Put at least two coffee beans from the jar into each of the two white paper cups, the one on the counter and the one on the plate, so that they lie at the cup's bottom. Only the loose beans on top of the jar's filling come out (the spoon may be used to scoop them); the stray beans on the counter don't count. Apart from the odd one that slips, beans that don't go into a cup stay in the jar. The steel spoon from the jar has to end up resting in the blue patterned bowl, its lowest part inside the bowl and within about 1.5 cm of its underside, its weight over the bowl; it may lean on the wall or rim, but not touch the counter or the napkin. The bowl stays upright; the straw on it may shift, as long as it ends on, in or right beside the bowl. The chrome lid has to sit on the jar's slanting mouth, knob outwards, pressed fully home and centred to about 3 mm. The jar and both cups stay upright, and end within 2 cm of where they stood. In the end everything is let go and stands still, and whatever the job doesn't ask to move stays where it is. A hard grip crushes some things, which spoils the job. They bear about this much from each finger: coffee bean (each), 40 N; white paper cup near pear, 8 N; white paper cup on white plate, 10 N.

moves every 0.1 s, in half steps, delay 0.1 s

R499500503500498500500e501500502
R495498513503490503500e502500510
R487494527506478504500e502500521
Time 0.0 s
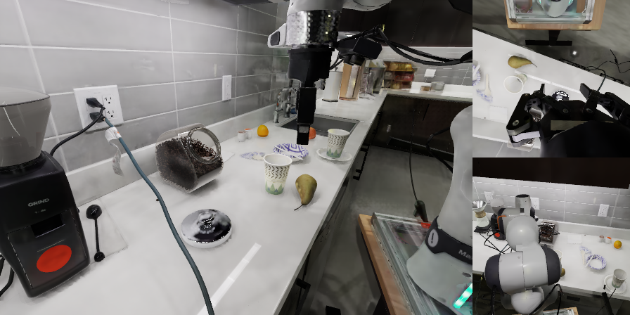C524 R535541361504600497476498403088e647453333

R480492545512464508500e502500536
R470488562515450509500e502498551
R461488577519438509500e498498564
R450488588524426510500e492500575
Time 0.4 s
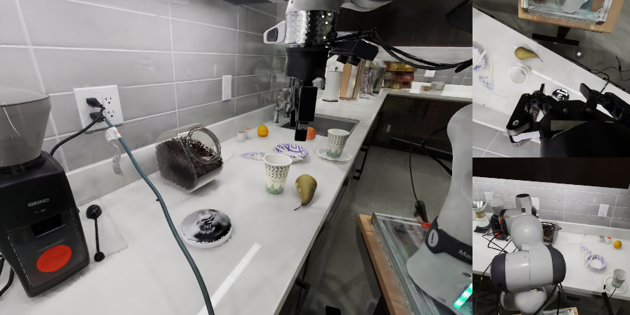C524 R533540367501600504493504400088e647453338

R440492594527416508500e486500582
R431496596530408505500e478502587
R423502597533400501500e470504590
R416508595536394498500e461504590
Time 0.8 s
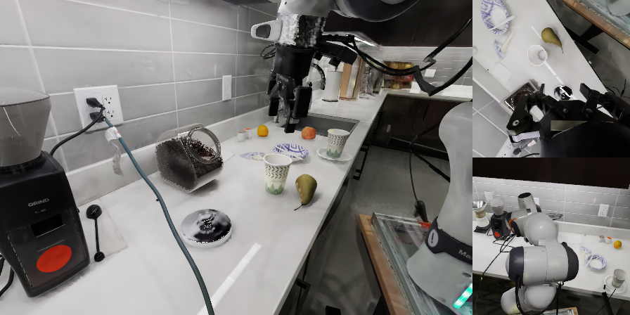C524 R525539382493598518534519408088e646453349

R410514591540390492500e454506588
R406520587543388489500e447508585
R402526577548386485500e441510581
R400530567549384482500e437512574
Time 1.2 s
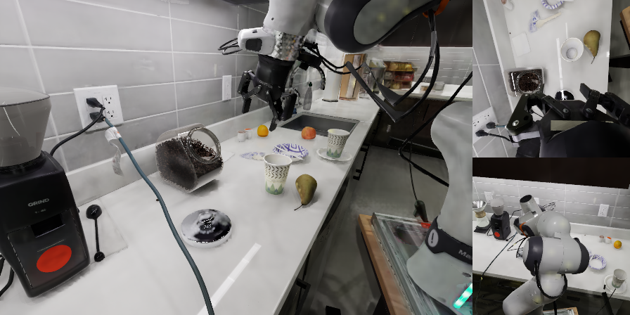C524 R513542396482593531577533445088e640455362

R402536556551386477500e434512566
R406538545552388474500e433514558
R411540535552392474500e433514552
R417540524551398472500e435512542
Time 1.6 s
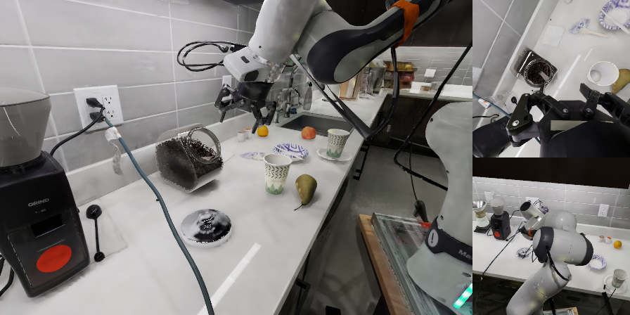C524 R500549404471586542596529506088e631456372

R426540515548406474500e438512534
R435538510546414475500e444512527
R444534506540424477500e450510521
R452528505535436479500e457508516
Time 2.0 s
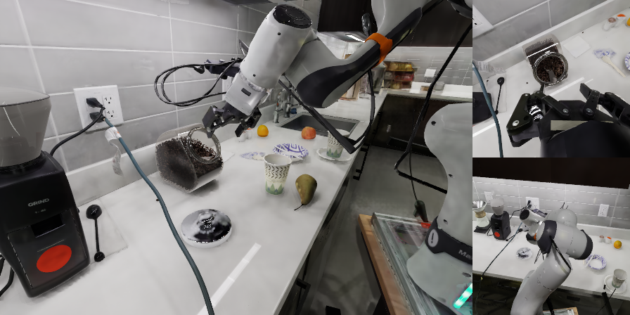C524 R490556406462580547584509554088e623458378

R462520503528450484500e465506510
R471510503520464490500e476504506
R480502504511478495500e486502502
R485496506506488498500
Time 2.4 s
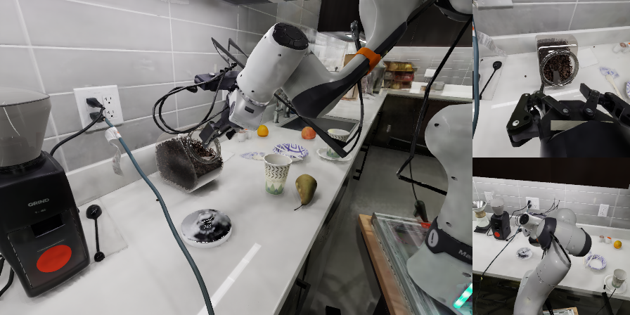C524 R486560405457577547569494572088e619459380

R487494505502492499500
R489494505502494499500
R491496504
R493498503
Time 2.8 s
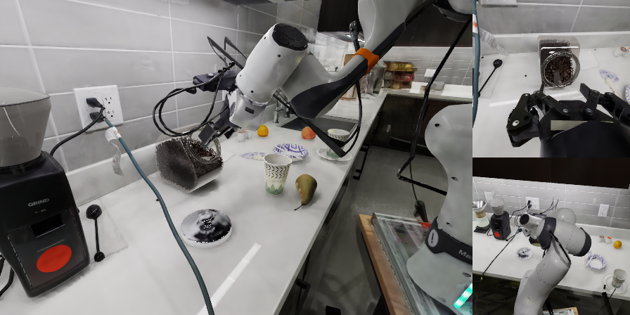C524 R485560406457577547566492574088e618459380

R496500502
hold
hold
hold
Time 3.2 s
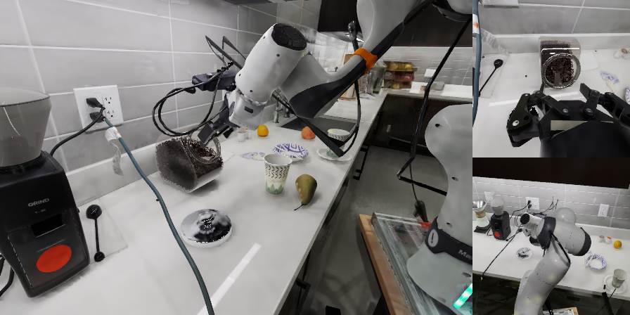C524 R484559406456577547565492575088e617459380

hold
R492514508500500500460
R486526514500500500460
R480538519500500500460
R474542522499502503461
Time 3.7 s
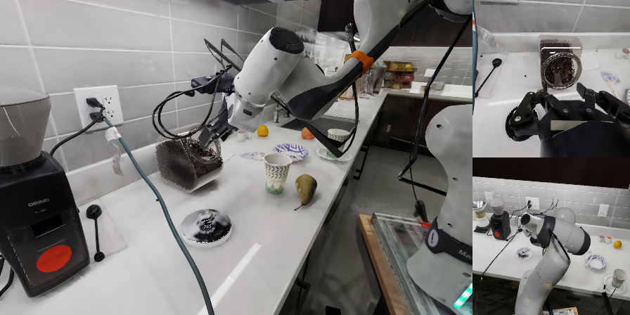C524 R484562407456577547565491576070e615460380

R472542520500504504471
R473540518498504505481
R476532510496504506490
R480530508495504504500
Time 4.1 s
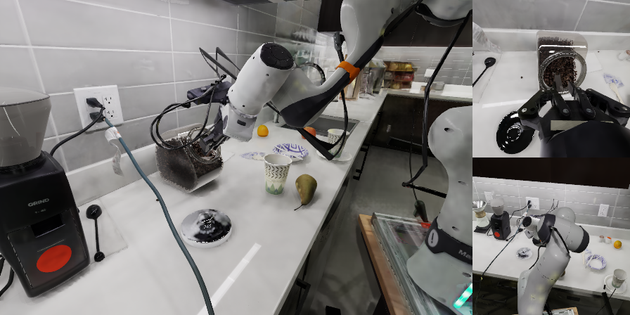C524 R481568411457576548564489576036e610462383

R482526508495504504500
R484524509495506504500
R487520505495506504500
R487518505495506504500
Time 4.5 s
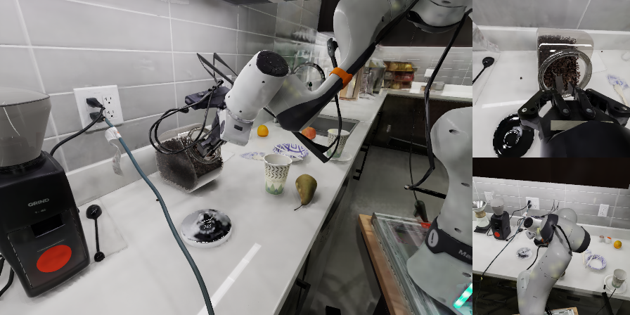C524 R479571412456577547564490576036e608464386

R488518507497506503500
R488520507497506503500
R488522507497508503500
R492518506497508503500
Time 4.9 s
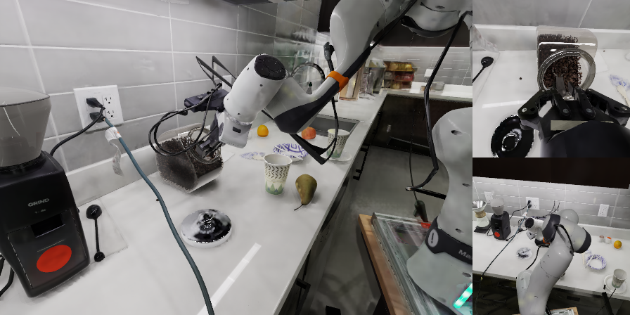C524 R478573413456577546563490577036e607466388

R493512503497508503500
R494508500497506503500
R496506500499506503500
R496506500499506503500
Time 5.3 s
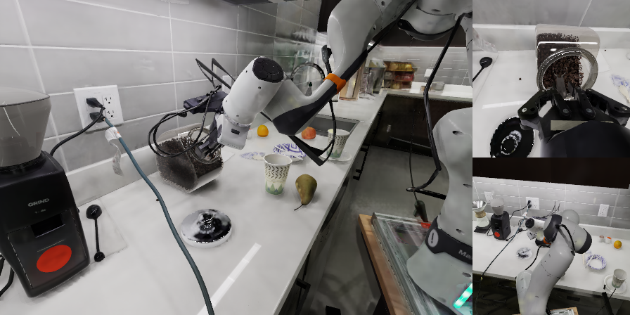C524 R477574414456577546564491577036e606468390

R497506499499506503500
R497504499499506503500
R497504499
hold
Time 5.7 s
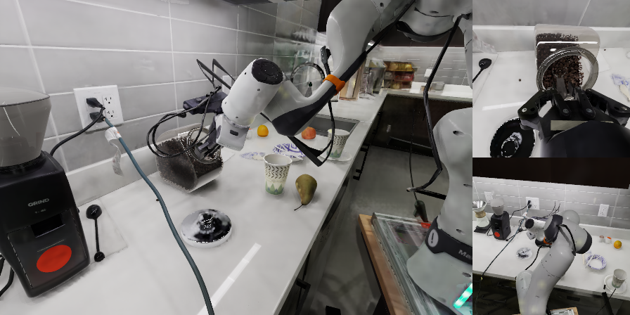C524 R477575414456576547565491575036e606468390

hold
hold
hold
hold
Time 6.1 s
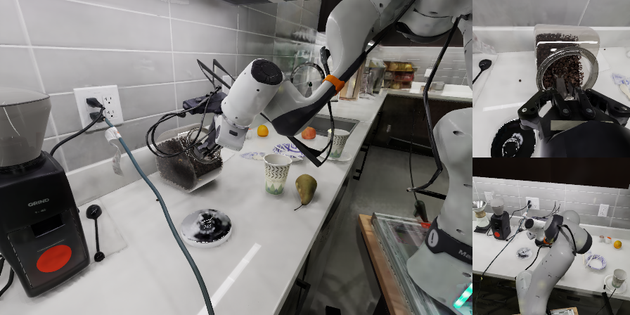C524 R477575414456576547566492575036e606469391

R502502499500500500464
R502502499500500500464
R502502499500500500467
R503500501500500500476
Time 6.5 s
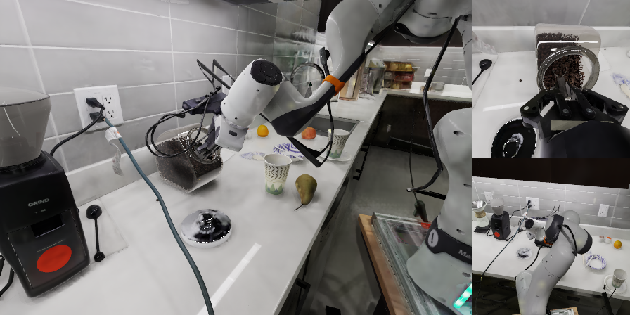C524 R476575414456576547566492575024e606469391

R503500501500500500476
R503500501500500500476
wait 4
R501498502499498503490
R497496503499498507490
R497492503498496510490
R496486502499494513490
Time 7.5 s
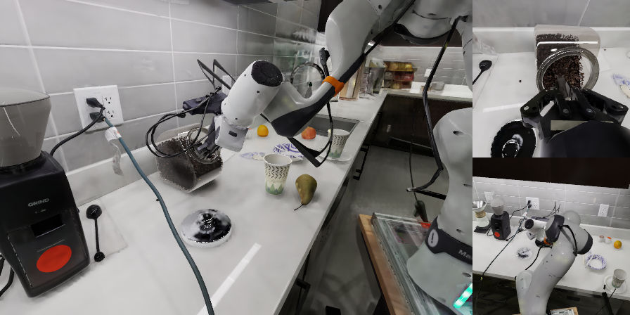C524 R476575414455576548566492575024e606469392

R498478496498494516490
R501470493499494518490
R512464482498494516490
R522458476499492513490
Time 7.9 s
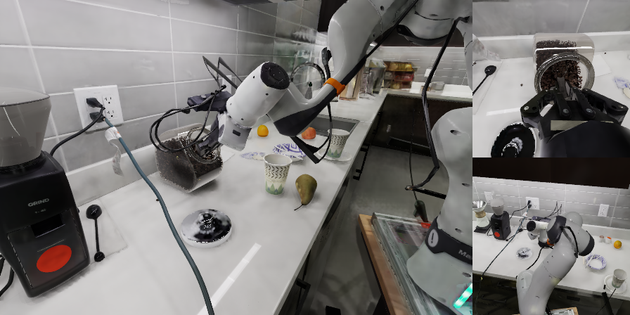C524 R476572416449572547565497576024e609469392

R543456463499490507490
R559456454498490501490
R553468461501492497490
R556476462501496493490
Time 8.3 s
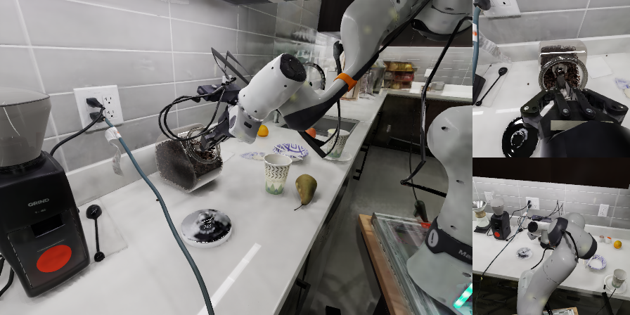C524 R479565412442569543562502579024e616466390

R554484463501498491490
R549486462498498490490
R545492468498498490490
R540496472498496490490
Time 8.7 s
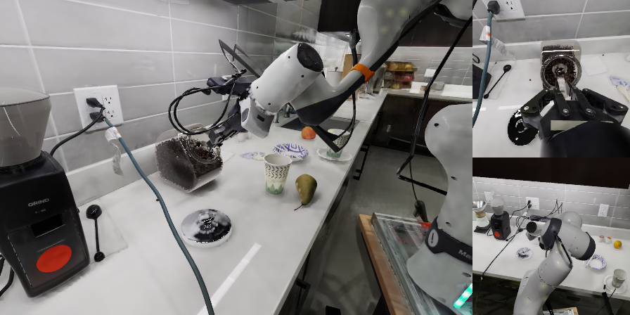C524 R485561407442569543561502579024e621461382

R534500477498496490490
R529500477498496490490
R526502478498496490490
R526502478496494491490
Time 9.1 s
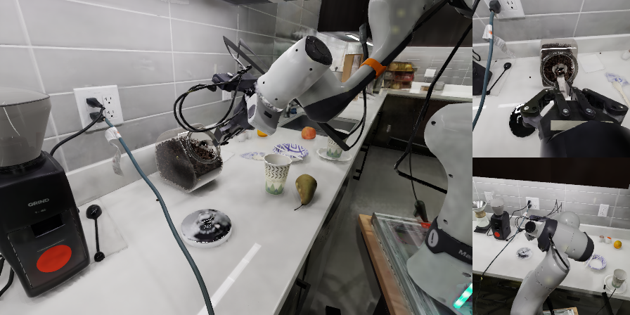C524 R489559405443570543562502579024e624458378

R524502479496496491490
R522502480496496491490
R518504482497496493490
R514508486497496493490
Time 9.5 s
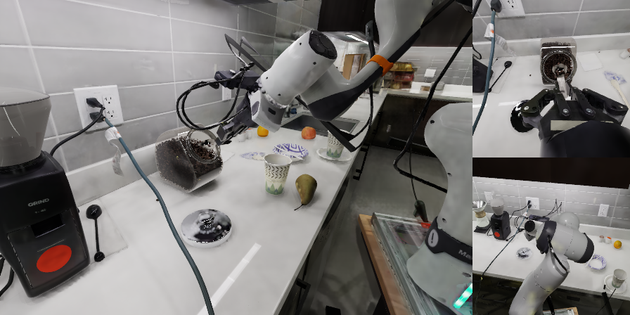C524 R491557404444572542562501579024e626458376

R512510488497496493490
R511510489497496493490
R511510489498496494490
R509508490498496494490
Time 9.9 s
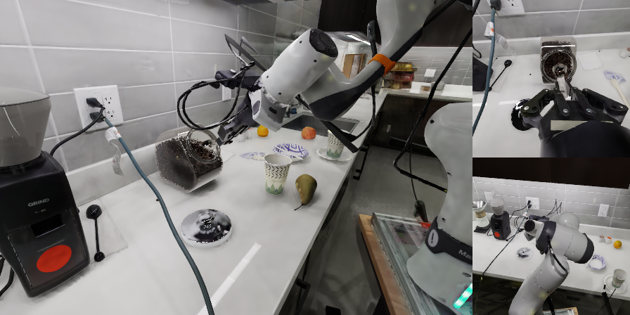C524 R491558403445573542561501579024e627458376

R505506491
R502502495
hold
hold
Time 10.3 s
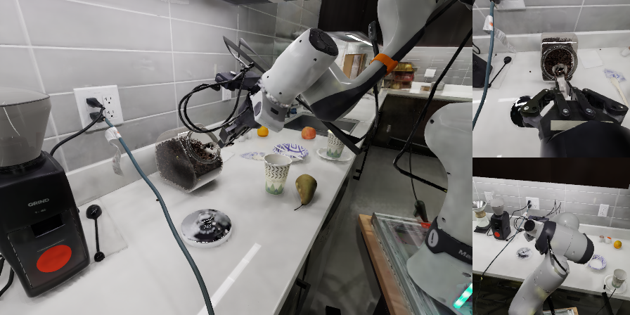C524 R492559402446574541560500580024e627457376

hold
R497496499496500495490
R498492501491500489490
R494486502484500478490
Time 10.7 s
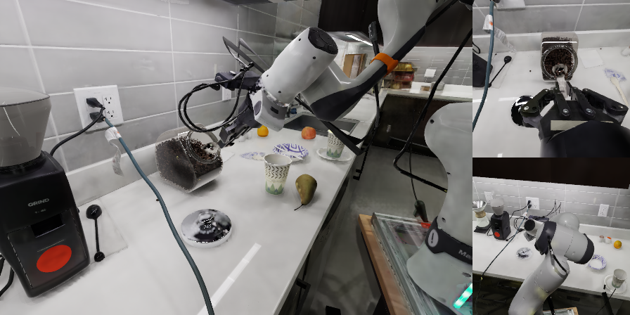C524 R493559402448576539560500580024e627458376

R490478508480500472490
R486474514477500466490
R482474510474500463490
R479476507473500461490
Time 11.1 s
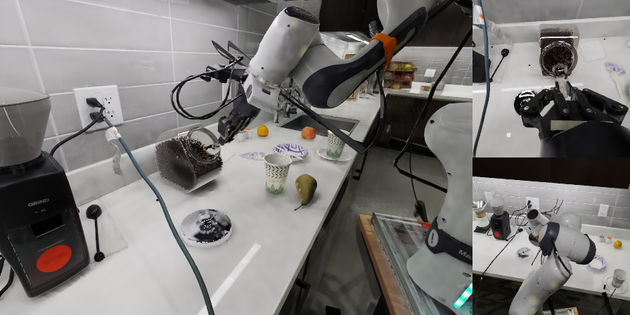C524 R493557403460586530561501579024e628459379

R477480507473498461490
R479484507477500466490
R479486507480500472490
R483488505486502478490
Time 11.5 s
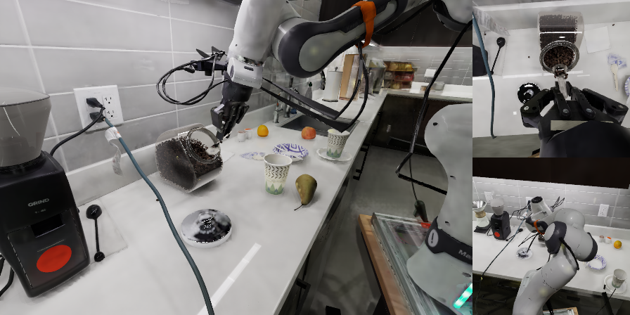C524 R492554403476596517560501580024e623463385

R487488505490504482490
R491486504491506484490
R493486503494506485490
R494484502494506485490
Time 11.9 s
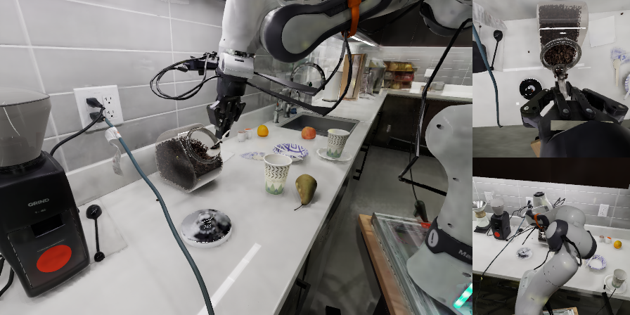C524 R492553403485598509561502579024e619464388

R496484502494508485490
R508482499495514487490
R518478497495520489490
R538478493497530488490
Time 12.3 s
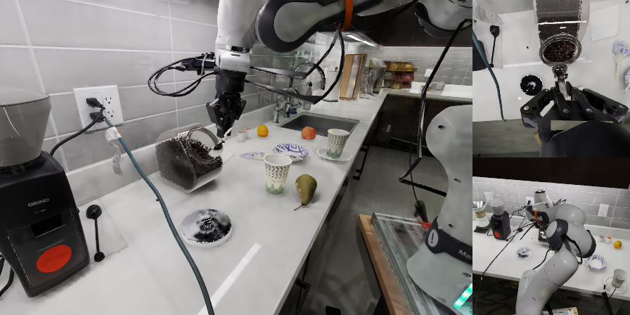C524 R493552402491599504563503578024e618465388

R554474490497540488490
R568478496498552490490
R579488502501558491490
R584498509501560493490
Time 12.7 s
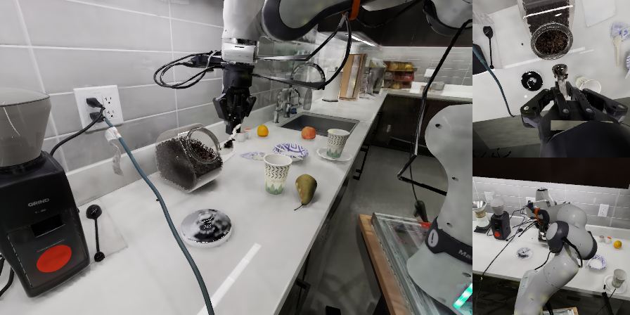C524 R501549400495600500574504567024e623464387

R586504510503562492490
R586506510501562493490
R586506508501562493490
R583504507500562494490
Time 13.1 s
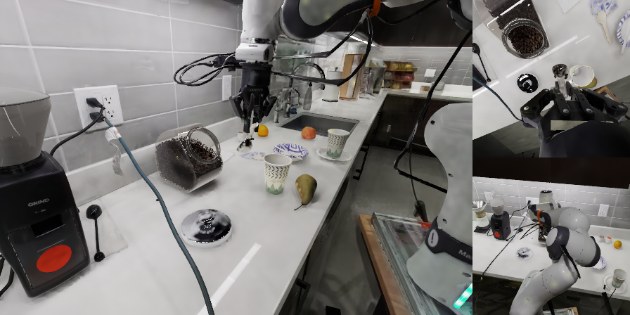C524 R515549402497600500591503541024e633462382

R578504506498558494490
R560504503498546496490
R550504501500540496490
R543504499500536496490
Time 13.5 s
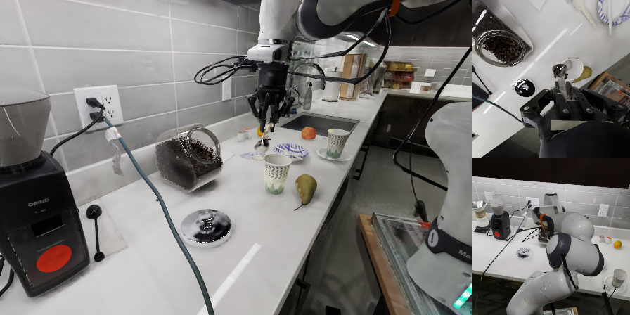C524 R525549404498600498598503521024e642463380

R539504499500534496490
R535504501502530495490
R529504501502526495490
R524504501502524495490
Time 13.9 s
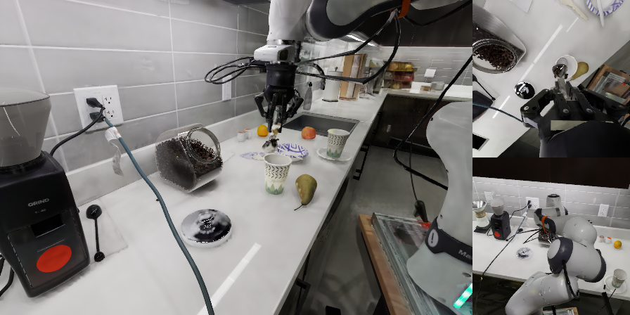C524 R529549405498600497599503511024e646464379

R524504501502522495490
R524504501502522495490
R525504503502522495490
R520504502502520495490
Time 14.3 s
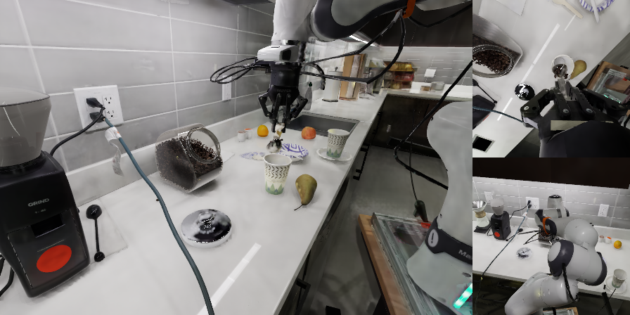C524 R532549405497600497600503504024e649464378

R515504500502516495490
R510504498502514495490
R507504497504512494490
R506504500504510494490
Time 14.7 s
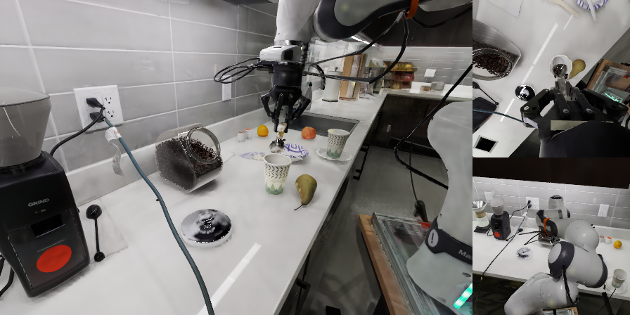C524 R533549405497600496600503501024e650465378

R506504500504510494490
R505502502504508494490
R503502503503506497490
R500502506
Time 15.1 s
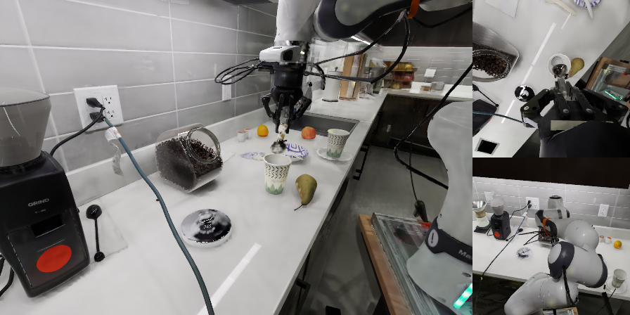C524 R534550404499600496600501498024e650465377

R499502507
R499502507
R498502505
hold
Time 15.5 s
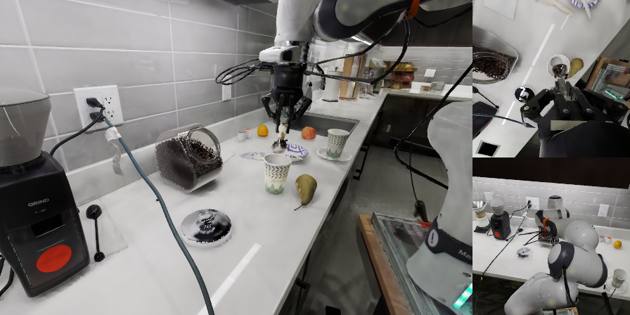C524 R534550405499600497600501496024e650464377

hold
hold
hold
hold
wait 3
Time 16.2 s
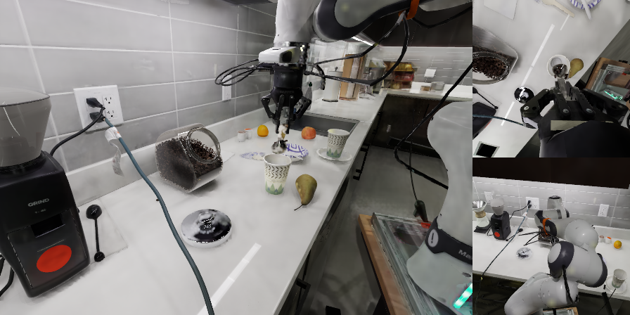C524 R534550405500600498600500497024e650464378

R498498501
R498496501
R497518503497496499490
R500540506493492499490
R501566508489488500490
R500580511486482502490
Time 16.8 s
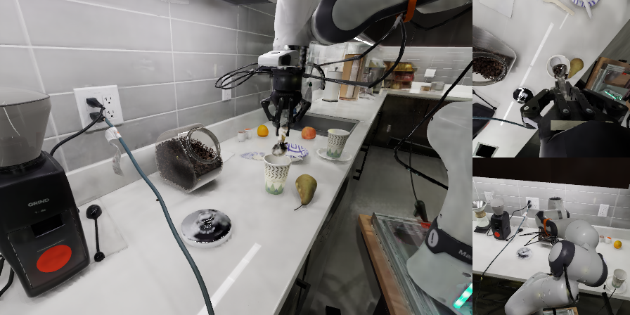C524 R535553405501600496600499497024e649465379

R497568514480484504490
R495552515474486504490
R492526516469490504490
R485506517466492506490
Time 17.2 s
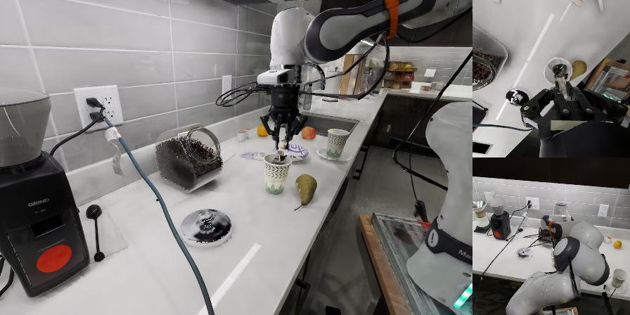C524 R536564408503599487600497502024e645467384

R485492515463494505490
R488488514460494504490
R491488510458494504490
R492488508458496504490
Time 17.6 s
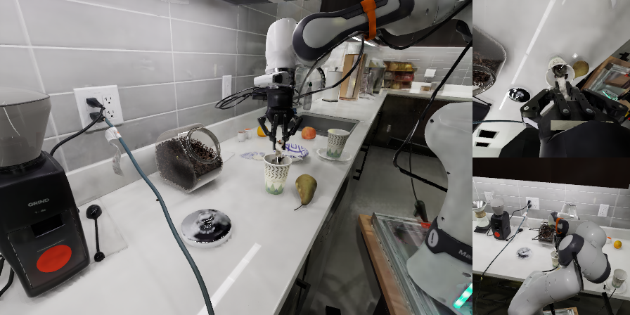C524 R535566412503596472600497503024e642470390

R494488502457496505490
R494488500457496505490
R494486500459496506490
R494486500462496507490
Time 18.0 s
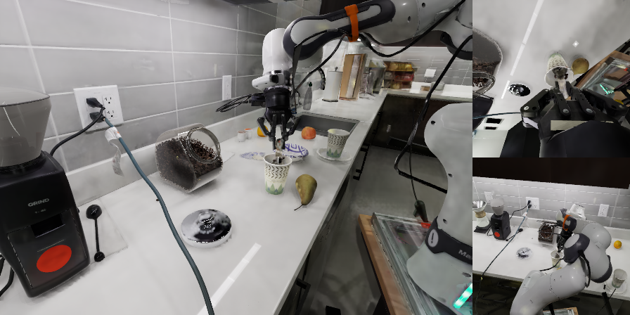C524 R535566414505590456600496503024e639475397

R492484497471496508490
R491482495480496508490
R491472489493496509490
R493462483506494508490
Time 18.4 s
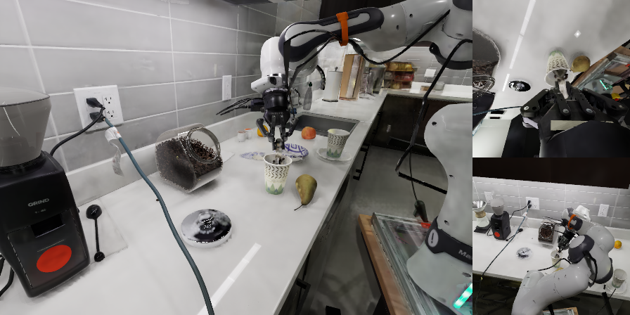C524 R535567414505585447600496503024e638480401

R496446476521494509490
R503438471534496508490
R511438469545500505490
R517446469555500503490
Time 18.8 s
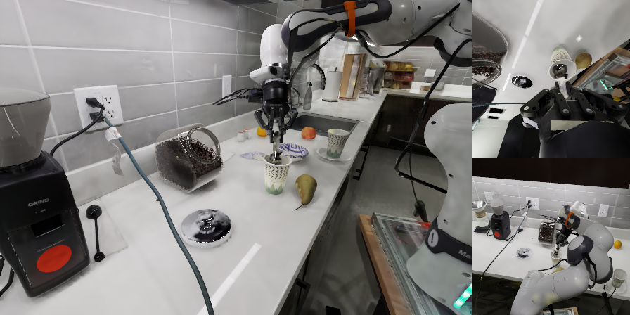C524 R532559411502589454600500506024e640477397

R519458462557502502490
R518468456559502501490
R518488438557502502490
R517502426553502502490
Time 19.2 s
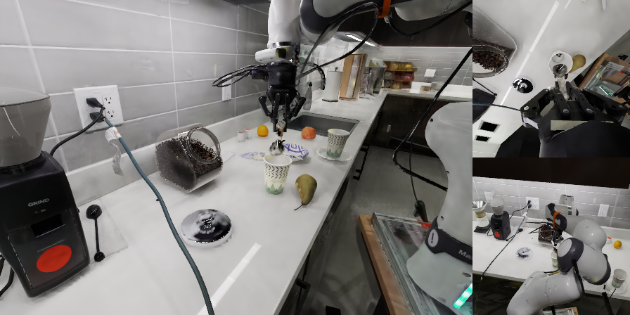C524 R533549406501598480600500506024e646468385

R516512435538500504490
R514516440532500504490
R512516450526502506490
R511512454524502505490
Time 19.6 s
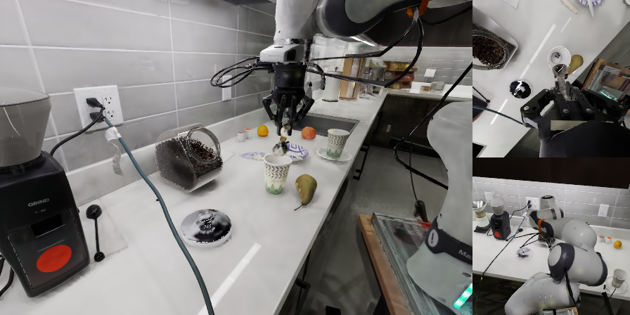C524 R534549397502600502600498506024e650464377

R511510459520500507490
R510510466516500506490
R510510472511500506490
R509508475509500507490
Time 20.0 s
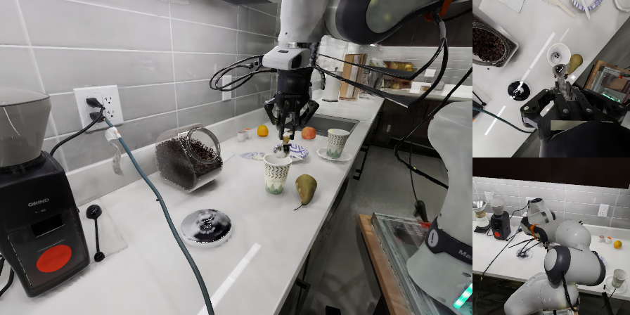C524 R534550391502599513600498505024e651463374

R510508476509500507490
R510508476509500507490
R510508476509500505490
R509508481507500506490
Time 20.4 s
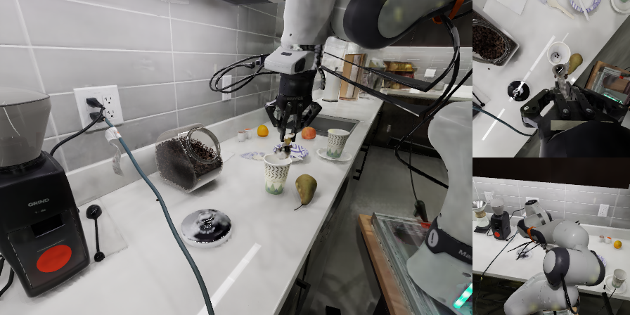C524 R534550388501598518600498505024e652463373

R509508485504500505490
R510508492
R508508494
R509506496
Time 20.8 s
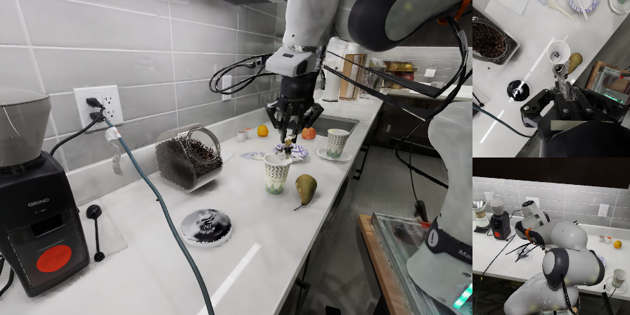C524 R534550387501598520600498505024e652463372

R509506496
R507506497
R505504496
R503502497
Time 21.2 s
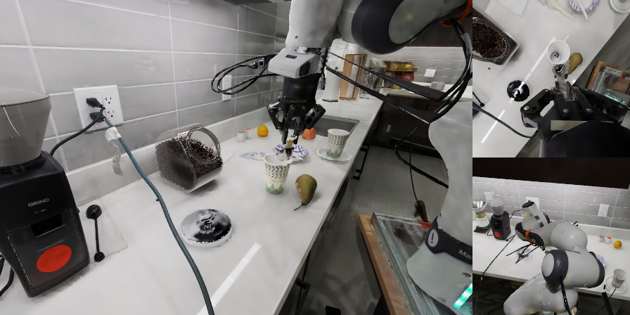C524 R535551386500598520600499505024e654463371

hold
hold
hold
hold
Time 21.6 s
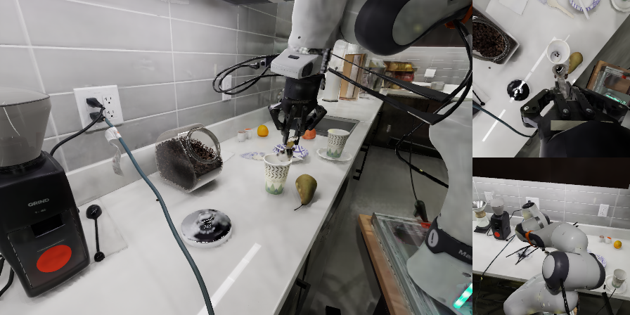C524 R536551386499598520600500505024e655464371

hold
R492500506503498501490e494498502
R475502519506490504490e487498510
R449506534513478510490e478498520
R423512549518464512490e464500532
R402518556523450514490e451500544
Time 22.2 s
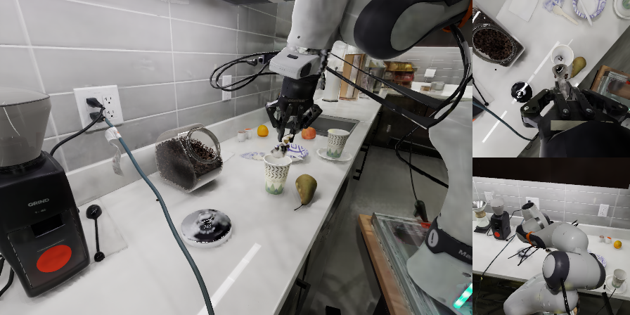C524 R530550391491596526599506513024e653464373

R385522557527438513490e438500549
R377520553531430513490e431498548
R374518546534426510490e426498546
R381518537538426508490e424498540
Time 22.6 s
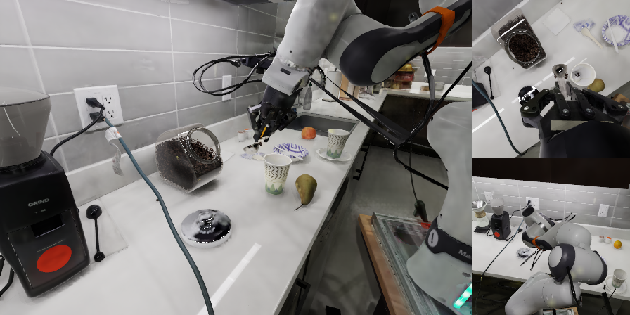C524 R516553397474590534591511540024e649465379

R392518526536428504490e426496535
R407518517533436501490e433496526
R427514513530446498490e440496518
R447508513523462499490e454494510
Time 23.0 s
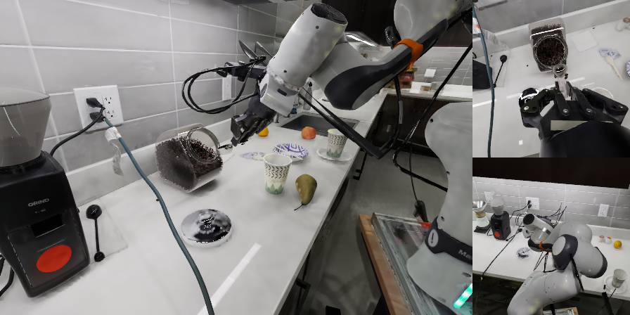C524 R501556398456582536571507570024e641466384

R466502516516478498490e467494503
R478498520511488495490
R483498522508494494490
R486498523507496495490
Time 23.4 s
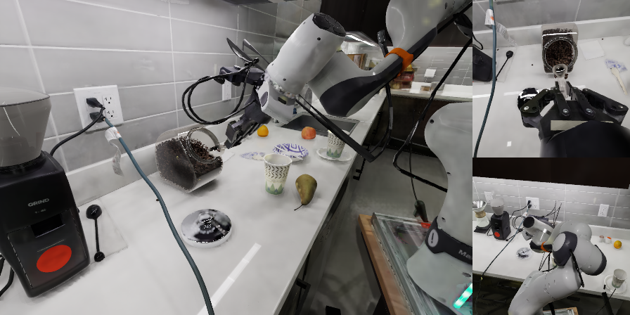C524 R497557397451580535562503578024e638466386

R486498523507496495490
R488498522505496496490
R488498518
R491500510
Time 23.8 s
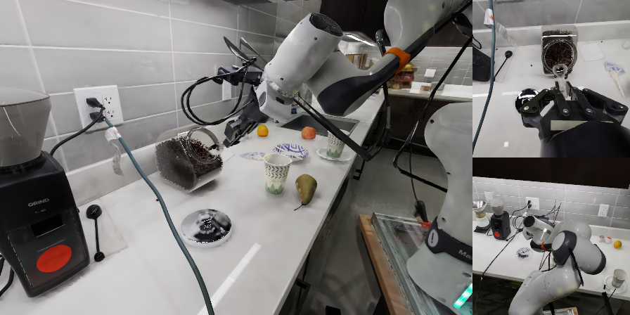C524 R496557399451580536561501579024e637465386

R495500504
hold
hold
R503502497
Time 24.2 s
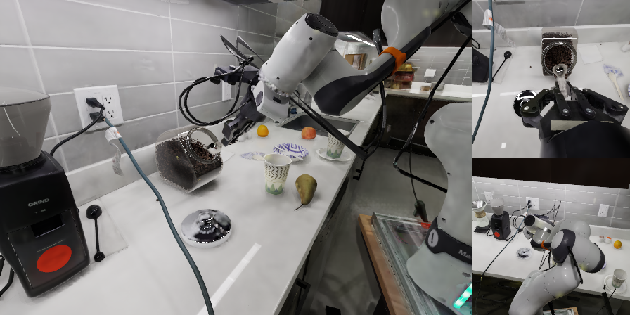C524 R495557400452579537560500580024e636465386

R503502497
R503502497
R504502498
hold
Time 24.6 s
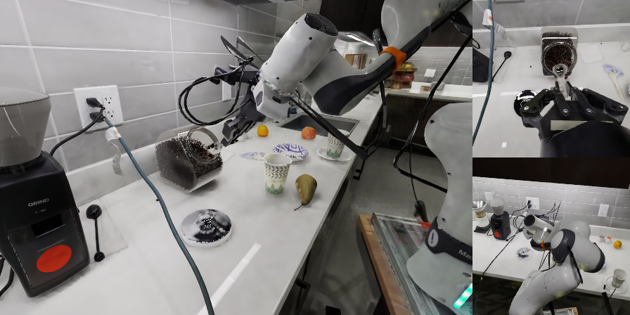C524 R495557400452580536560500580024e635465386

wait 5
R487512510
R471522523498500496490
R450536536498500494490
R431538548497500493490
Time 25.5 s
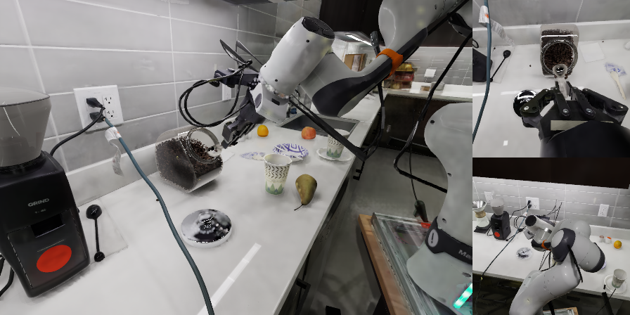C524 R495560401453581535560501580024e633465387

R436526539
R440524538500500496490
R444526536500500496490
R446532537500500494490
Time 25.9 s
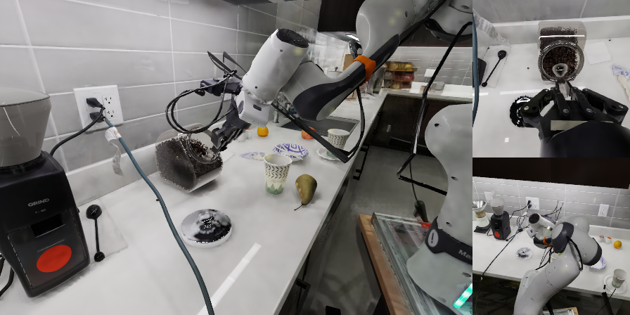C524 R487566407455583532560501580024e623467391

R444536536497500493490
R444534532498500494490
R445534529496498495490
R454524525500500500490
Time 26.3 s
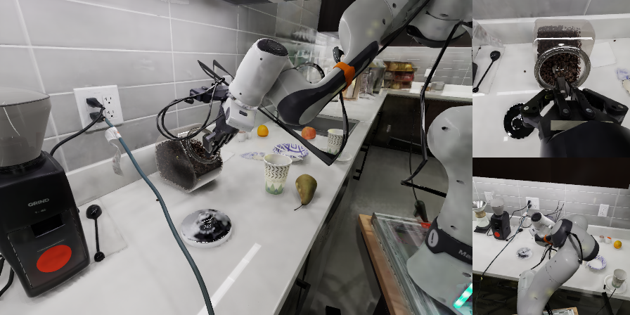C524 R481572412458585531560500580024e615470394

R461516521503500503490
R466506518508500508490
R468500518511500511490
R468498516510502513490
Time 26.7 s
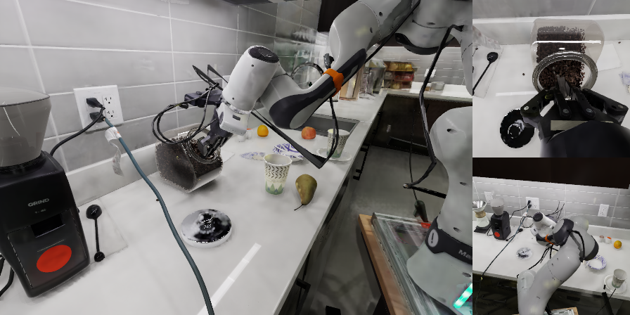C524 R478575415457585531559500581024e612474397

R466496516509504516490
R466496516509504516490
R466494516509504516490
R469490513509504516490
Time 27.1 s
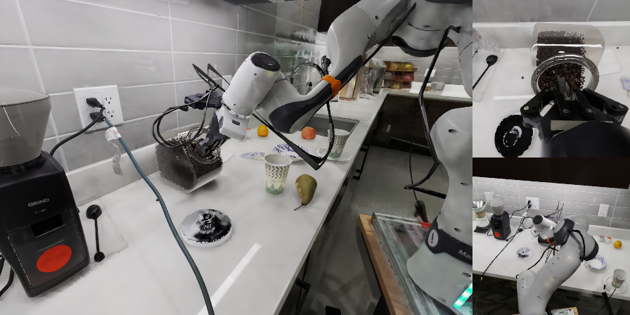C524 R475575416453582534558499581024e611475398

R473488513509504516490
R477486512509504516490
R480484510507504517490
R483484507507506517490
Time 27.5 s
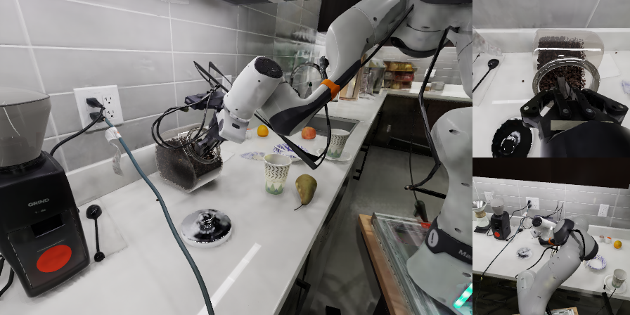C524 R474575417449578537558498581024e610475399

R485484506507504517490
R490482502509504516490
R495480498509504516490
R506472489507504517490
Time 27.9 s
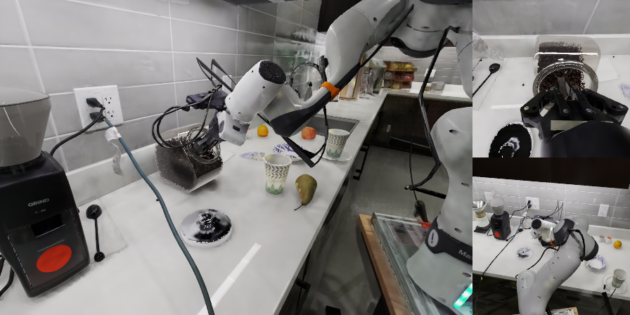C524 R472573418446574540558499581024e611475399

R518462482510504518490
R539454469505506513490
R558450458502506506490
R571450451502508499490
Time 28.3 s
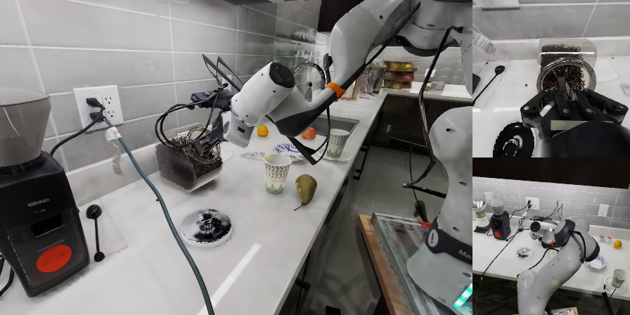C524 R474570415442570541558501581024e614473397

R580452447500508496490
R582454447501508491490
R583458448500506489490
R563476465502504490490
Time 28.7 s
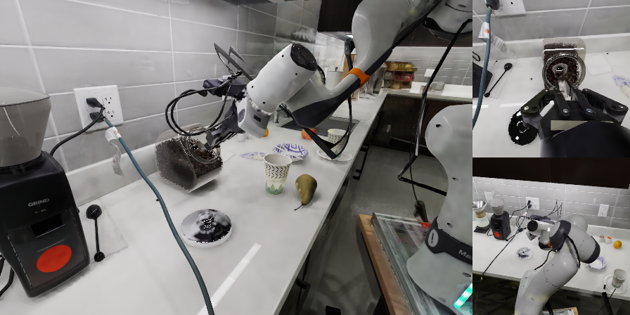C524 R484562407443572540560503580024e622466389

R557482470502504490490
R551484472501502491490
R549480471499502492490
R544480475500502494490
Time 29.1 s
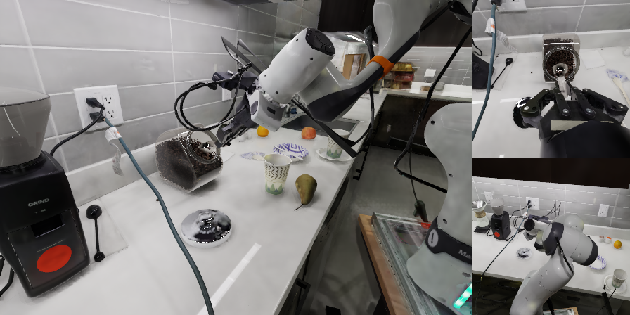C524 R491558401446574540561501579024e629460381

R532486484
R529488486
R530488488500502496490
R530486488
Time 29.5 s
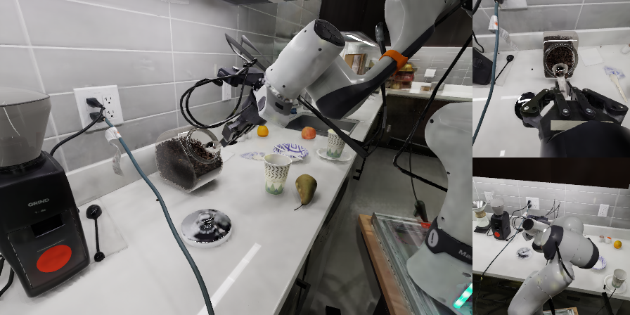C524 R495556398448576539561501580024e634460379

R528486488
R528486488498502496490
R528488488
R526488489
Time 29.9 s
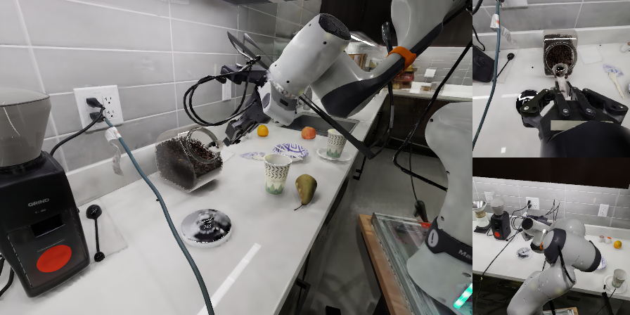C524 R497555397449577538561501580024e637461379

R523490493
R519494494
R516496498
R513496501
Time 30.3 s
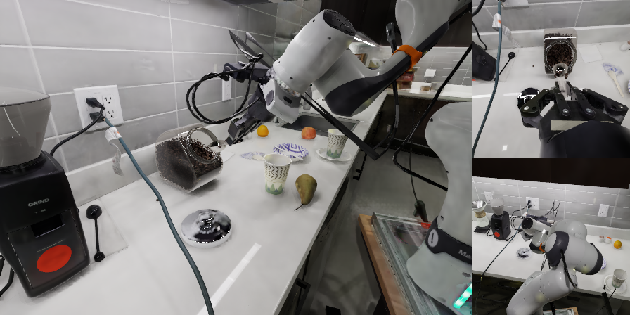C524 R498554396449577537560502580024e639462379

R513496501
R512496502
R511496500
R508496499
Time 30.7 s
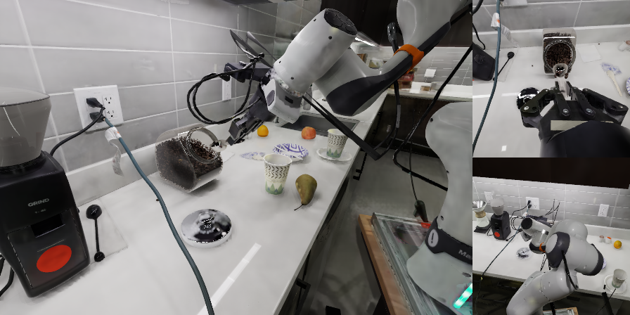C524 R499554396449577538561501579024e640462380

R504498500
hold
hold
hold
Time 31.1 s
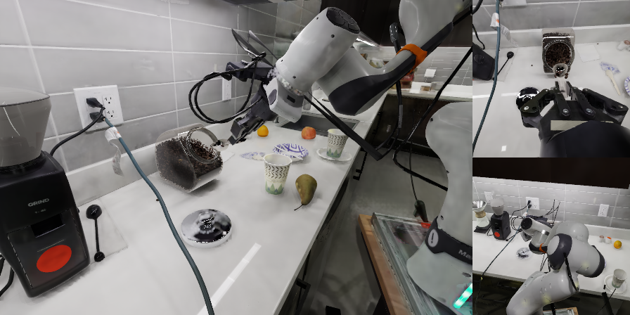C524 R500554396450577539561500579024e642463380

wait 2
R501500508499502498490e496496495
R510496535501510497490e499492487
R524488572500522496490e502486473
R540478618501534493490e502476458
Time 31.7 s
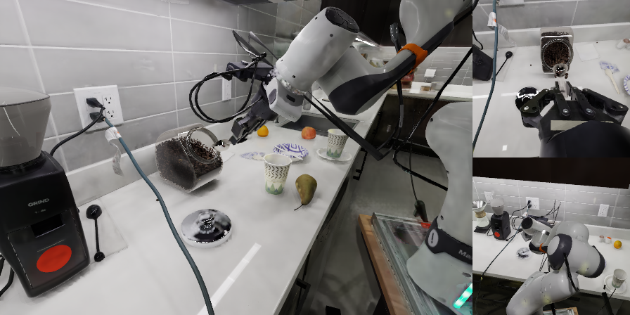C524 R502554397452578539563500577024e642463379

R559468657502548490490e497468441
R580460688502558488490e488458425
R603456702501568487490e475452415
R627454707498574486490e460450408
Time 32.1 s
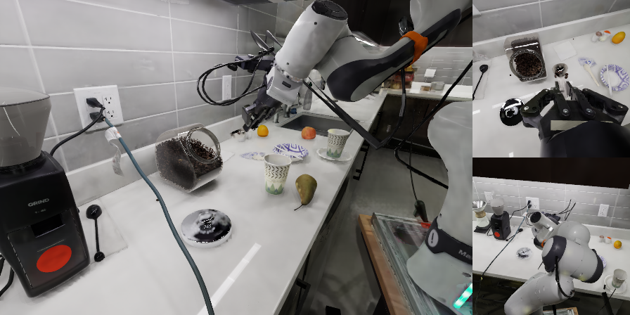C524 R513550420466581547580499560024e645460373

R647454703494580485490e442448407
R664456692491582484490e426450411
R675460676488584486490e409454421
R680468657485586489490e396460437
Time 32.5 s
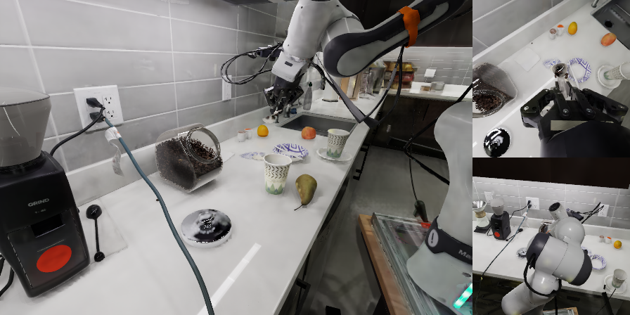C524 R539544449492587549597496522024e643455361

R679476638482584492490e384468455
R673488619479582496490e378476477
R661498602476578499490e376484498
R647508588474574504490e380492519
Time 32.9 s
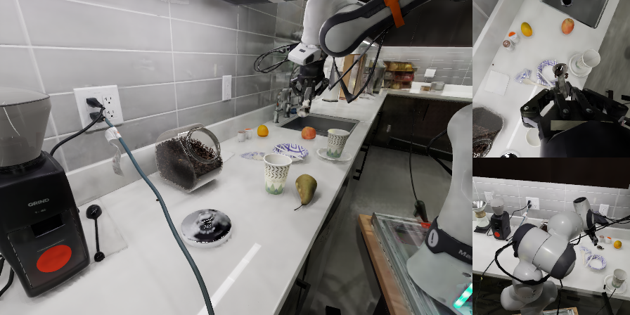C524 R570541466511593535598496479024e634451352

R632518577473570507490e387500541
R616526571474564511490e400508557
R601532566476558514490e414514568
R586536562478552516490e427520576
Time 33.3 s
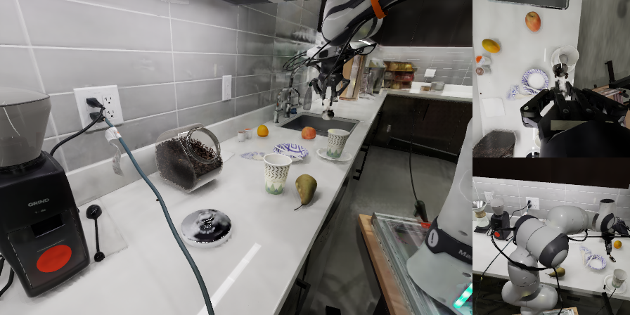C524 R594544475511599512583498444024e622450355

R574534558481546517490e441522577
R560532555485540515490e455524573
R547528550486532514490e466524568
R535524544489524511490e475522560
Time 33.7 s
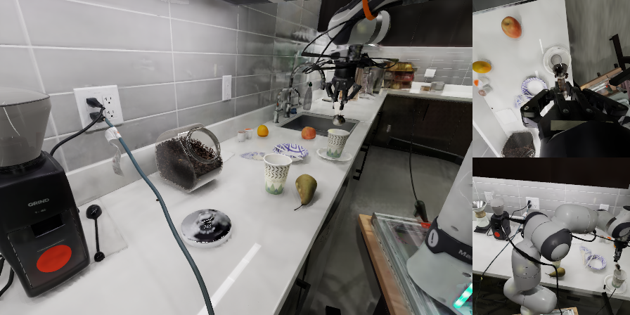C524 R605547479501600502570500428024e617452361

R522518536493516505490e481518547
R510512528496510500490e482514536
R499508524499506498490
R496506521
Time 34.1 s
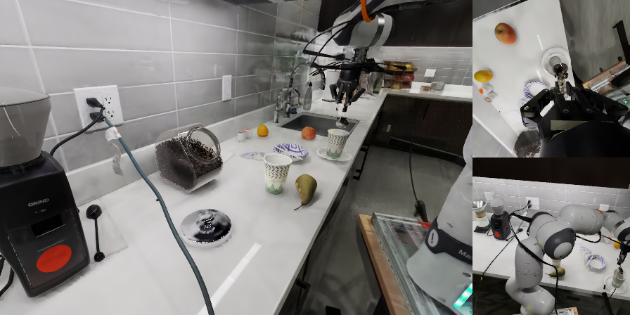C524 R609550482496600498564501423024e615453366

R499506518
R501506517
R501506517
R501506513
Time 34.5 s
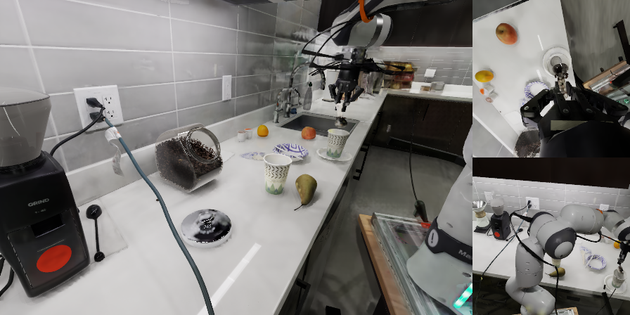C524 R608550483496600498564501423024e615453367

R501504508
hold
hold
hold
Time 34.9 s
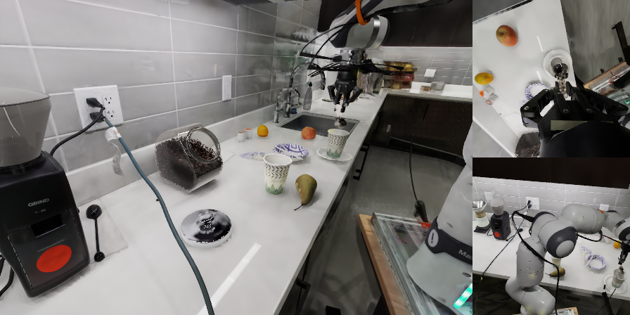C524 R608551484498600498563500423024e614454369

R498496496
R498498496
R498498496
R498498496
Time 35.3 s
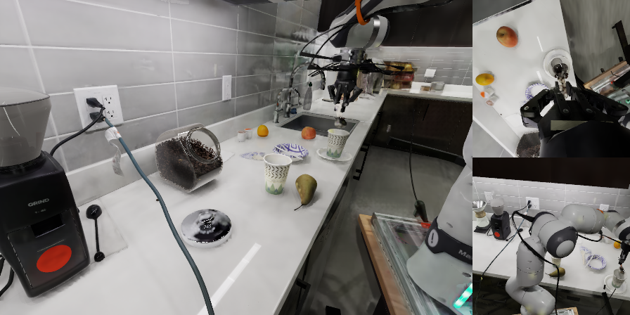C524 R608550485498600498563500422024e614454369

R498498496
R500498496
R500498496
R500498496
R500498496
R500500496
R500500496
R500502496
R500502496
R500502496
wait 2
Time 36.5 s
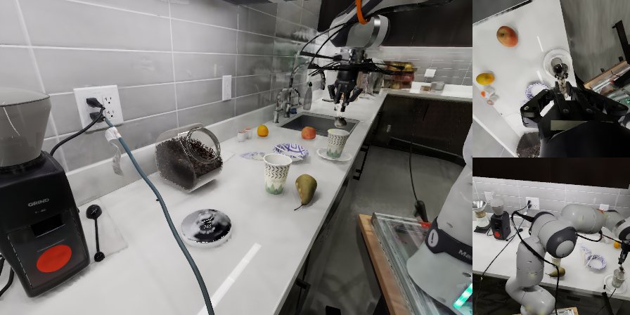C524 R608550484497600498563500422024e614454368

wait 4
R503522503496500502490
R505544502495500504490
R509570505492500508490
R511588511492498512490
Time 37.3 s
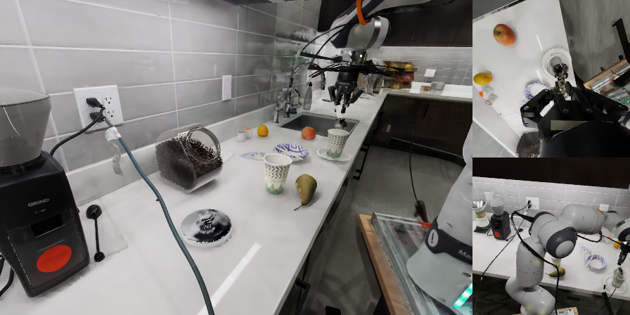C524 R608552483496600496562500421024e614454369

R514578522490496517490
R517564530487496521490
R518538538486496523490
R518518542482494525490
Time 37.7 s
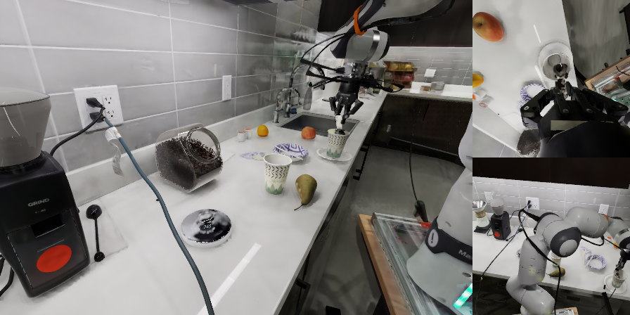C524 R610563481487599489561499421024e612457375

R515506546480494526490
R513506547481492527490
R512510545481492527490
R511514541481492527490
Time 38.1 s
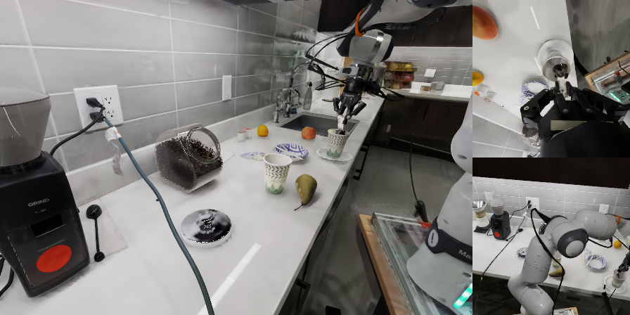C524 R612563483474594480560499420024e613462383

R511516537480492526490
R510516535481492527490
R509516533482494525490
R509516531484494524490
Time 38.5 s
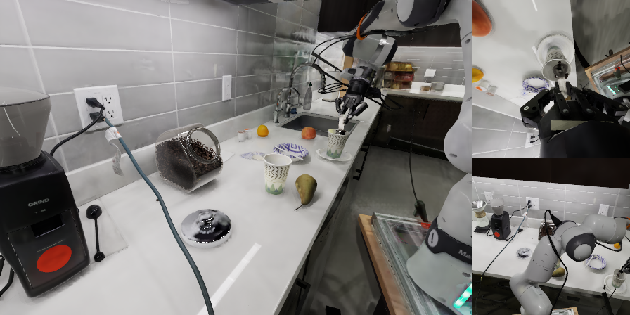C524 R614563484462588470561499420024e615469392

R506516530490494517490
R501516528496492510490
R494504522504492500490
R486492514510492494490
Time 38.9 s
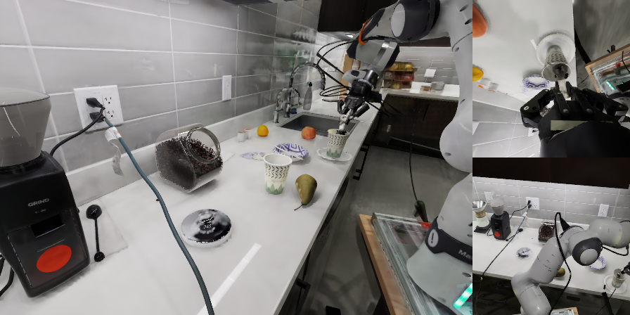C524 R615564486456583465560498420024e618474398

R483476505518494482490
R482464499527494471490
R479454487532496463490
R477448475533498460490
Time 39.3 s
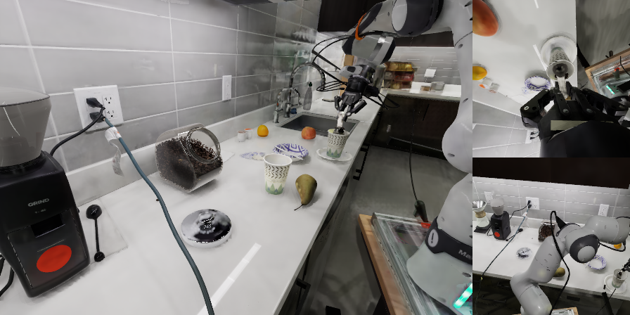C524 R613560488465589471563499422024e615470394

R472452464535500459490
R469458457535500459490
R457476444536500461490
R448492437533500465490
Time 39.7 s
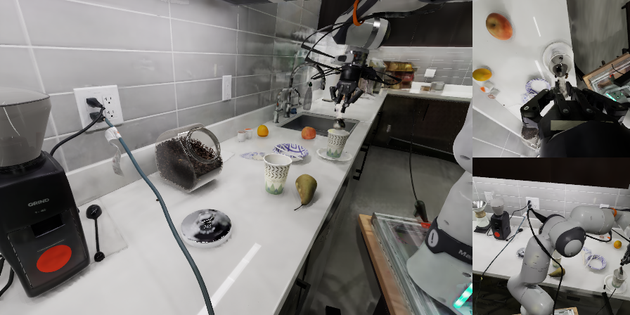C524 R609551486486598486563498423024e612459378

R455504443526500474490
R458508450524500479490
R467508462521500483490
R472508468519500483490
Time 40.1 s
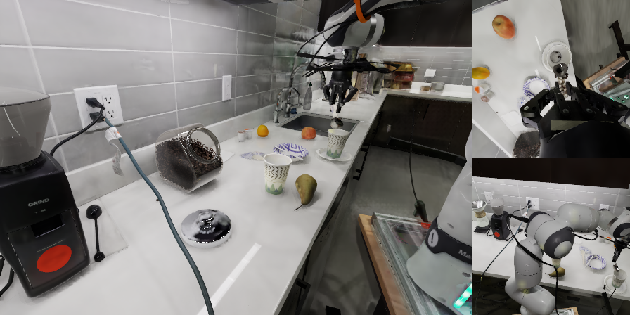C524 R601550478502600498563498422024e615452364

R475506476518500486490
R480504482515500489490
R485502489514500492490
R488502492512500493490
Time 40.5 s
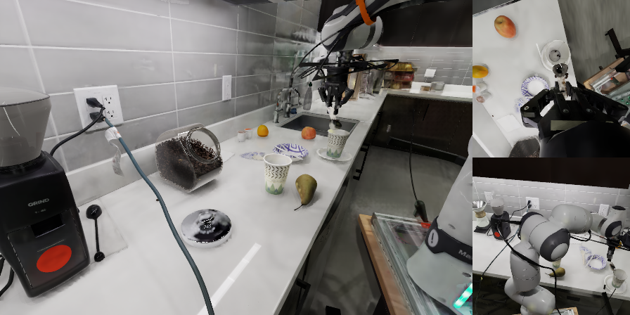C524 R597551473509599505563498422024e617451358

R490502496512500493490
R488502496511500491490
R486502497511500491490
R487502499510500494490
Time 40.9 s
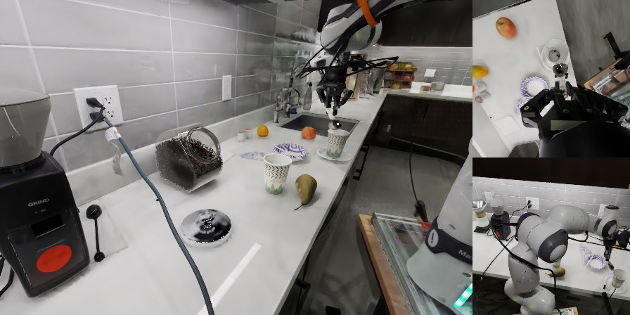C524 R595551471513599508563498422024e618450355

R493502503507498497490
R499500507506498500490
R502500510
R503500512
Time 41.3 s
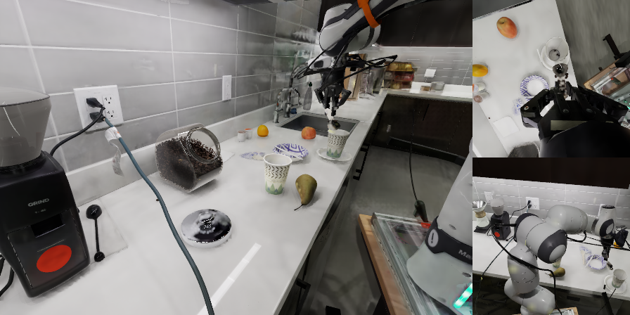C524 R593551470515598510563498422024e619450354

R503502512
R502502510
R502502506
R502500504
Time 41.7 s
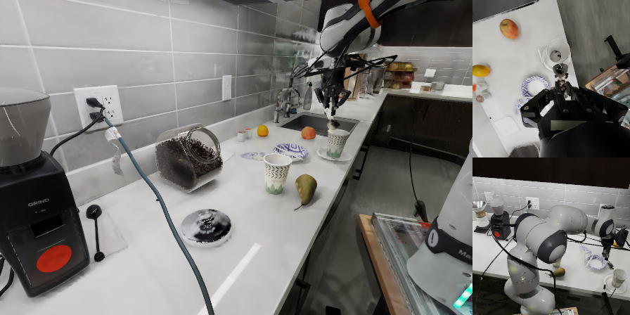C524 R594551471515598512563500423024e619450354

hold
hold
hold
R501498502501500497490e500500500
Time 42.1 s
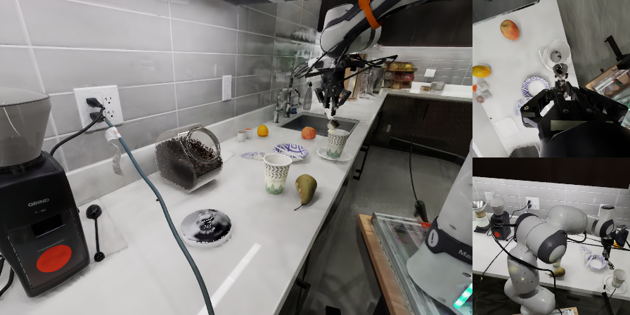C524 R594551471515598512563500423024e619450354

R507492506505496496490e505500496
R512482512508492492490e511498491
R518470518513486490490e524498484
R522462521519480488490e536496478
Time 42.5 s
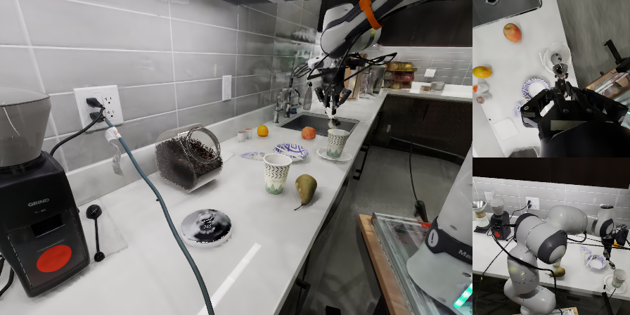C524 R595550473518597516565500424024e620450354

R523458523522474486490e548498476
R518458523522468486490e561500475
R514462522523462488490e571502479
R505472522523458488490e583508485
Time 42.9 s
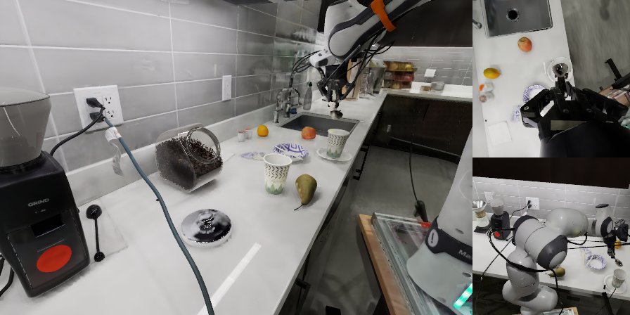C524 R599544478523593530575502434024e626450352

R493486520521454489490e589512495
R479502517520450492490e596520508
R463522511517448493490e598526522
R448540506513446495490e597532535
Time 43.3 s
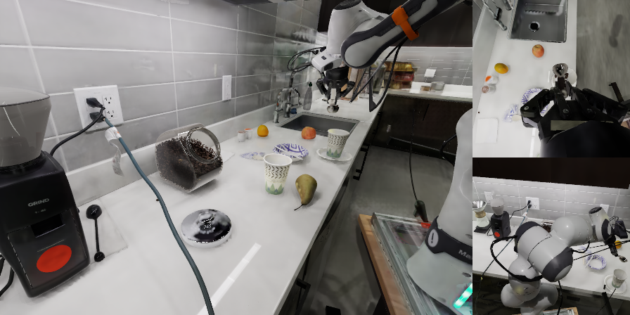C524 R598542483521586547589503455024e636451352

R436556496509444496490e593540548
R424570488507442497490e587544557
R418580480504444500490e577548565
R415584473503446501490e568550569
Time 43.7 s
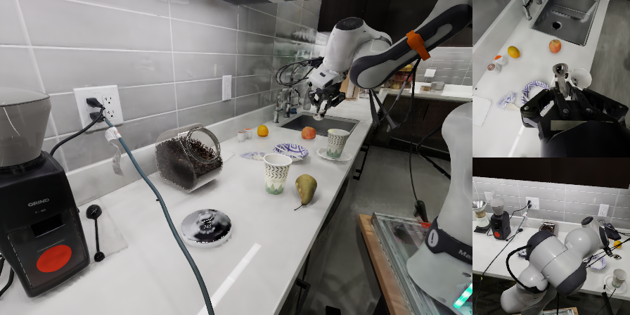C524 R587553481509582556599500484024e647456359

R418582469500450500490e557550569
R427576470500456500490e545548566
R440562475500462500490e535542557
R457544485501472502490e525534544
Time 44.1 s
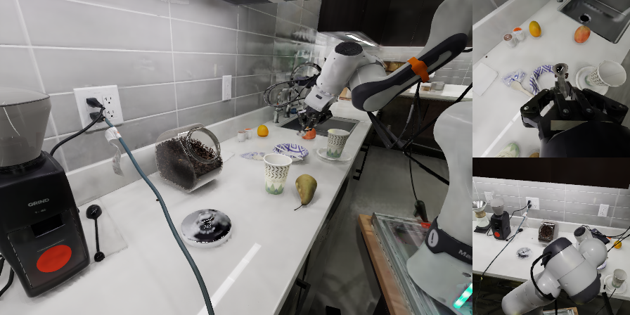C524 R572569473493583555599500512024e654462369

R478522500503482501490e519524529
R499500518504492500490e512514514
R512486530
R519480535506502498490
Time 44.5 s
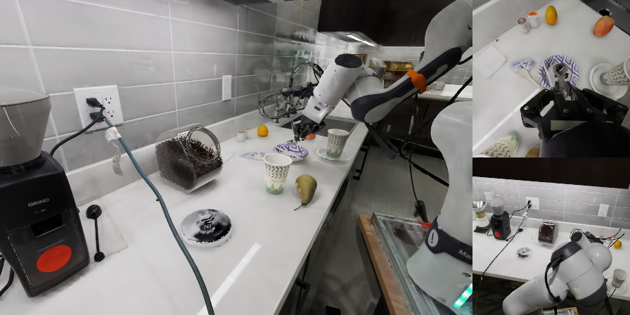C524 R565576467486584553597502524024e656466374

R522480536506504498490
R522480536506504498490
R521480535505504496490
R518484527505502496490
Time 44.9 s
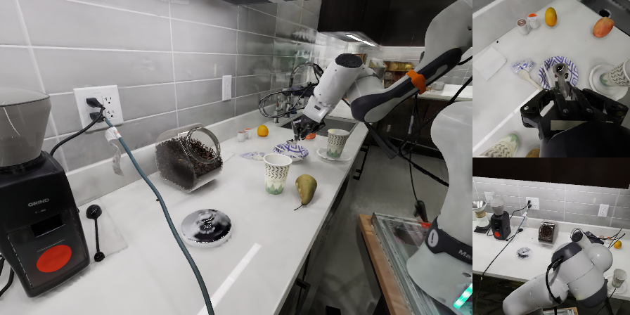C524 R566575469486583553597502523024e657466375

R514490518
R512496508
R507500501
R506502498
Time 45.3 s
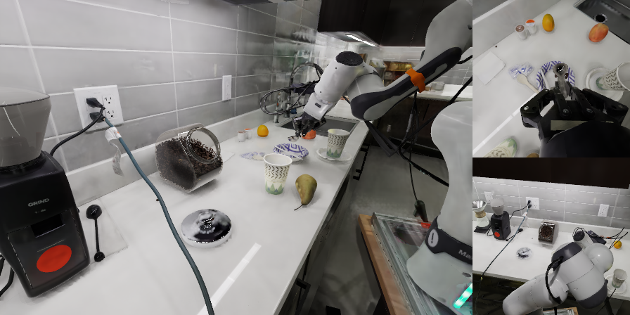C524 R567573472486583555597501522024e657466374

hold
hold
hold
hold
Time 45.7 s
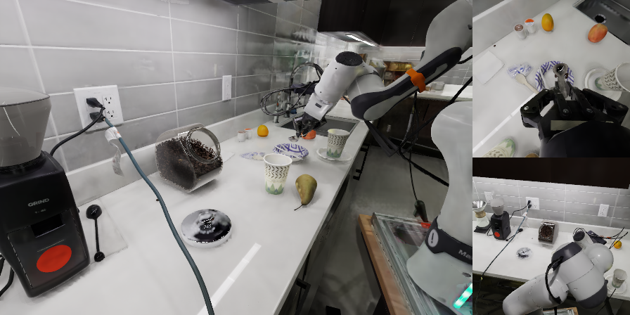C524 R568573472487583555597500523024e657466374

R498500496
R498500496
R498500496
R498500496
R498502496
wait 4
R501518502503502501490
R502538504505502502490
R500556506510502502490
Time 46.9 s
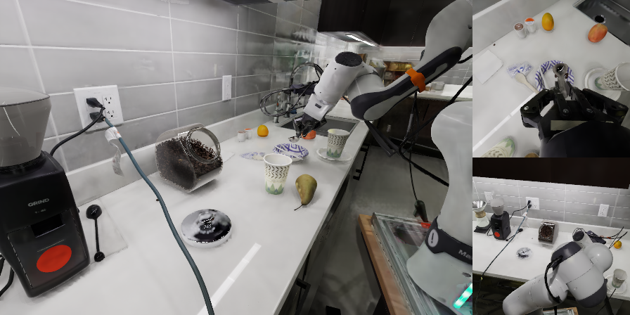C524 R568574471488583555597499523024e657466375

R497562508510500504490
R490554506509500507490
R485546506508498508490
R485540506506498508490
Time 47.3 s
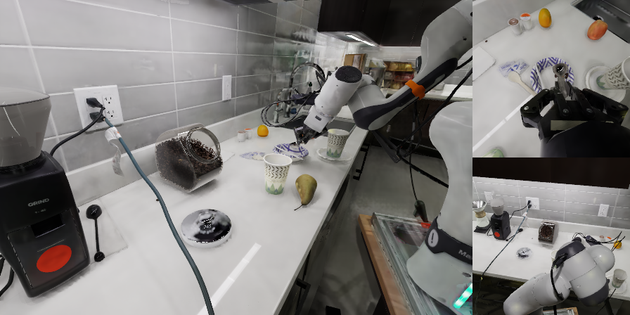C524 R570582472489580559597497522024e656468378

R486534508505500507490
R486526508505500507490
R486524508505500507490
R486524508505500507490
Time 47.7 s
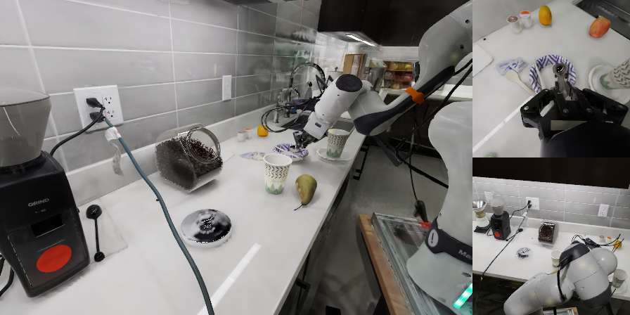C524 R570585472488579561597498522024e657470381

R488526507505500507490
R487528505505500507490
R487526505504500505490
R487520505
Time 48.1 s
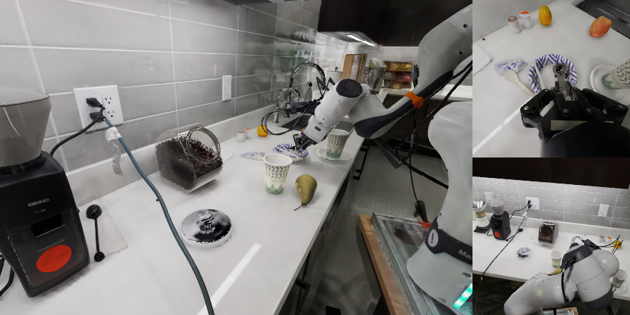C524 R570588472487577562598498522024e658472383

R486516504
R487512505
R487510505
R489510505
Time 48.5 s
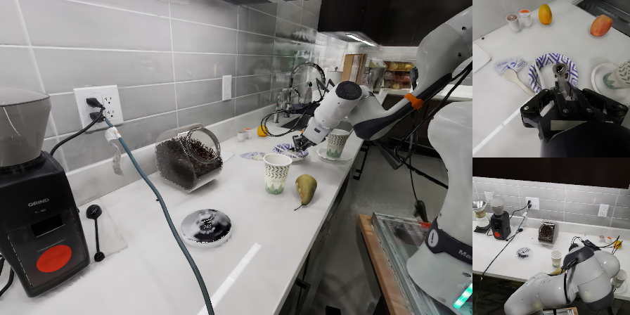C524 R569589472487577562598498522024e659474384

R490508506
R492506508
R495502509
R499498507
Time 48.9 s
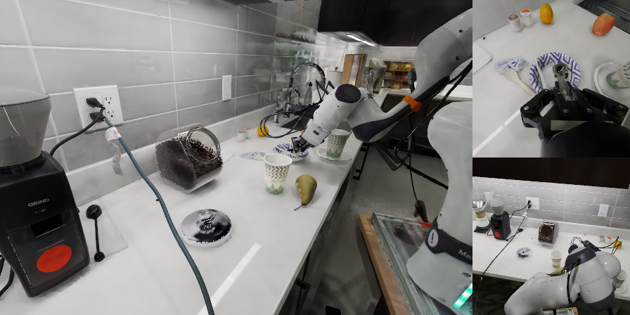C524 R568590472486577563598499522024e659475385

R500496504
hold
hold
hold
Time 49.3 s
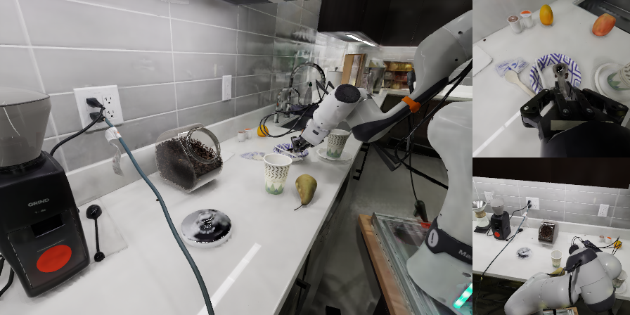C524 R568590473486576563598500522024e659476386

R501498497500498500518
R501498497500498500518
R501498497500498500518
R501498497500498500511
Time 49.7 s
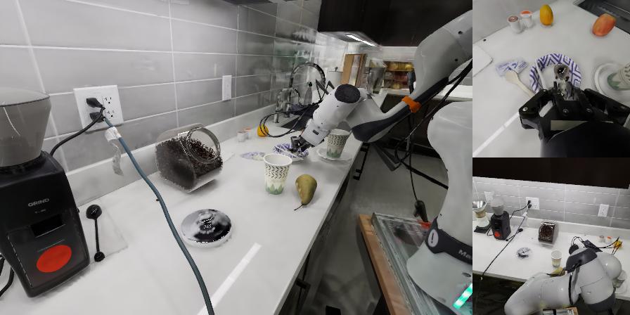C524 R568590473486576563598500522036e659476386

hold
hold
hold
hold
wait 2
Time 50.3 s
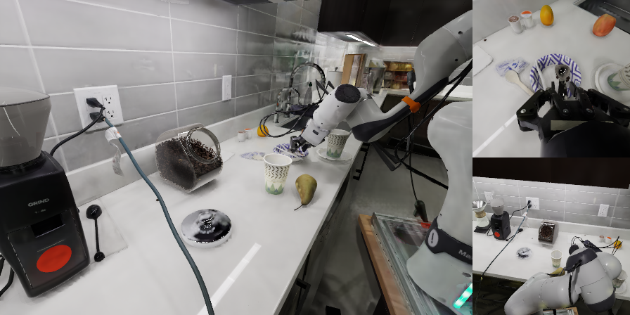C524 R568590473485576563597500522042e660476386

hold
hold
hold
hold
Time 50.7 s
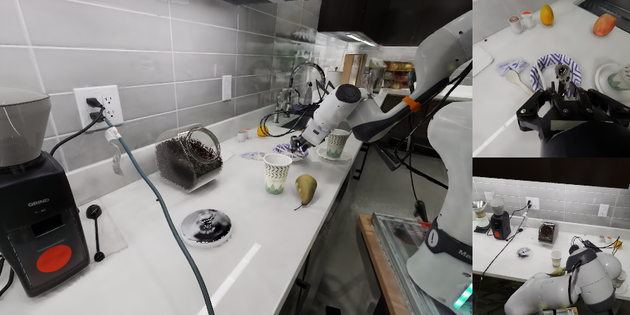C524 R568590473485576563597501522042e660476385

hold
hold
R501480493499500498512
R502460488500500500512
R497426477497500499509
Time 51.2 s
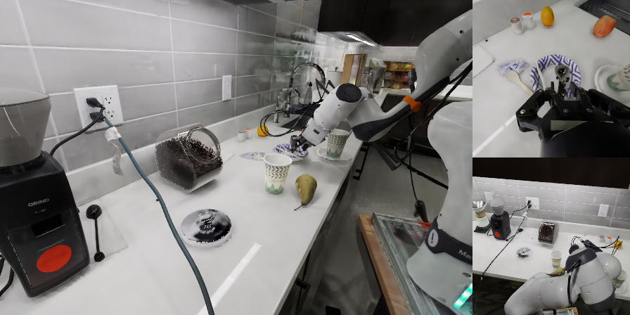C524 R568588473484576563597500523049e659474384

R497404467494500496500
R477418455490498491500
R460444445486494488500
R445470441484492487500
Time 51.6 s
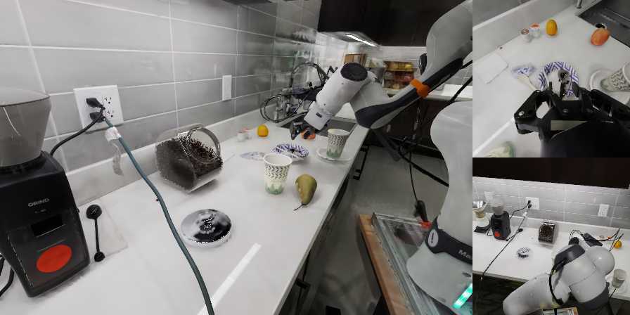C524 R565574469483577561597501526053e658467375

R433484439481490486500
R431490442480490489500
R429492445480490489500
R426494446479490487500
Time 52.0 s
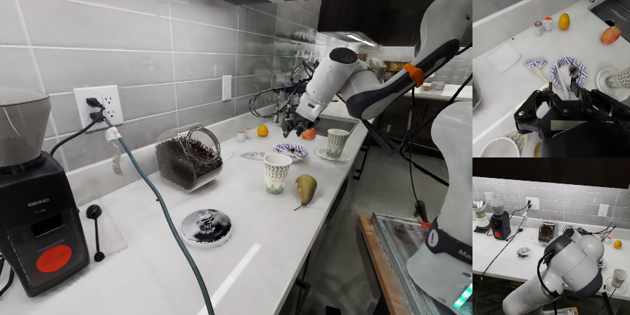C524 R554570460483583554595498532053e650462372

R421492446479490487500
R418488449480488489500
R419486447480488489500
R421486446478488490500
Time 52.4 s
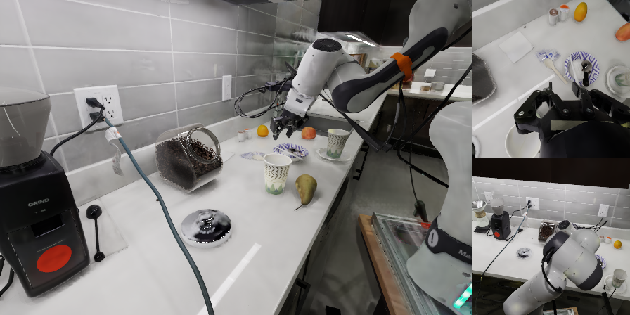C524 R543569451485588546592496539053e645461374

R422488442478490490500
R426488436476490490500
R427490429476490490500
R430492425476488490500
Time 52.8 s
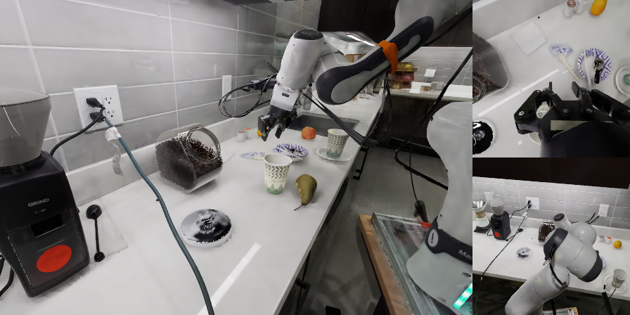C524 R531568442487592538589494545053e640461377

R434494419477488492500
R439498415477490492500
R442500413477490492500
R445500410477490492500
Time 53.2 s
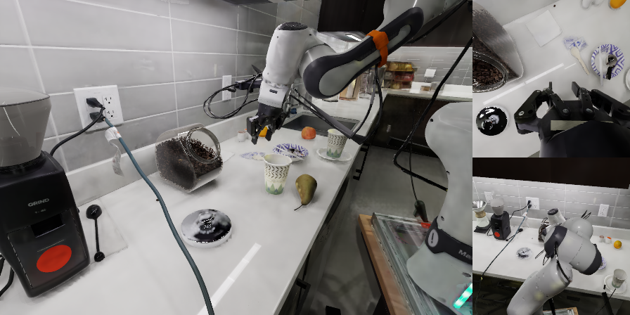C524 R522567431489595530586494550053e635461380

R445500410476490490500
R447502409476490490500
R446502407476490490500
R449506409476490490500
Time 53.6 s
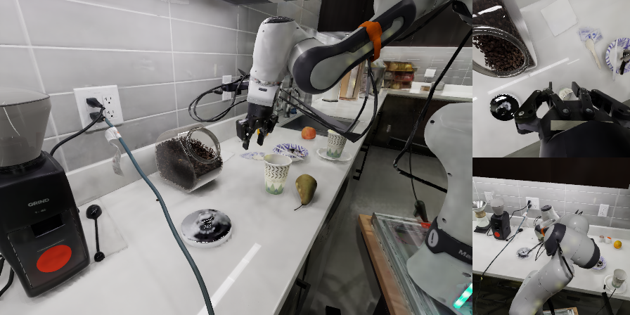C524 R514567418491597523583494555053e630461382

R449506409476490490500
R449510409476490490500
R448512407477492492500
R450516406477492492500
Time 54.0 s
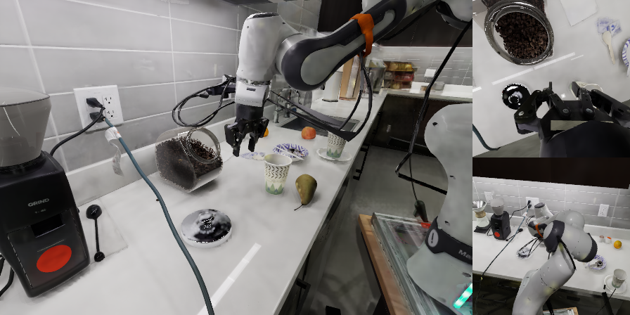C524 R507568405493598516580496560053e623462384

R450520406479494491500
R453524407481494491500
R453526407481496491500
R453532407483500490500
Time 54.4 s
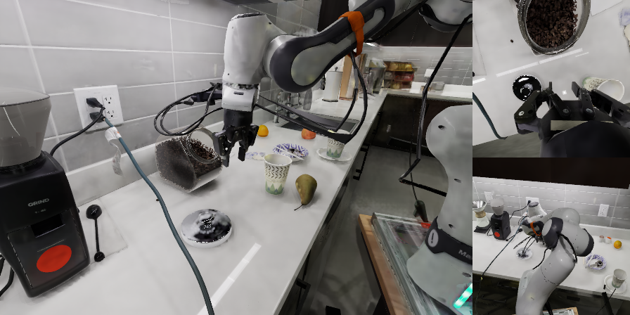C524 R499571393494599511576497565053e615463385

R453536407484502492500
R452538405485502491500
R456538410485502491500
R459536417486504493500
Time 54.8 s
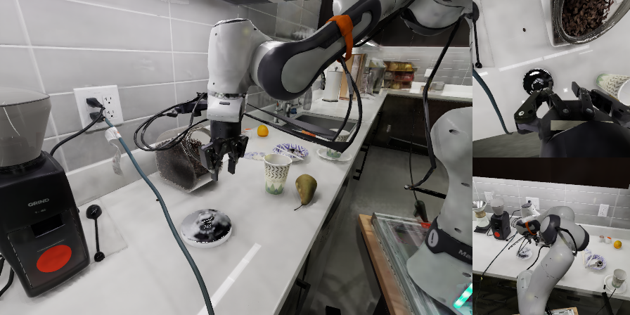C524 R492576379496600507574498568053e606465386

R465532430488504492500
R470528443489506494500
R476524454489506494500
R479522461491506493500
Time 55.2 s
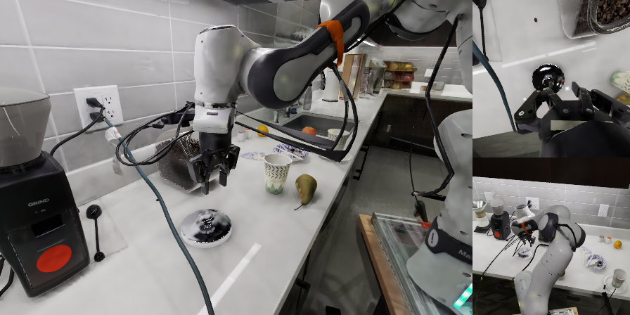C524 R488578372497600504573499568053e600467387

R482520466491506493500
R484518468493504494500
R487518469493504494500
R487518469495504493500
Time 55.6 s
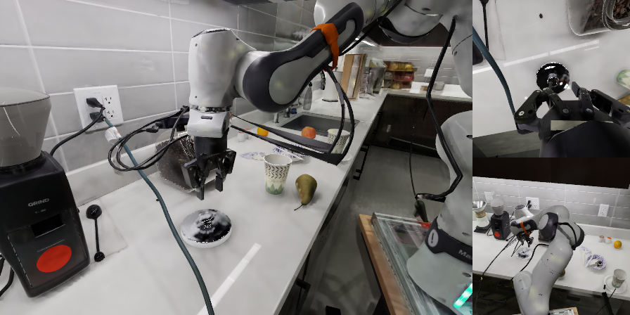C524 R486580369497600502573500569053e597469388

R486518471495506493500
R487518473495506493500
R489516479495506493500
R493514483495504493500
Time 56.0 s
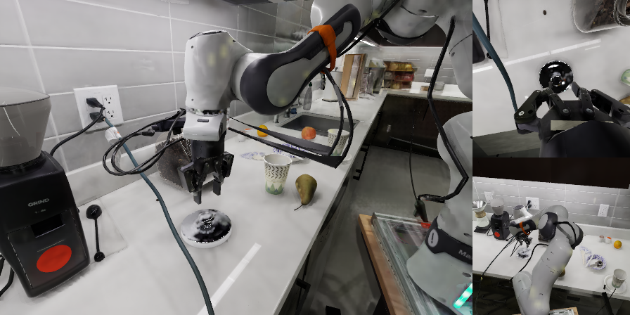C524 R485581366497600502573501569053e595469388

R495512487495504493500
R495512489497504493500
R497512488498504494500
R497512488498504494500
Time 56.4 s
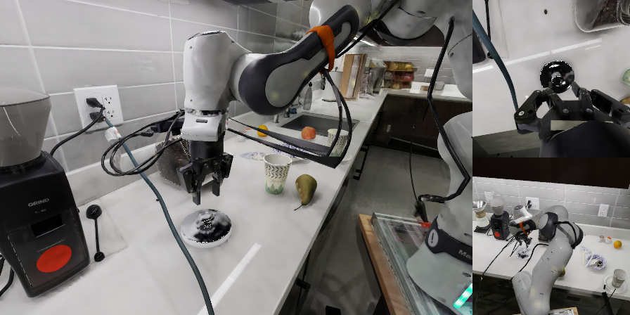C524 R484581366498600501573501568053e594470388

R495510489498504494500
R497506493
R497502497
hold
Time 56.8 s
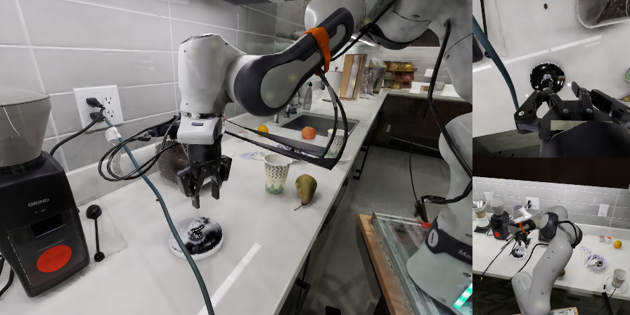C524 R484583364500600500574500567053e592472389

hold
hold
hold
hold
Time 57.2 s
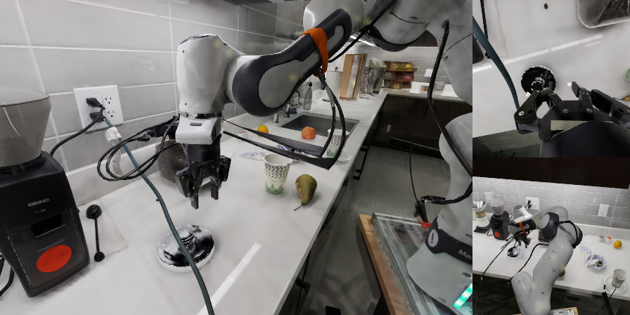C524 R484583364501600500574500567053e592473390

R501500497500508500505
R500500496498514501505
R498500490498526501500
R495502487496536502500
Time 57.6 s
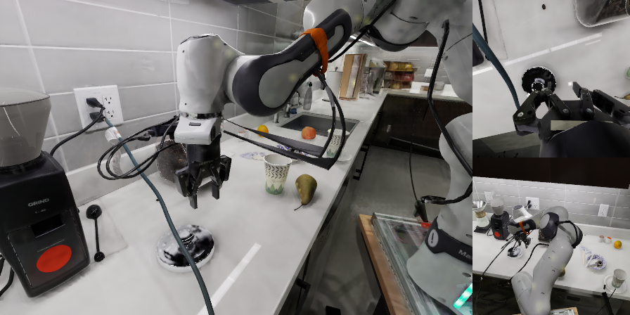C524 R484583364501600500577500564059e592473390

R492502482494544500500
R491502478492548501500
R487500475492550501500
R486500476493552503500
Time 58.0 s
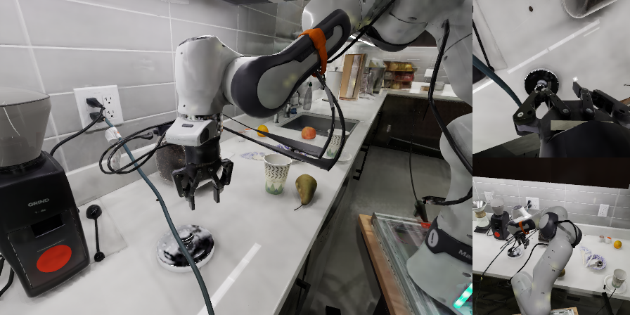C524 R483583362501600498589500546059e591473389

R486498478493552503500
R487498479493554503500
R488496481494554502500
R489494483494554502500
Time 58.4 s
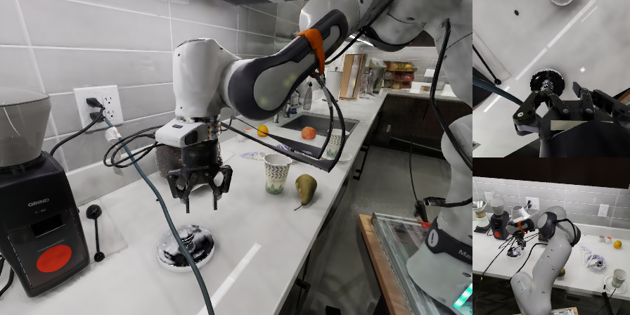C524 R482584359500600494598501521059e589473388

R489494483496554502500
R487494484497554503500
R487494484497554503500
R489494483497554503500
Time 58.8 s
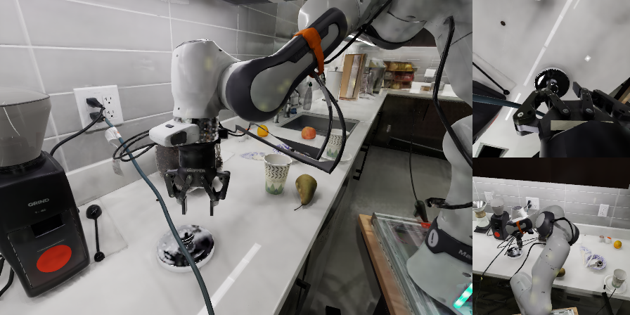C524 R480585356499600491600501494059e588472387

R491496484495554504500
R492496486495554504500
R494500485496550502500
R496502486496546502500
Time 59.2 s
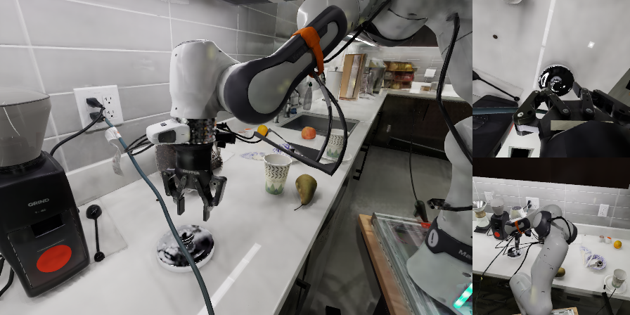C524 R478585353496599489595500468059e587471385

R493508483499540503500
R492512482499536503500
R490522480499532503500
R490526480499528503500
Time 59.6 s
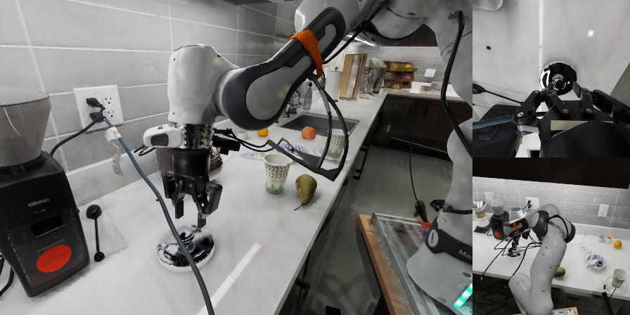C524 R477587350495599488587499450059e585471383

R491518489500520504500
R492518492500514504500
R492518497500510504500
R493518499500508504500
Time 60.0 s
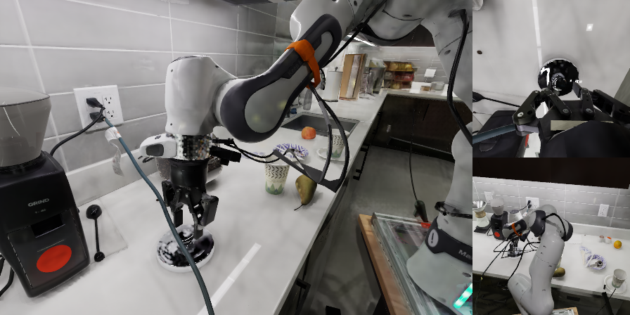C524 R476591348495599489581498442059e582472381

R493514499500504506500
R493512499500502506500
R493514499500502506500
R493516499500502506500
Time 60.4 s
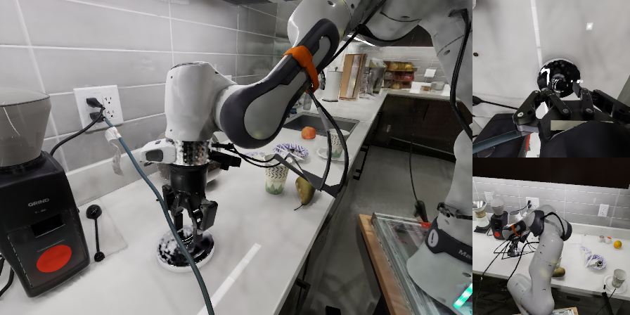C524 R476593347495599489580498440059e580472381

R493520499500502506500
R493516499
R493510499
R494504500498500505500
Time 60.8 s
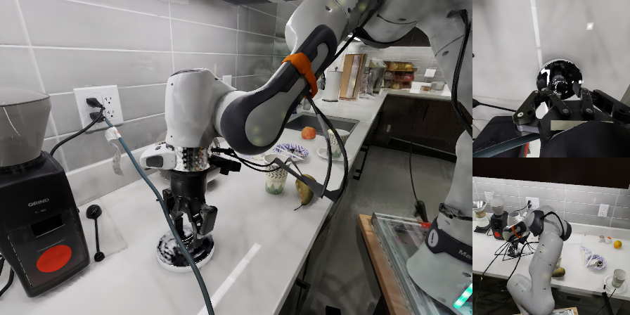C524 R476596347494599489580498440059e579473381

R494500500498500505500
R493498503499500507500
R494498502
hold
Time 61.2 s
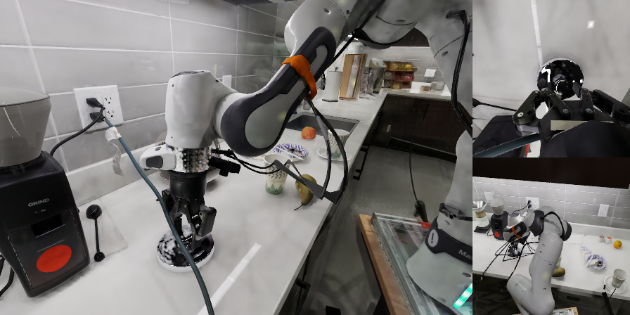C524 R474596347493599489580499440059e579473381

R505500502
R505500502
R505498502
R504496505
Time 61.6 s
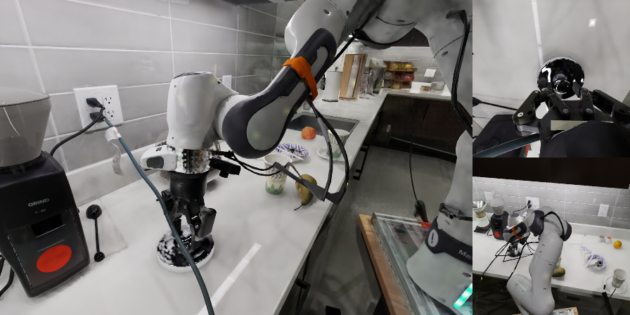C524 R474597347492599488580500440059e579474381

R504496505
R502496506
R503496503
R503496501
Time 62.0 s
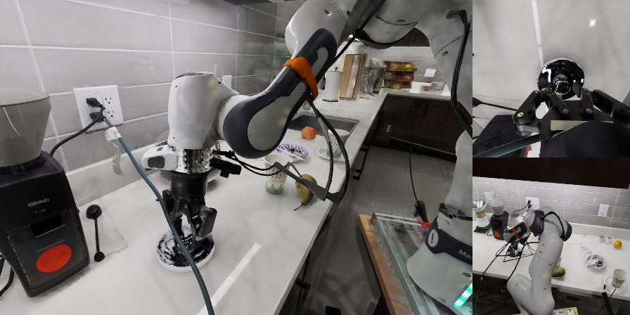C524 R475597347491599488580500440059e579473381

hold
hold
hold
hold
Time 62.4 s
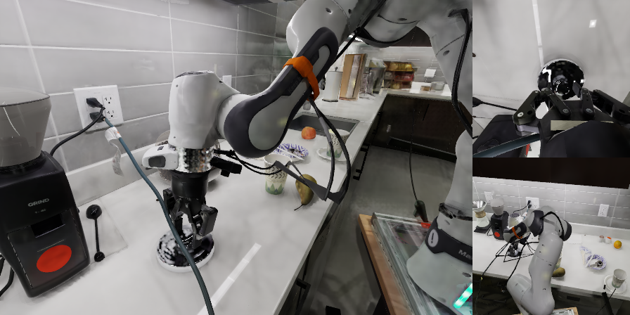C524 R475596347491599489580500440059e580473381

hold
R499500498499500498460
R499500498499500498460
R499500498499500498460
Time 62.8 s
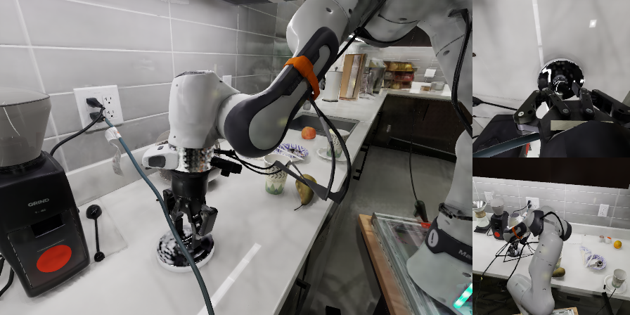C524 R475596347491599489580500440051e580473381

R499500498499500498460
R499500498499500498460
R499500498499500498460
R499500498499500498460
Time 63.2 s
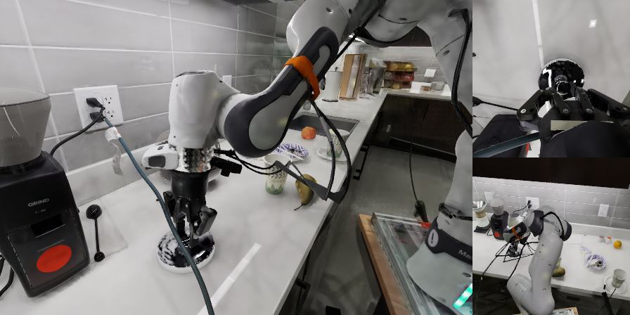C524 R475596347491599489580500440042e580473381

hold
hold
hold
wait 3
R507482506500498500490
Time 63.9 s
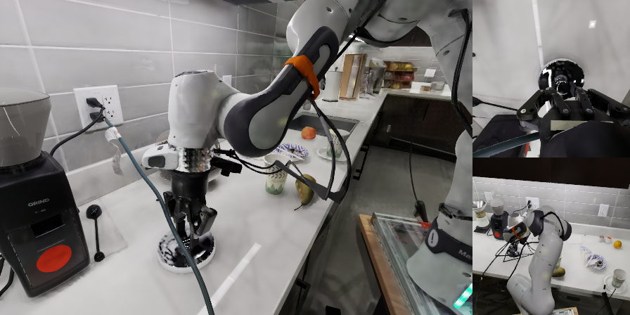C524 R475596347492599489580500440042e580473381

R515462511500496500490
R536450528505486502490
R556446546512478502490
R569452551516476502490
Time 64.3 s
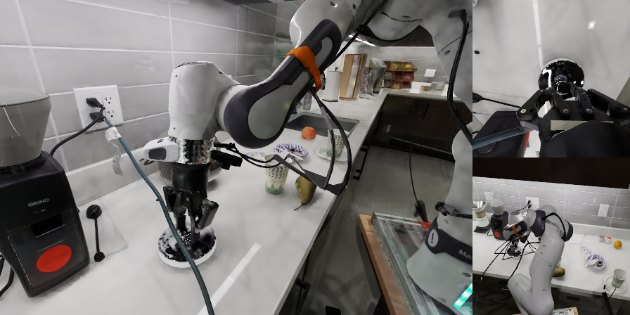C524 R476591348492599488582500443042e583471381

R577454550520468502490
R578452548525462503490
R572452542528456504490
R564454539529454503490
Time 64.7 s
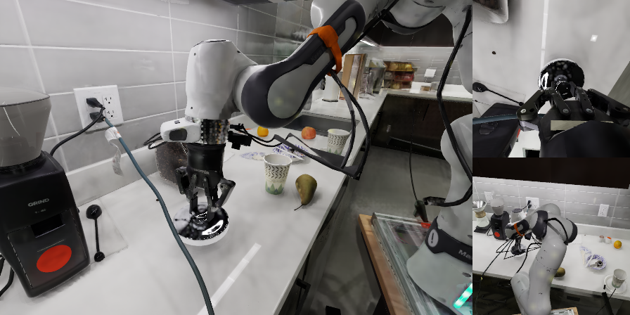C524 R484583355491599493591505458042e593465380

R557458537529452503490
R552460537531452502490
R548462538529450503490
R545464540529450503490
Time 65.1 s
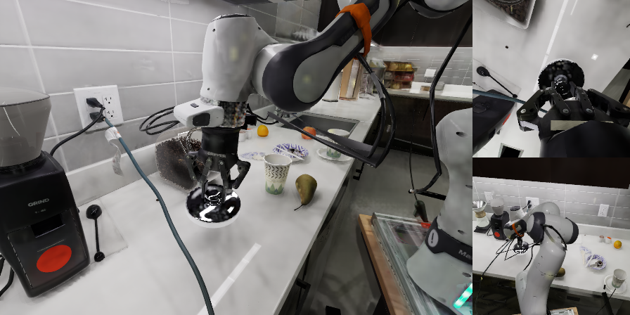C524 R490574359490599502598511483042e603459375

R540466544529450503490
R536466546528450504490
R529464549523450503490
R523462551521450504490
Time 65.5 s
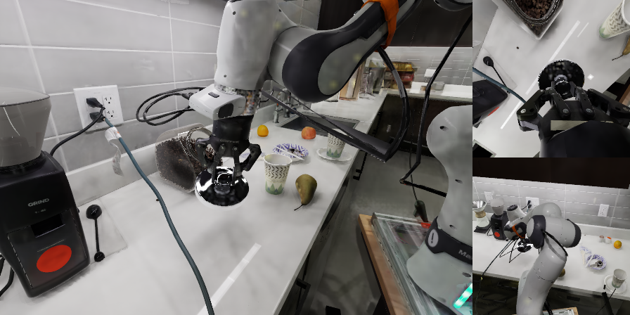C524 R495567366487598515599512510042e612456373

R514460559518448506490
R507460564518448506490
R501460571518448506490
R498460572518450506490
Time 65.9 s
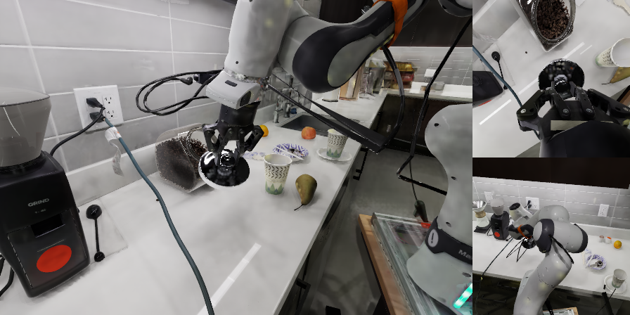C524 R495560376481596523593510536042e619458377

R499472550510462504490
R495470552512462504490
R491466558515460505490
R491472547513468505490
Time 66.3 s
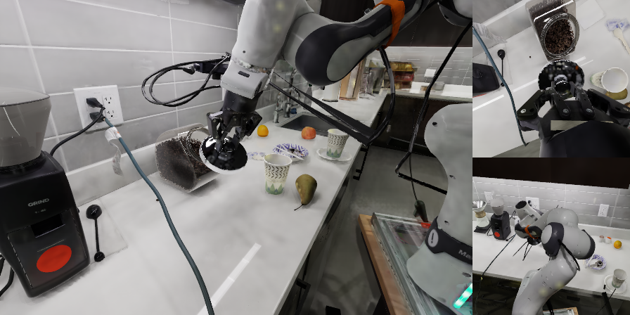C524 R494554387475593525582507557042e625461382

R489470557515466505490
R487470562516462506490
R487478551513466505490
R479492550513472510490
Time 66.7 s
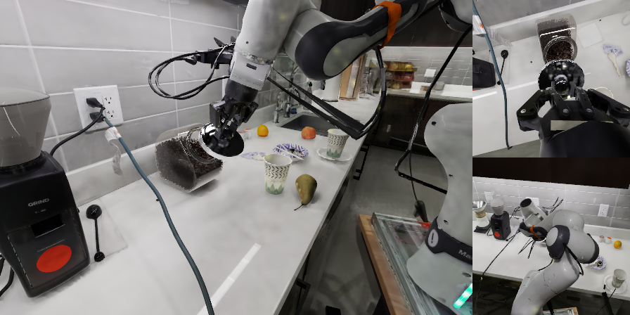C524 R493549396470591528573503568042e629463384

R475506543514476512490
R470512536512478514490
R468514528512480514490
R473512513507484512490
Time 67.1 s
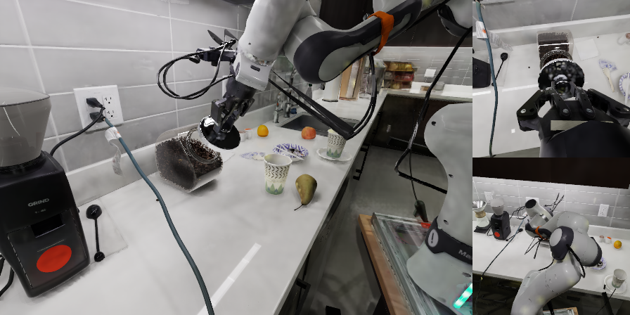C524 R491549405464587532565499576042e630465387

R474516504505488511490
R473518498505490511490
R473520498505492511490
R473520498505494511490
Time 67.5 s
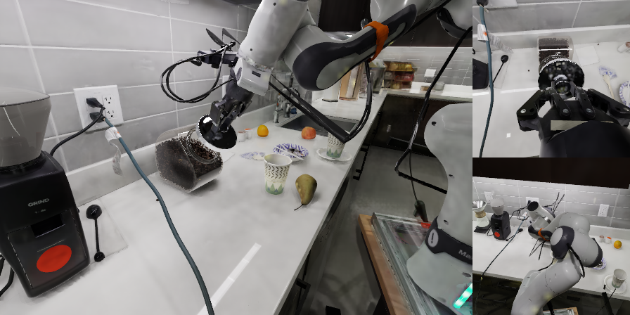C524 R489550407460585533562499578042e630465388

R473520498505496511490
R473520498505498511490
R475518497505498511490
R478512494502500510490
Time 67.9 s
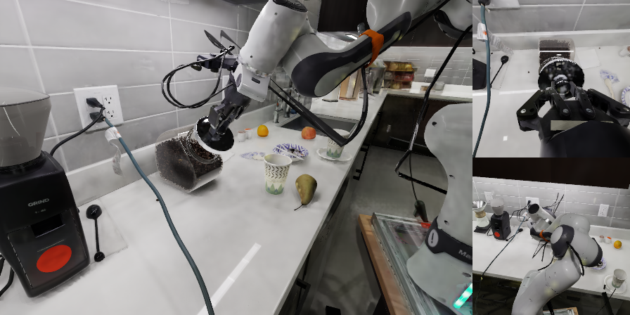C524 R487552409457584535560498580042e628465388

R482508492501500508490
R484506492499500509490
R483506490499500509490
R485508489499500509490
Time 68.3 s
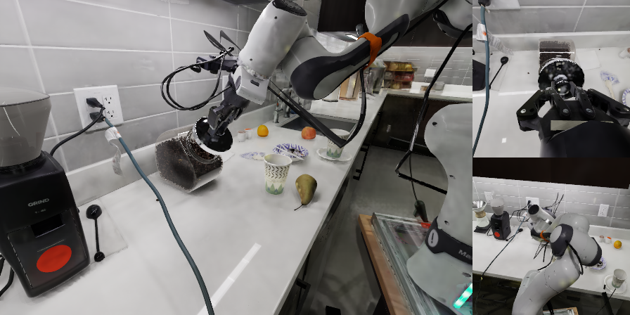C524 R486552409456583535560498580042e627465388

R490508491
R494506492
R498504494
R501502497
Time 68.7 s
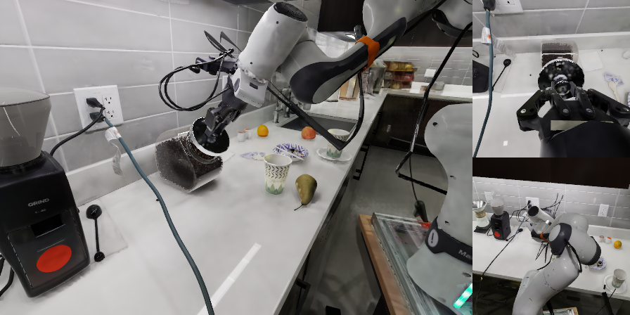C524 R485553408454582535560500580042e626465388

R504502498
R504502498
R504502498
R504502498
R504502498
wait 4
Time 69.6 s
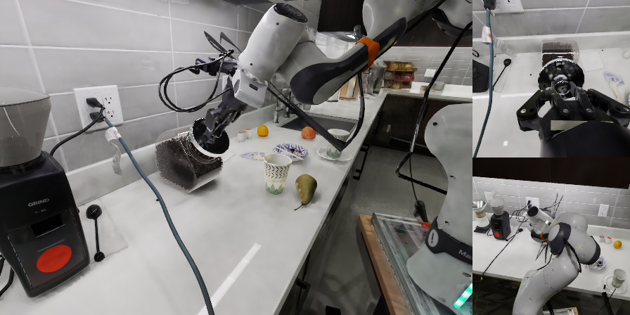C524 R485553408454582535560500580042e626464387

R492508508
R484516513
R477522518
R469524519
R469512515
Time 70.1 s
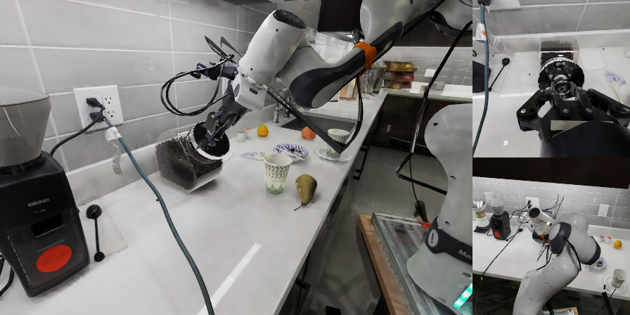C524 R485556409454582534560501580042e625465388

R473506509503500503490
R477506507506502504490
R482508508507502506490
R485510506507502506490
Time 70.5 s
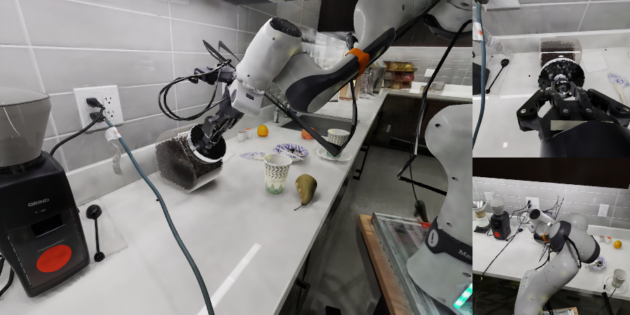C524 R483559410452581535560501580042e622466390

R487508505507502506490
R489506505509502505490
R491504504509502505490
R493504503508502503490
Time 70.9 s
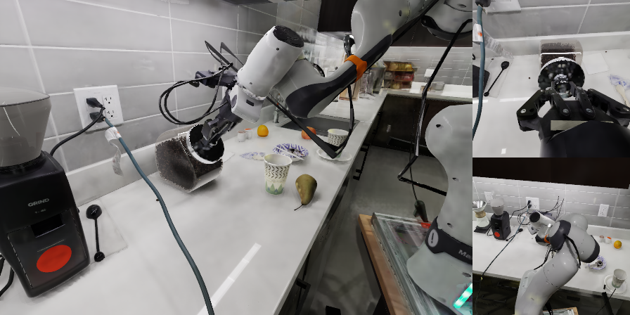C524 R481560411449578537560502580042e621466390

R493504503508502503490
R493504503508502503490
R493504503507502506490
R493504503507500506490
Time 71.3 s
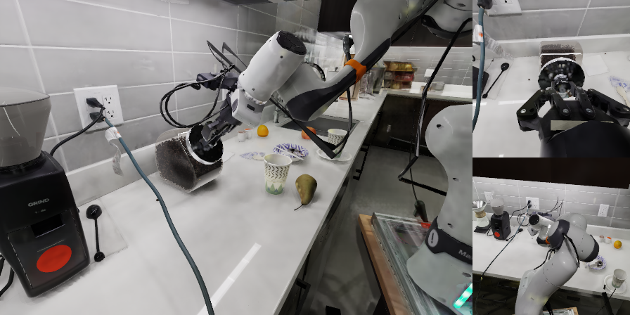C524 R481561411447575539560501580042e620466389

R490506506506500504490
R486506508505502502490
R486506508
R488504507
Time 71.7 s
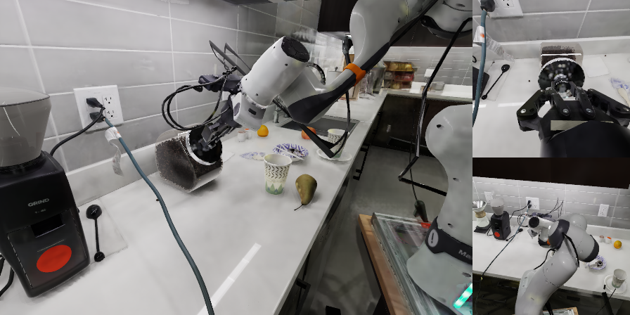C524 R481561411445573540560502580042e620466389

R490504506
R489504505
R489504505
R491504504
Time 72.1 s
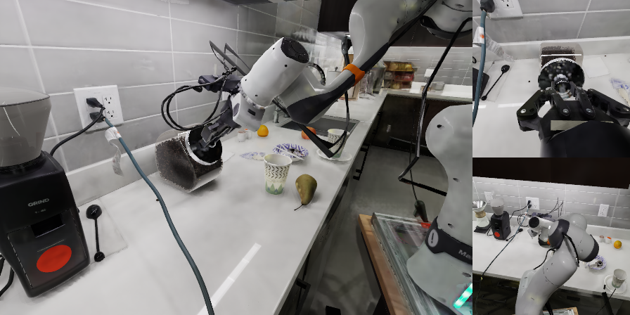C524 R480561412444573540560502580042e620466389

R493504503
R493504503
R494504502
R494504502
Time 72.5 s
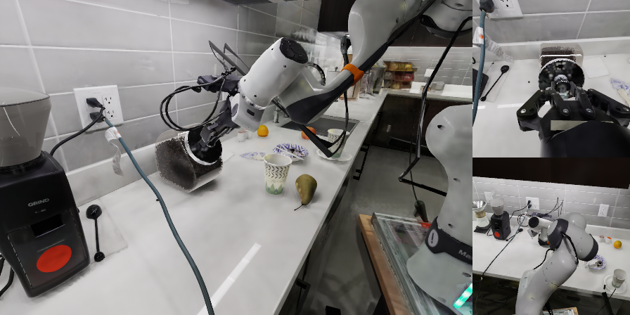C524 R480561412445573541560501580042e619466389

R494504502
R494504502502500499521
R494502502502500499521
R494504502502500499521
R494500502502500499514
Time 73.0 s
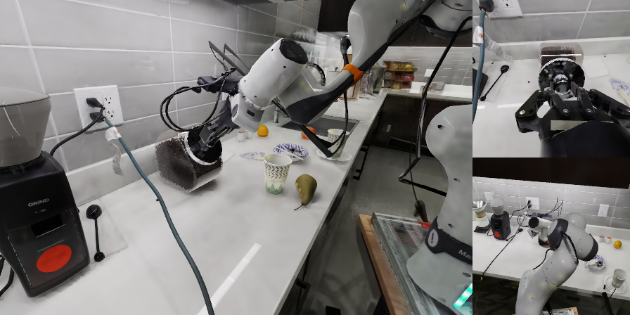C524 R480562412445573541560501580053e619466389

R493496503502502499505
R493494505
R496494506
R500496506
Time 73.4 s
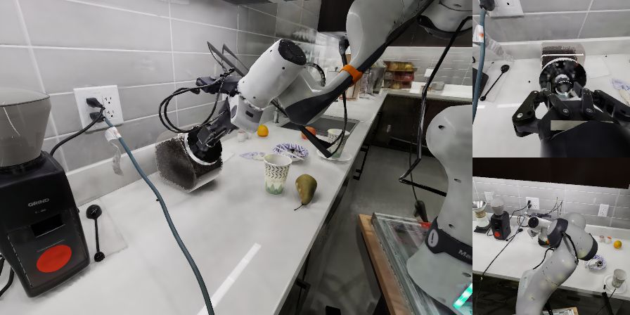C524 R479562411445573541560501580062e618466389

R502500506
R503500503
hold
hold
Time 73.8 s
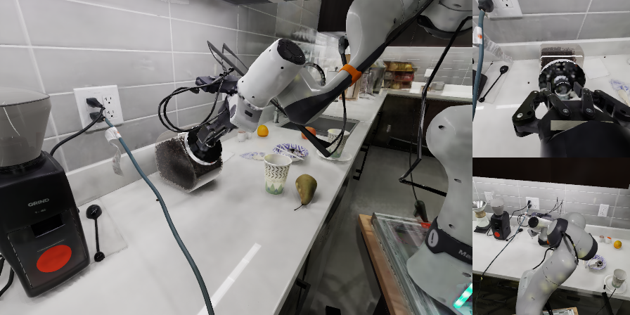C524 R479562412445572541560500580062e618466389

R510486492
R519472483
R536450472
R557436465
R570430460
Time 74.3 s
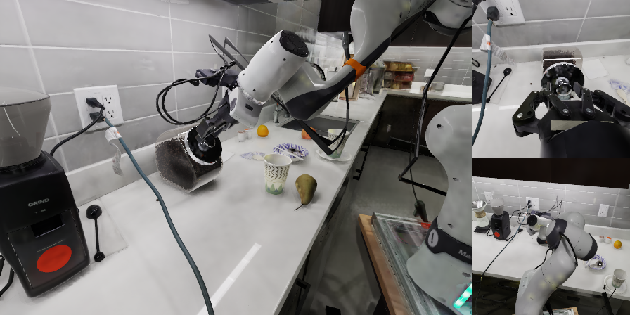C524 R480556410444572542562502579062e621464386

R578432459502496495500
R572444464501496493500
R562454468500494496500
R546470476498494496500
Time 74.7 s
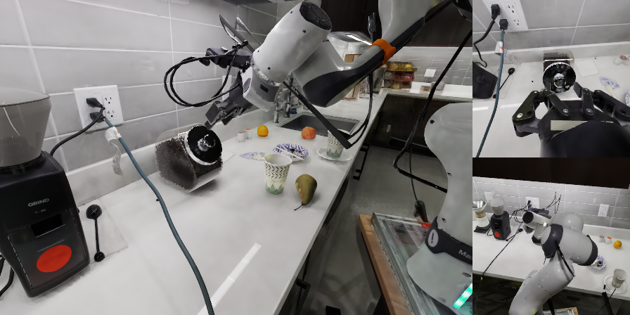C524 R487545405446571544563500578062e631460379

R534482484497492497500
R526492489497492497500
R522496491497492497500
R518496492497494499500
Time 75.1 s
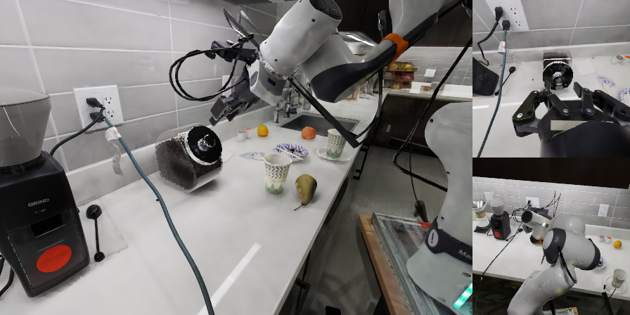C524 R490543403446572544563500578062e636461379

R518496492497494499500
R515496494
R511498495
R506500498
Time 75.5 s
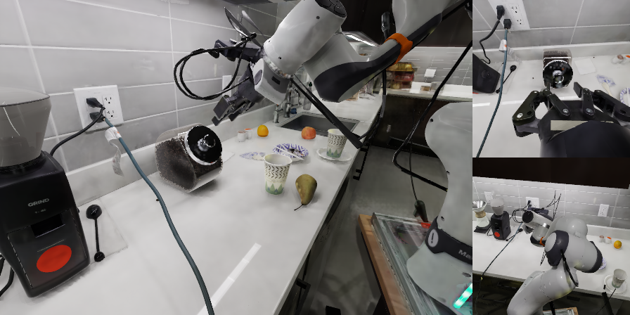C524 R492542403445572542561500579062e638462380

hold
hold
hold
hold
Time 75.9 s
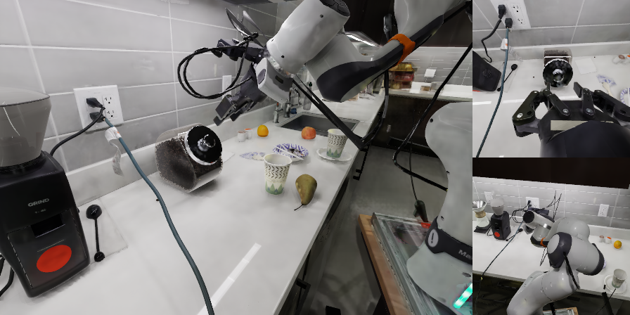C524 R492542402445573541560501580062e640463381

hold
hold
hold
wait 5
R496496502
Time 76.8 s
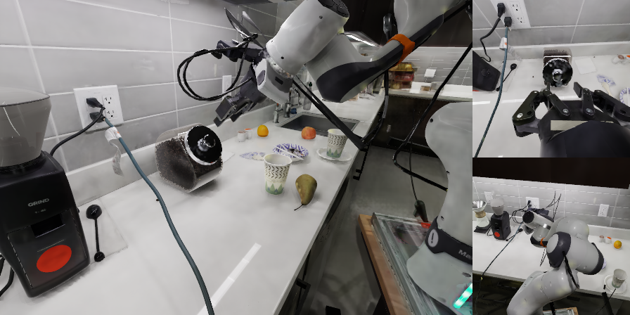C524 R493543402445573541560500580062e639462381

R496496502
R496496502
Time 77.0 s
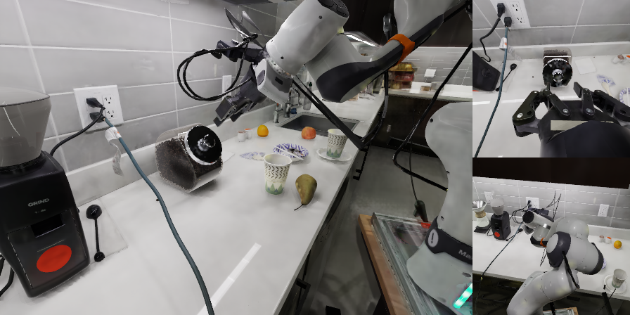C524 R492543402445573542560500580062e639462380

done
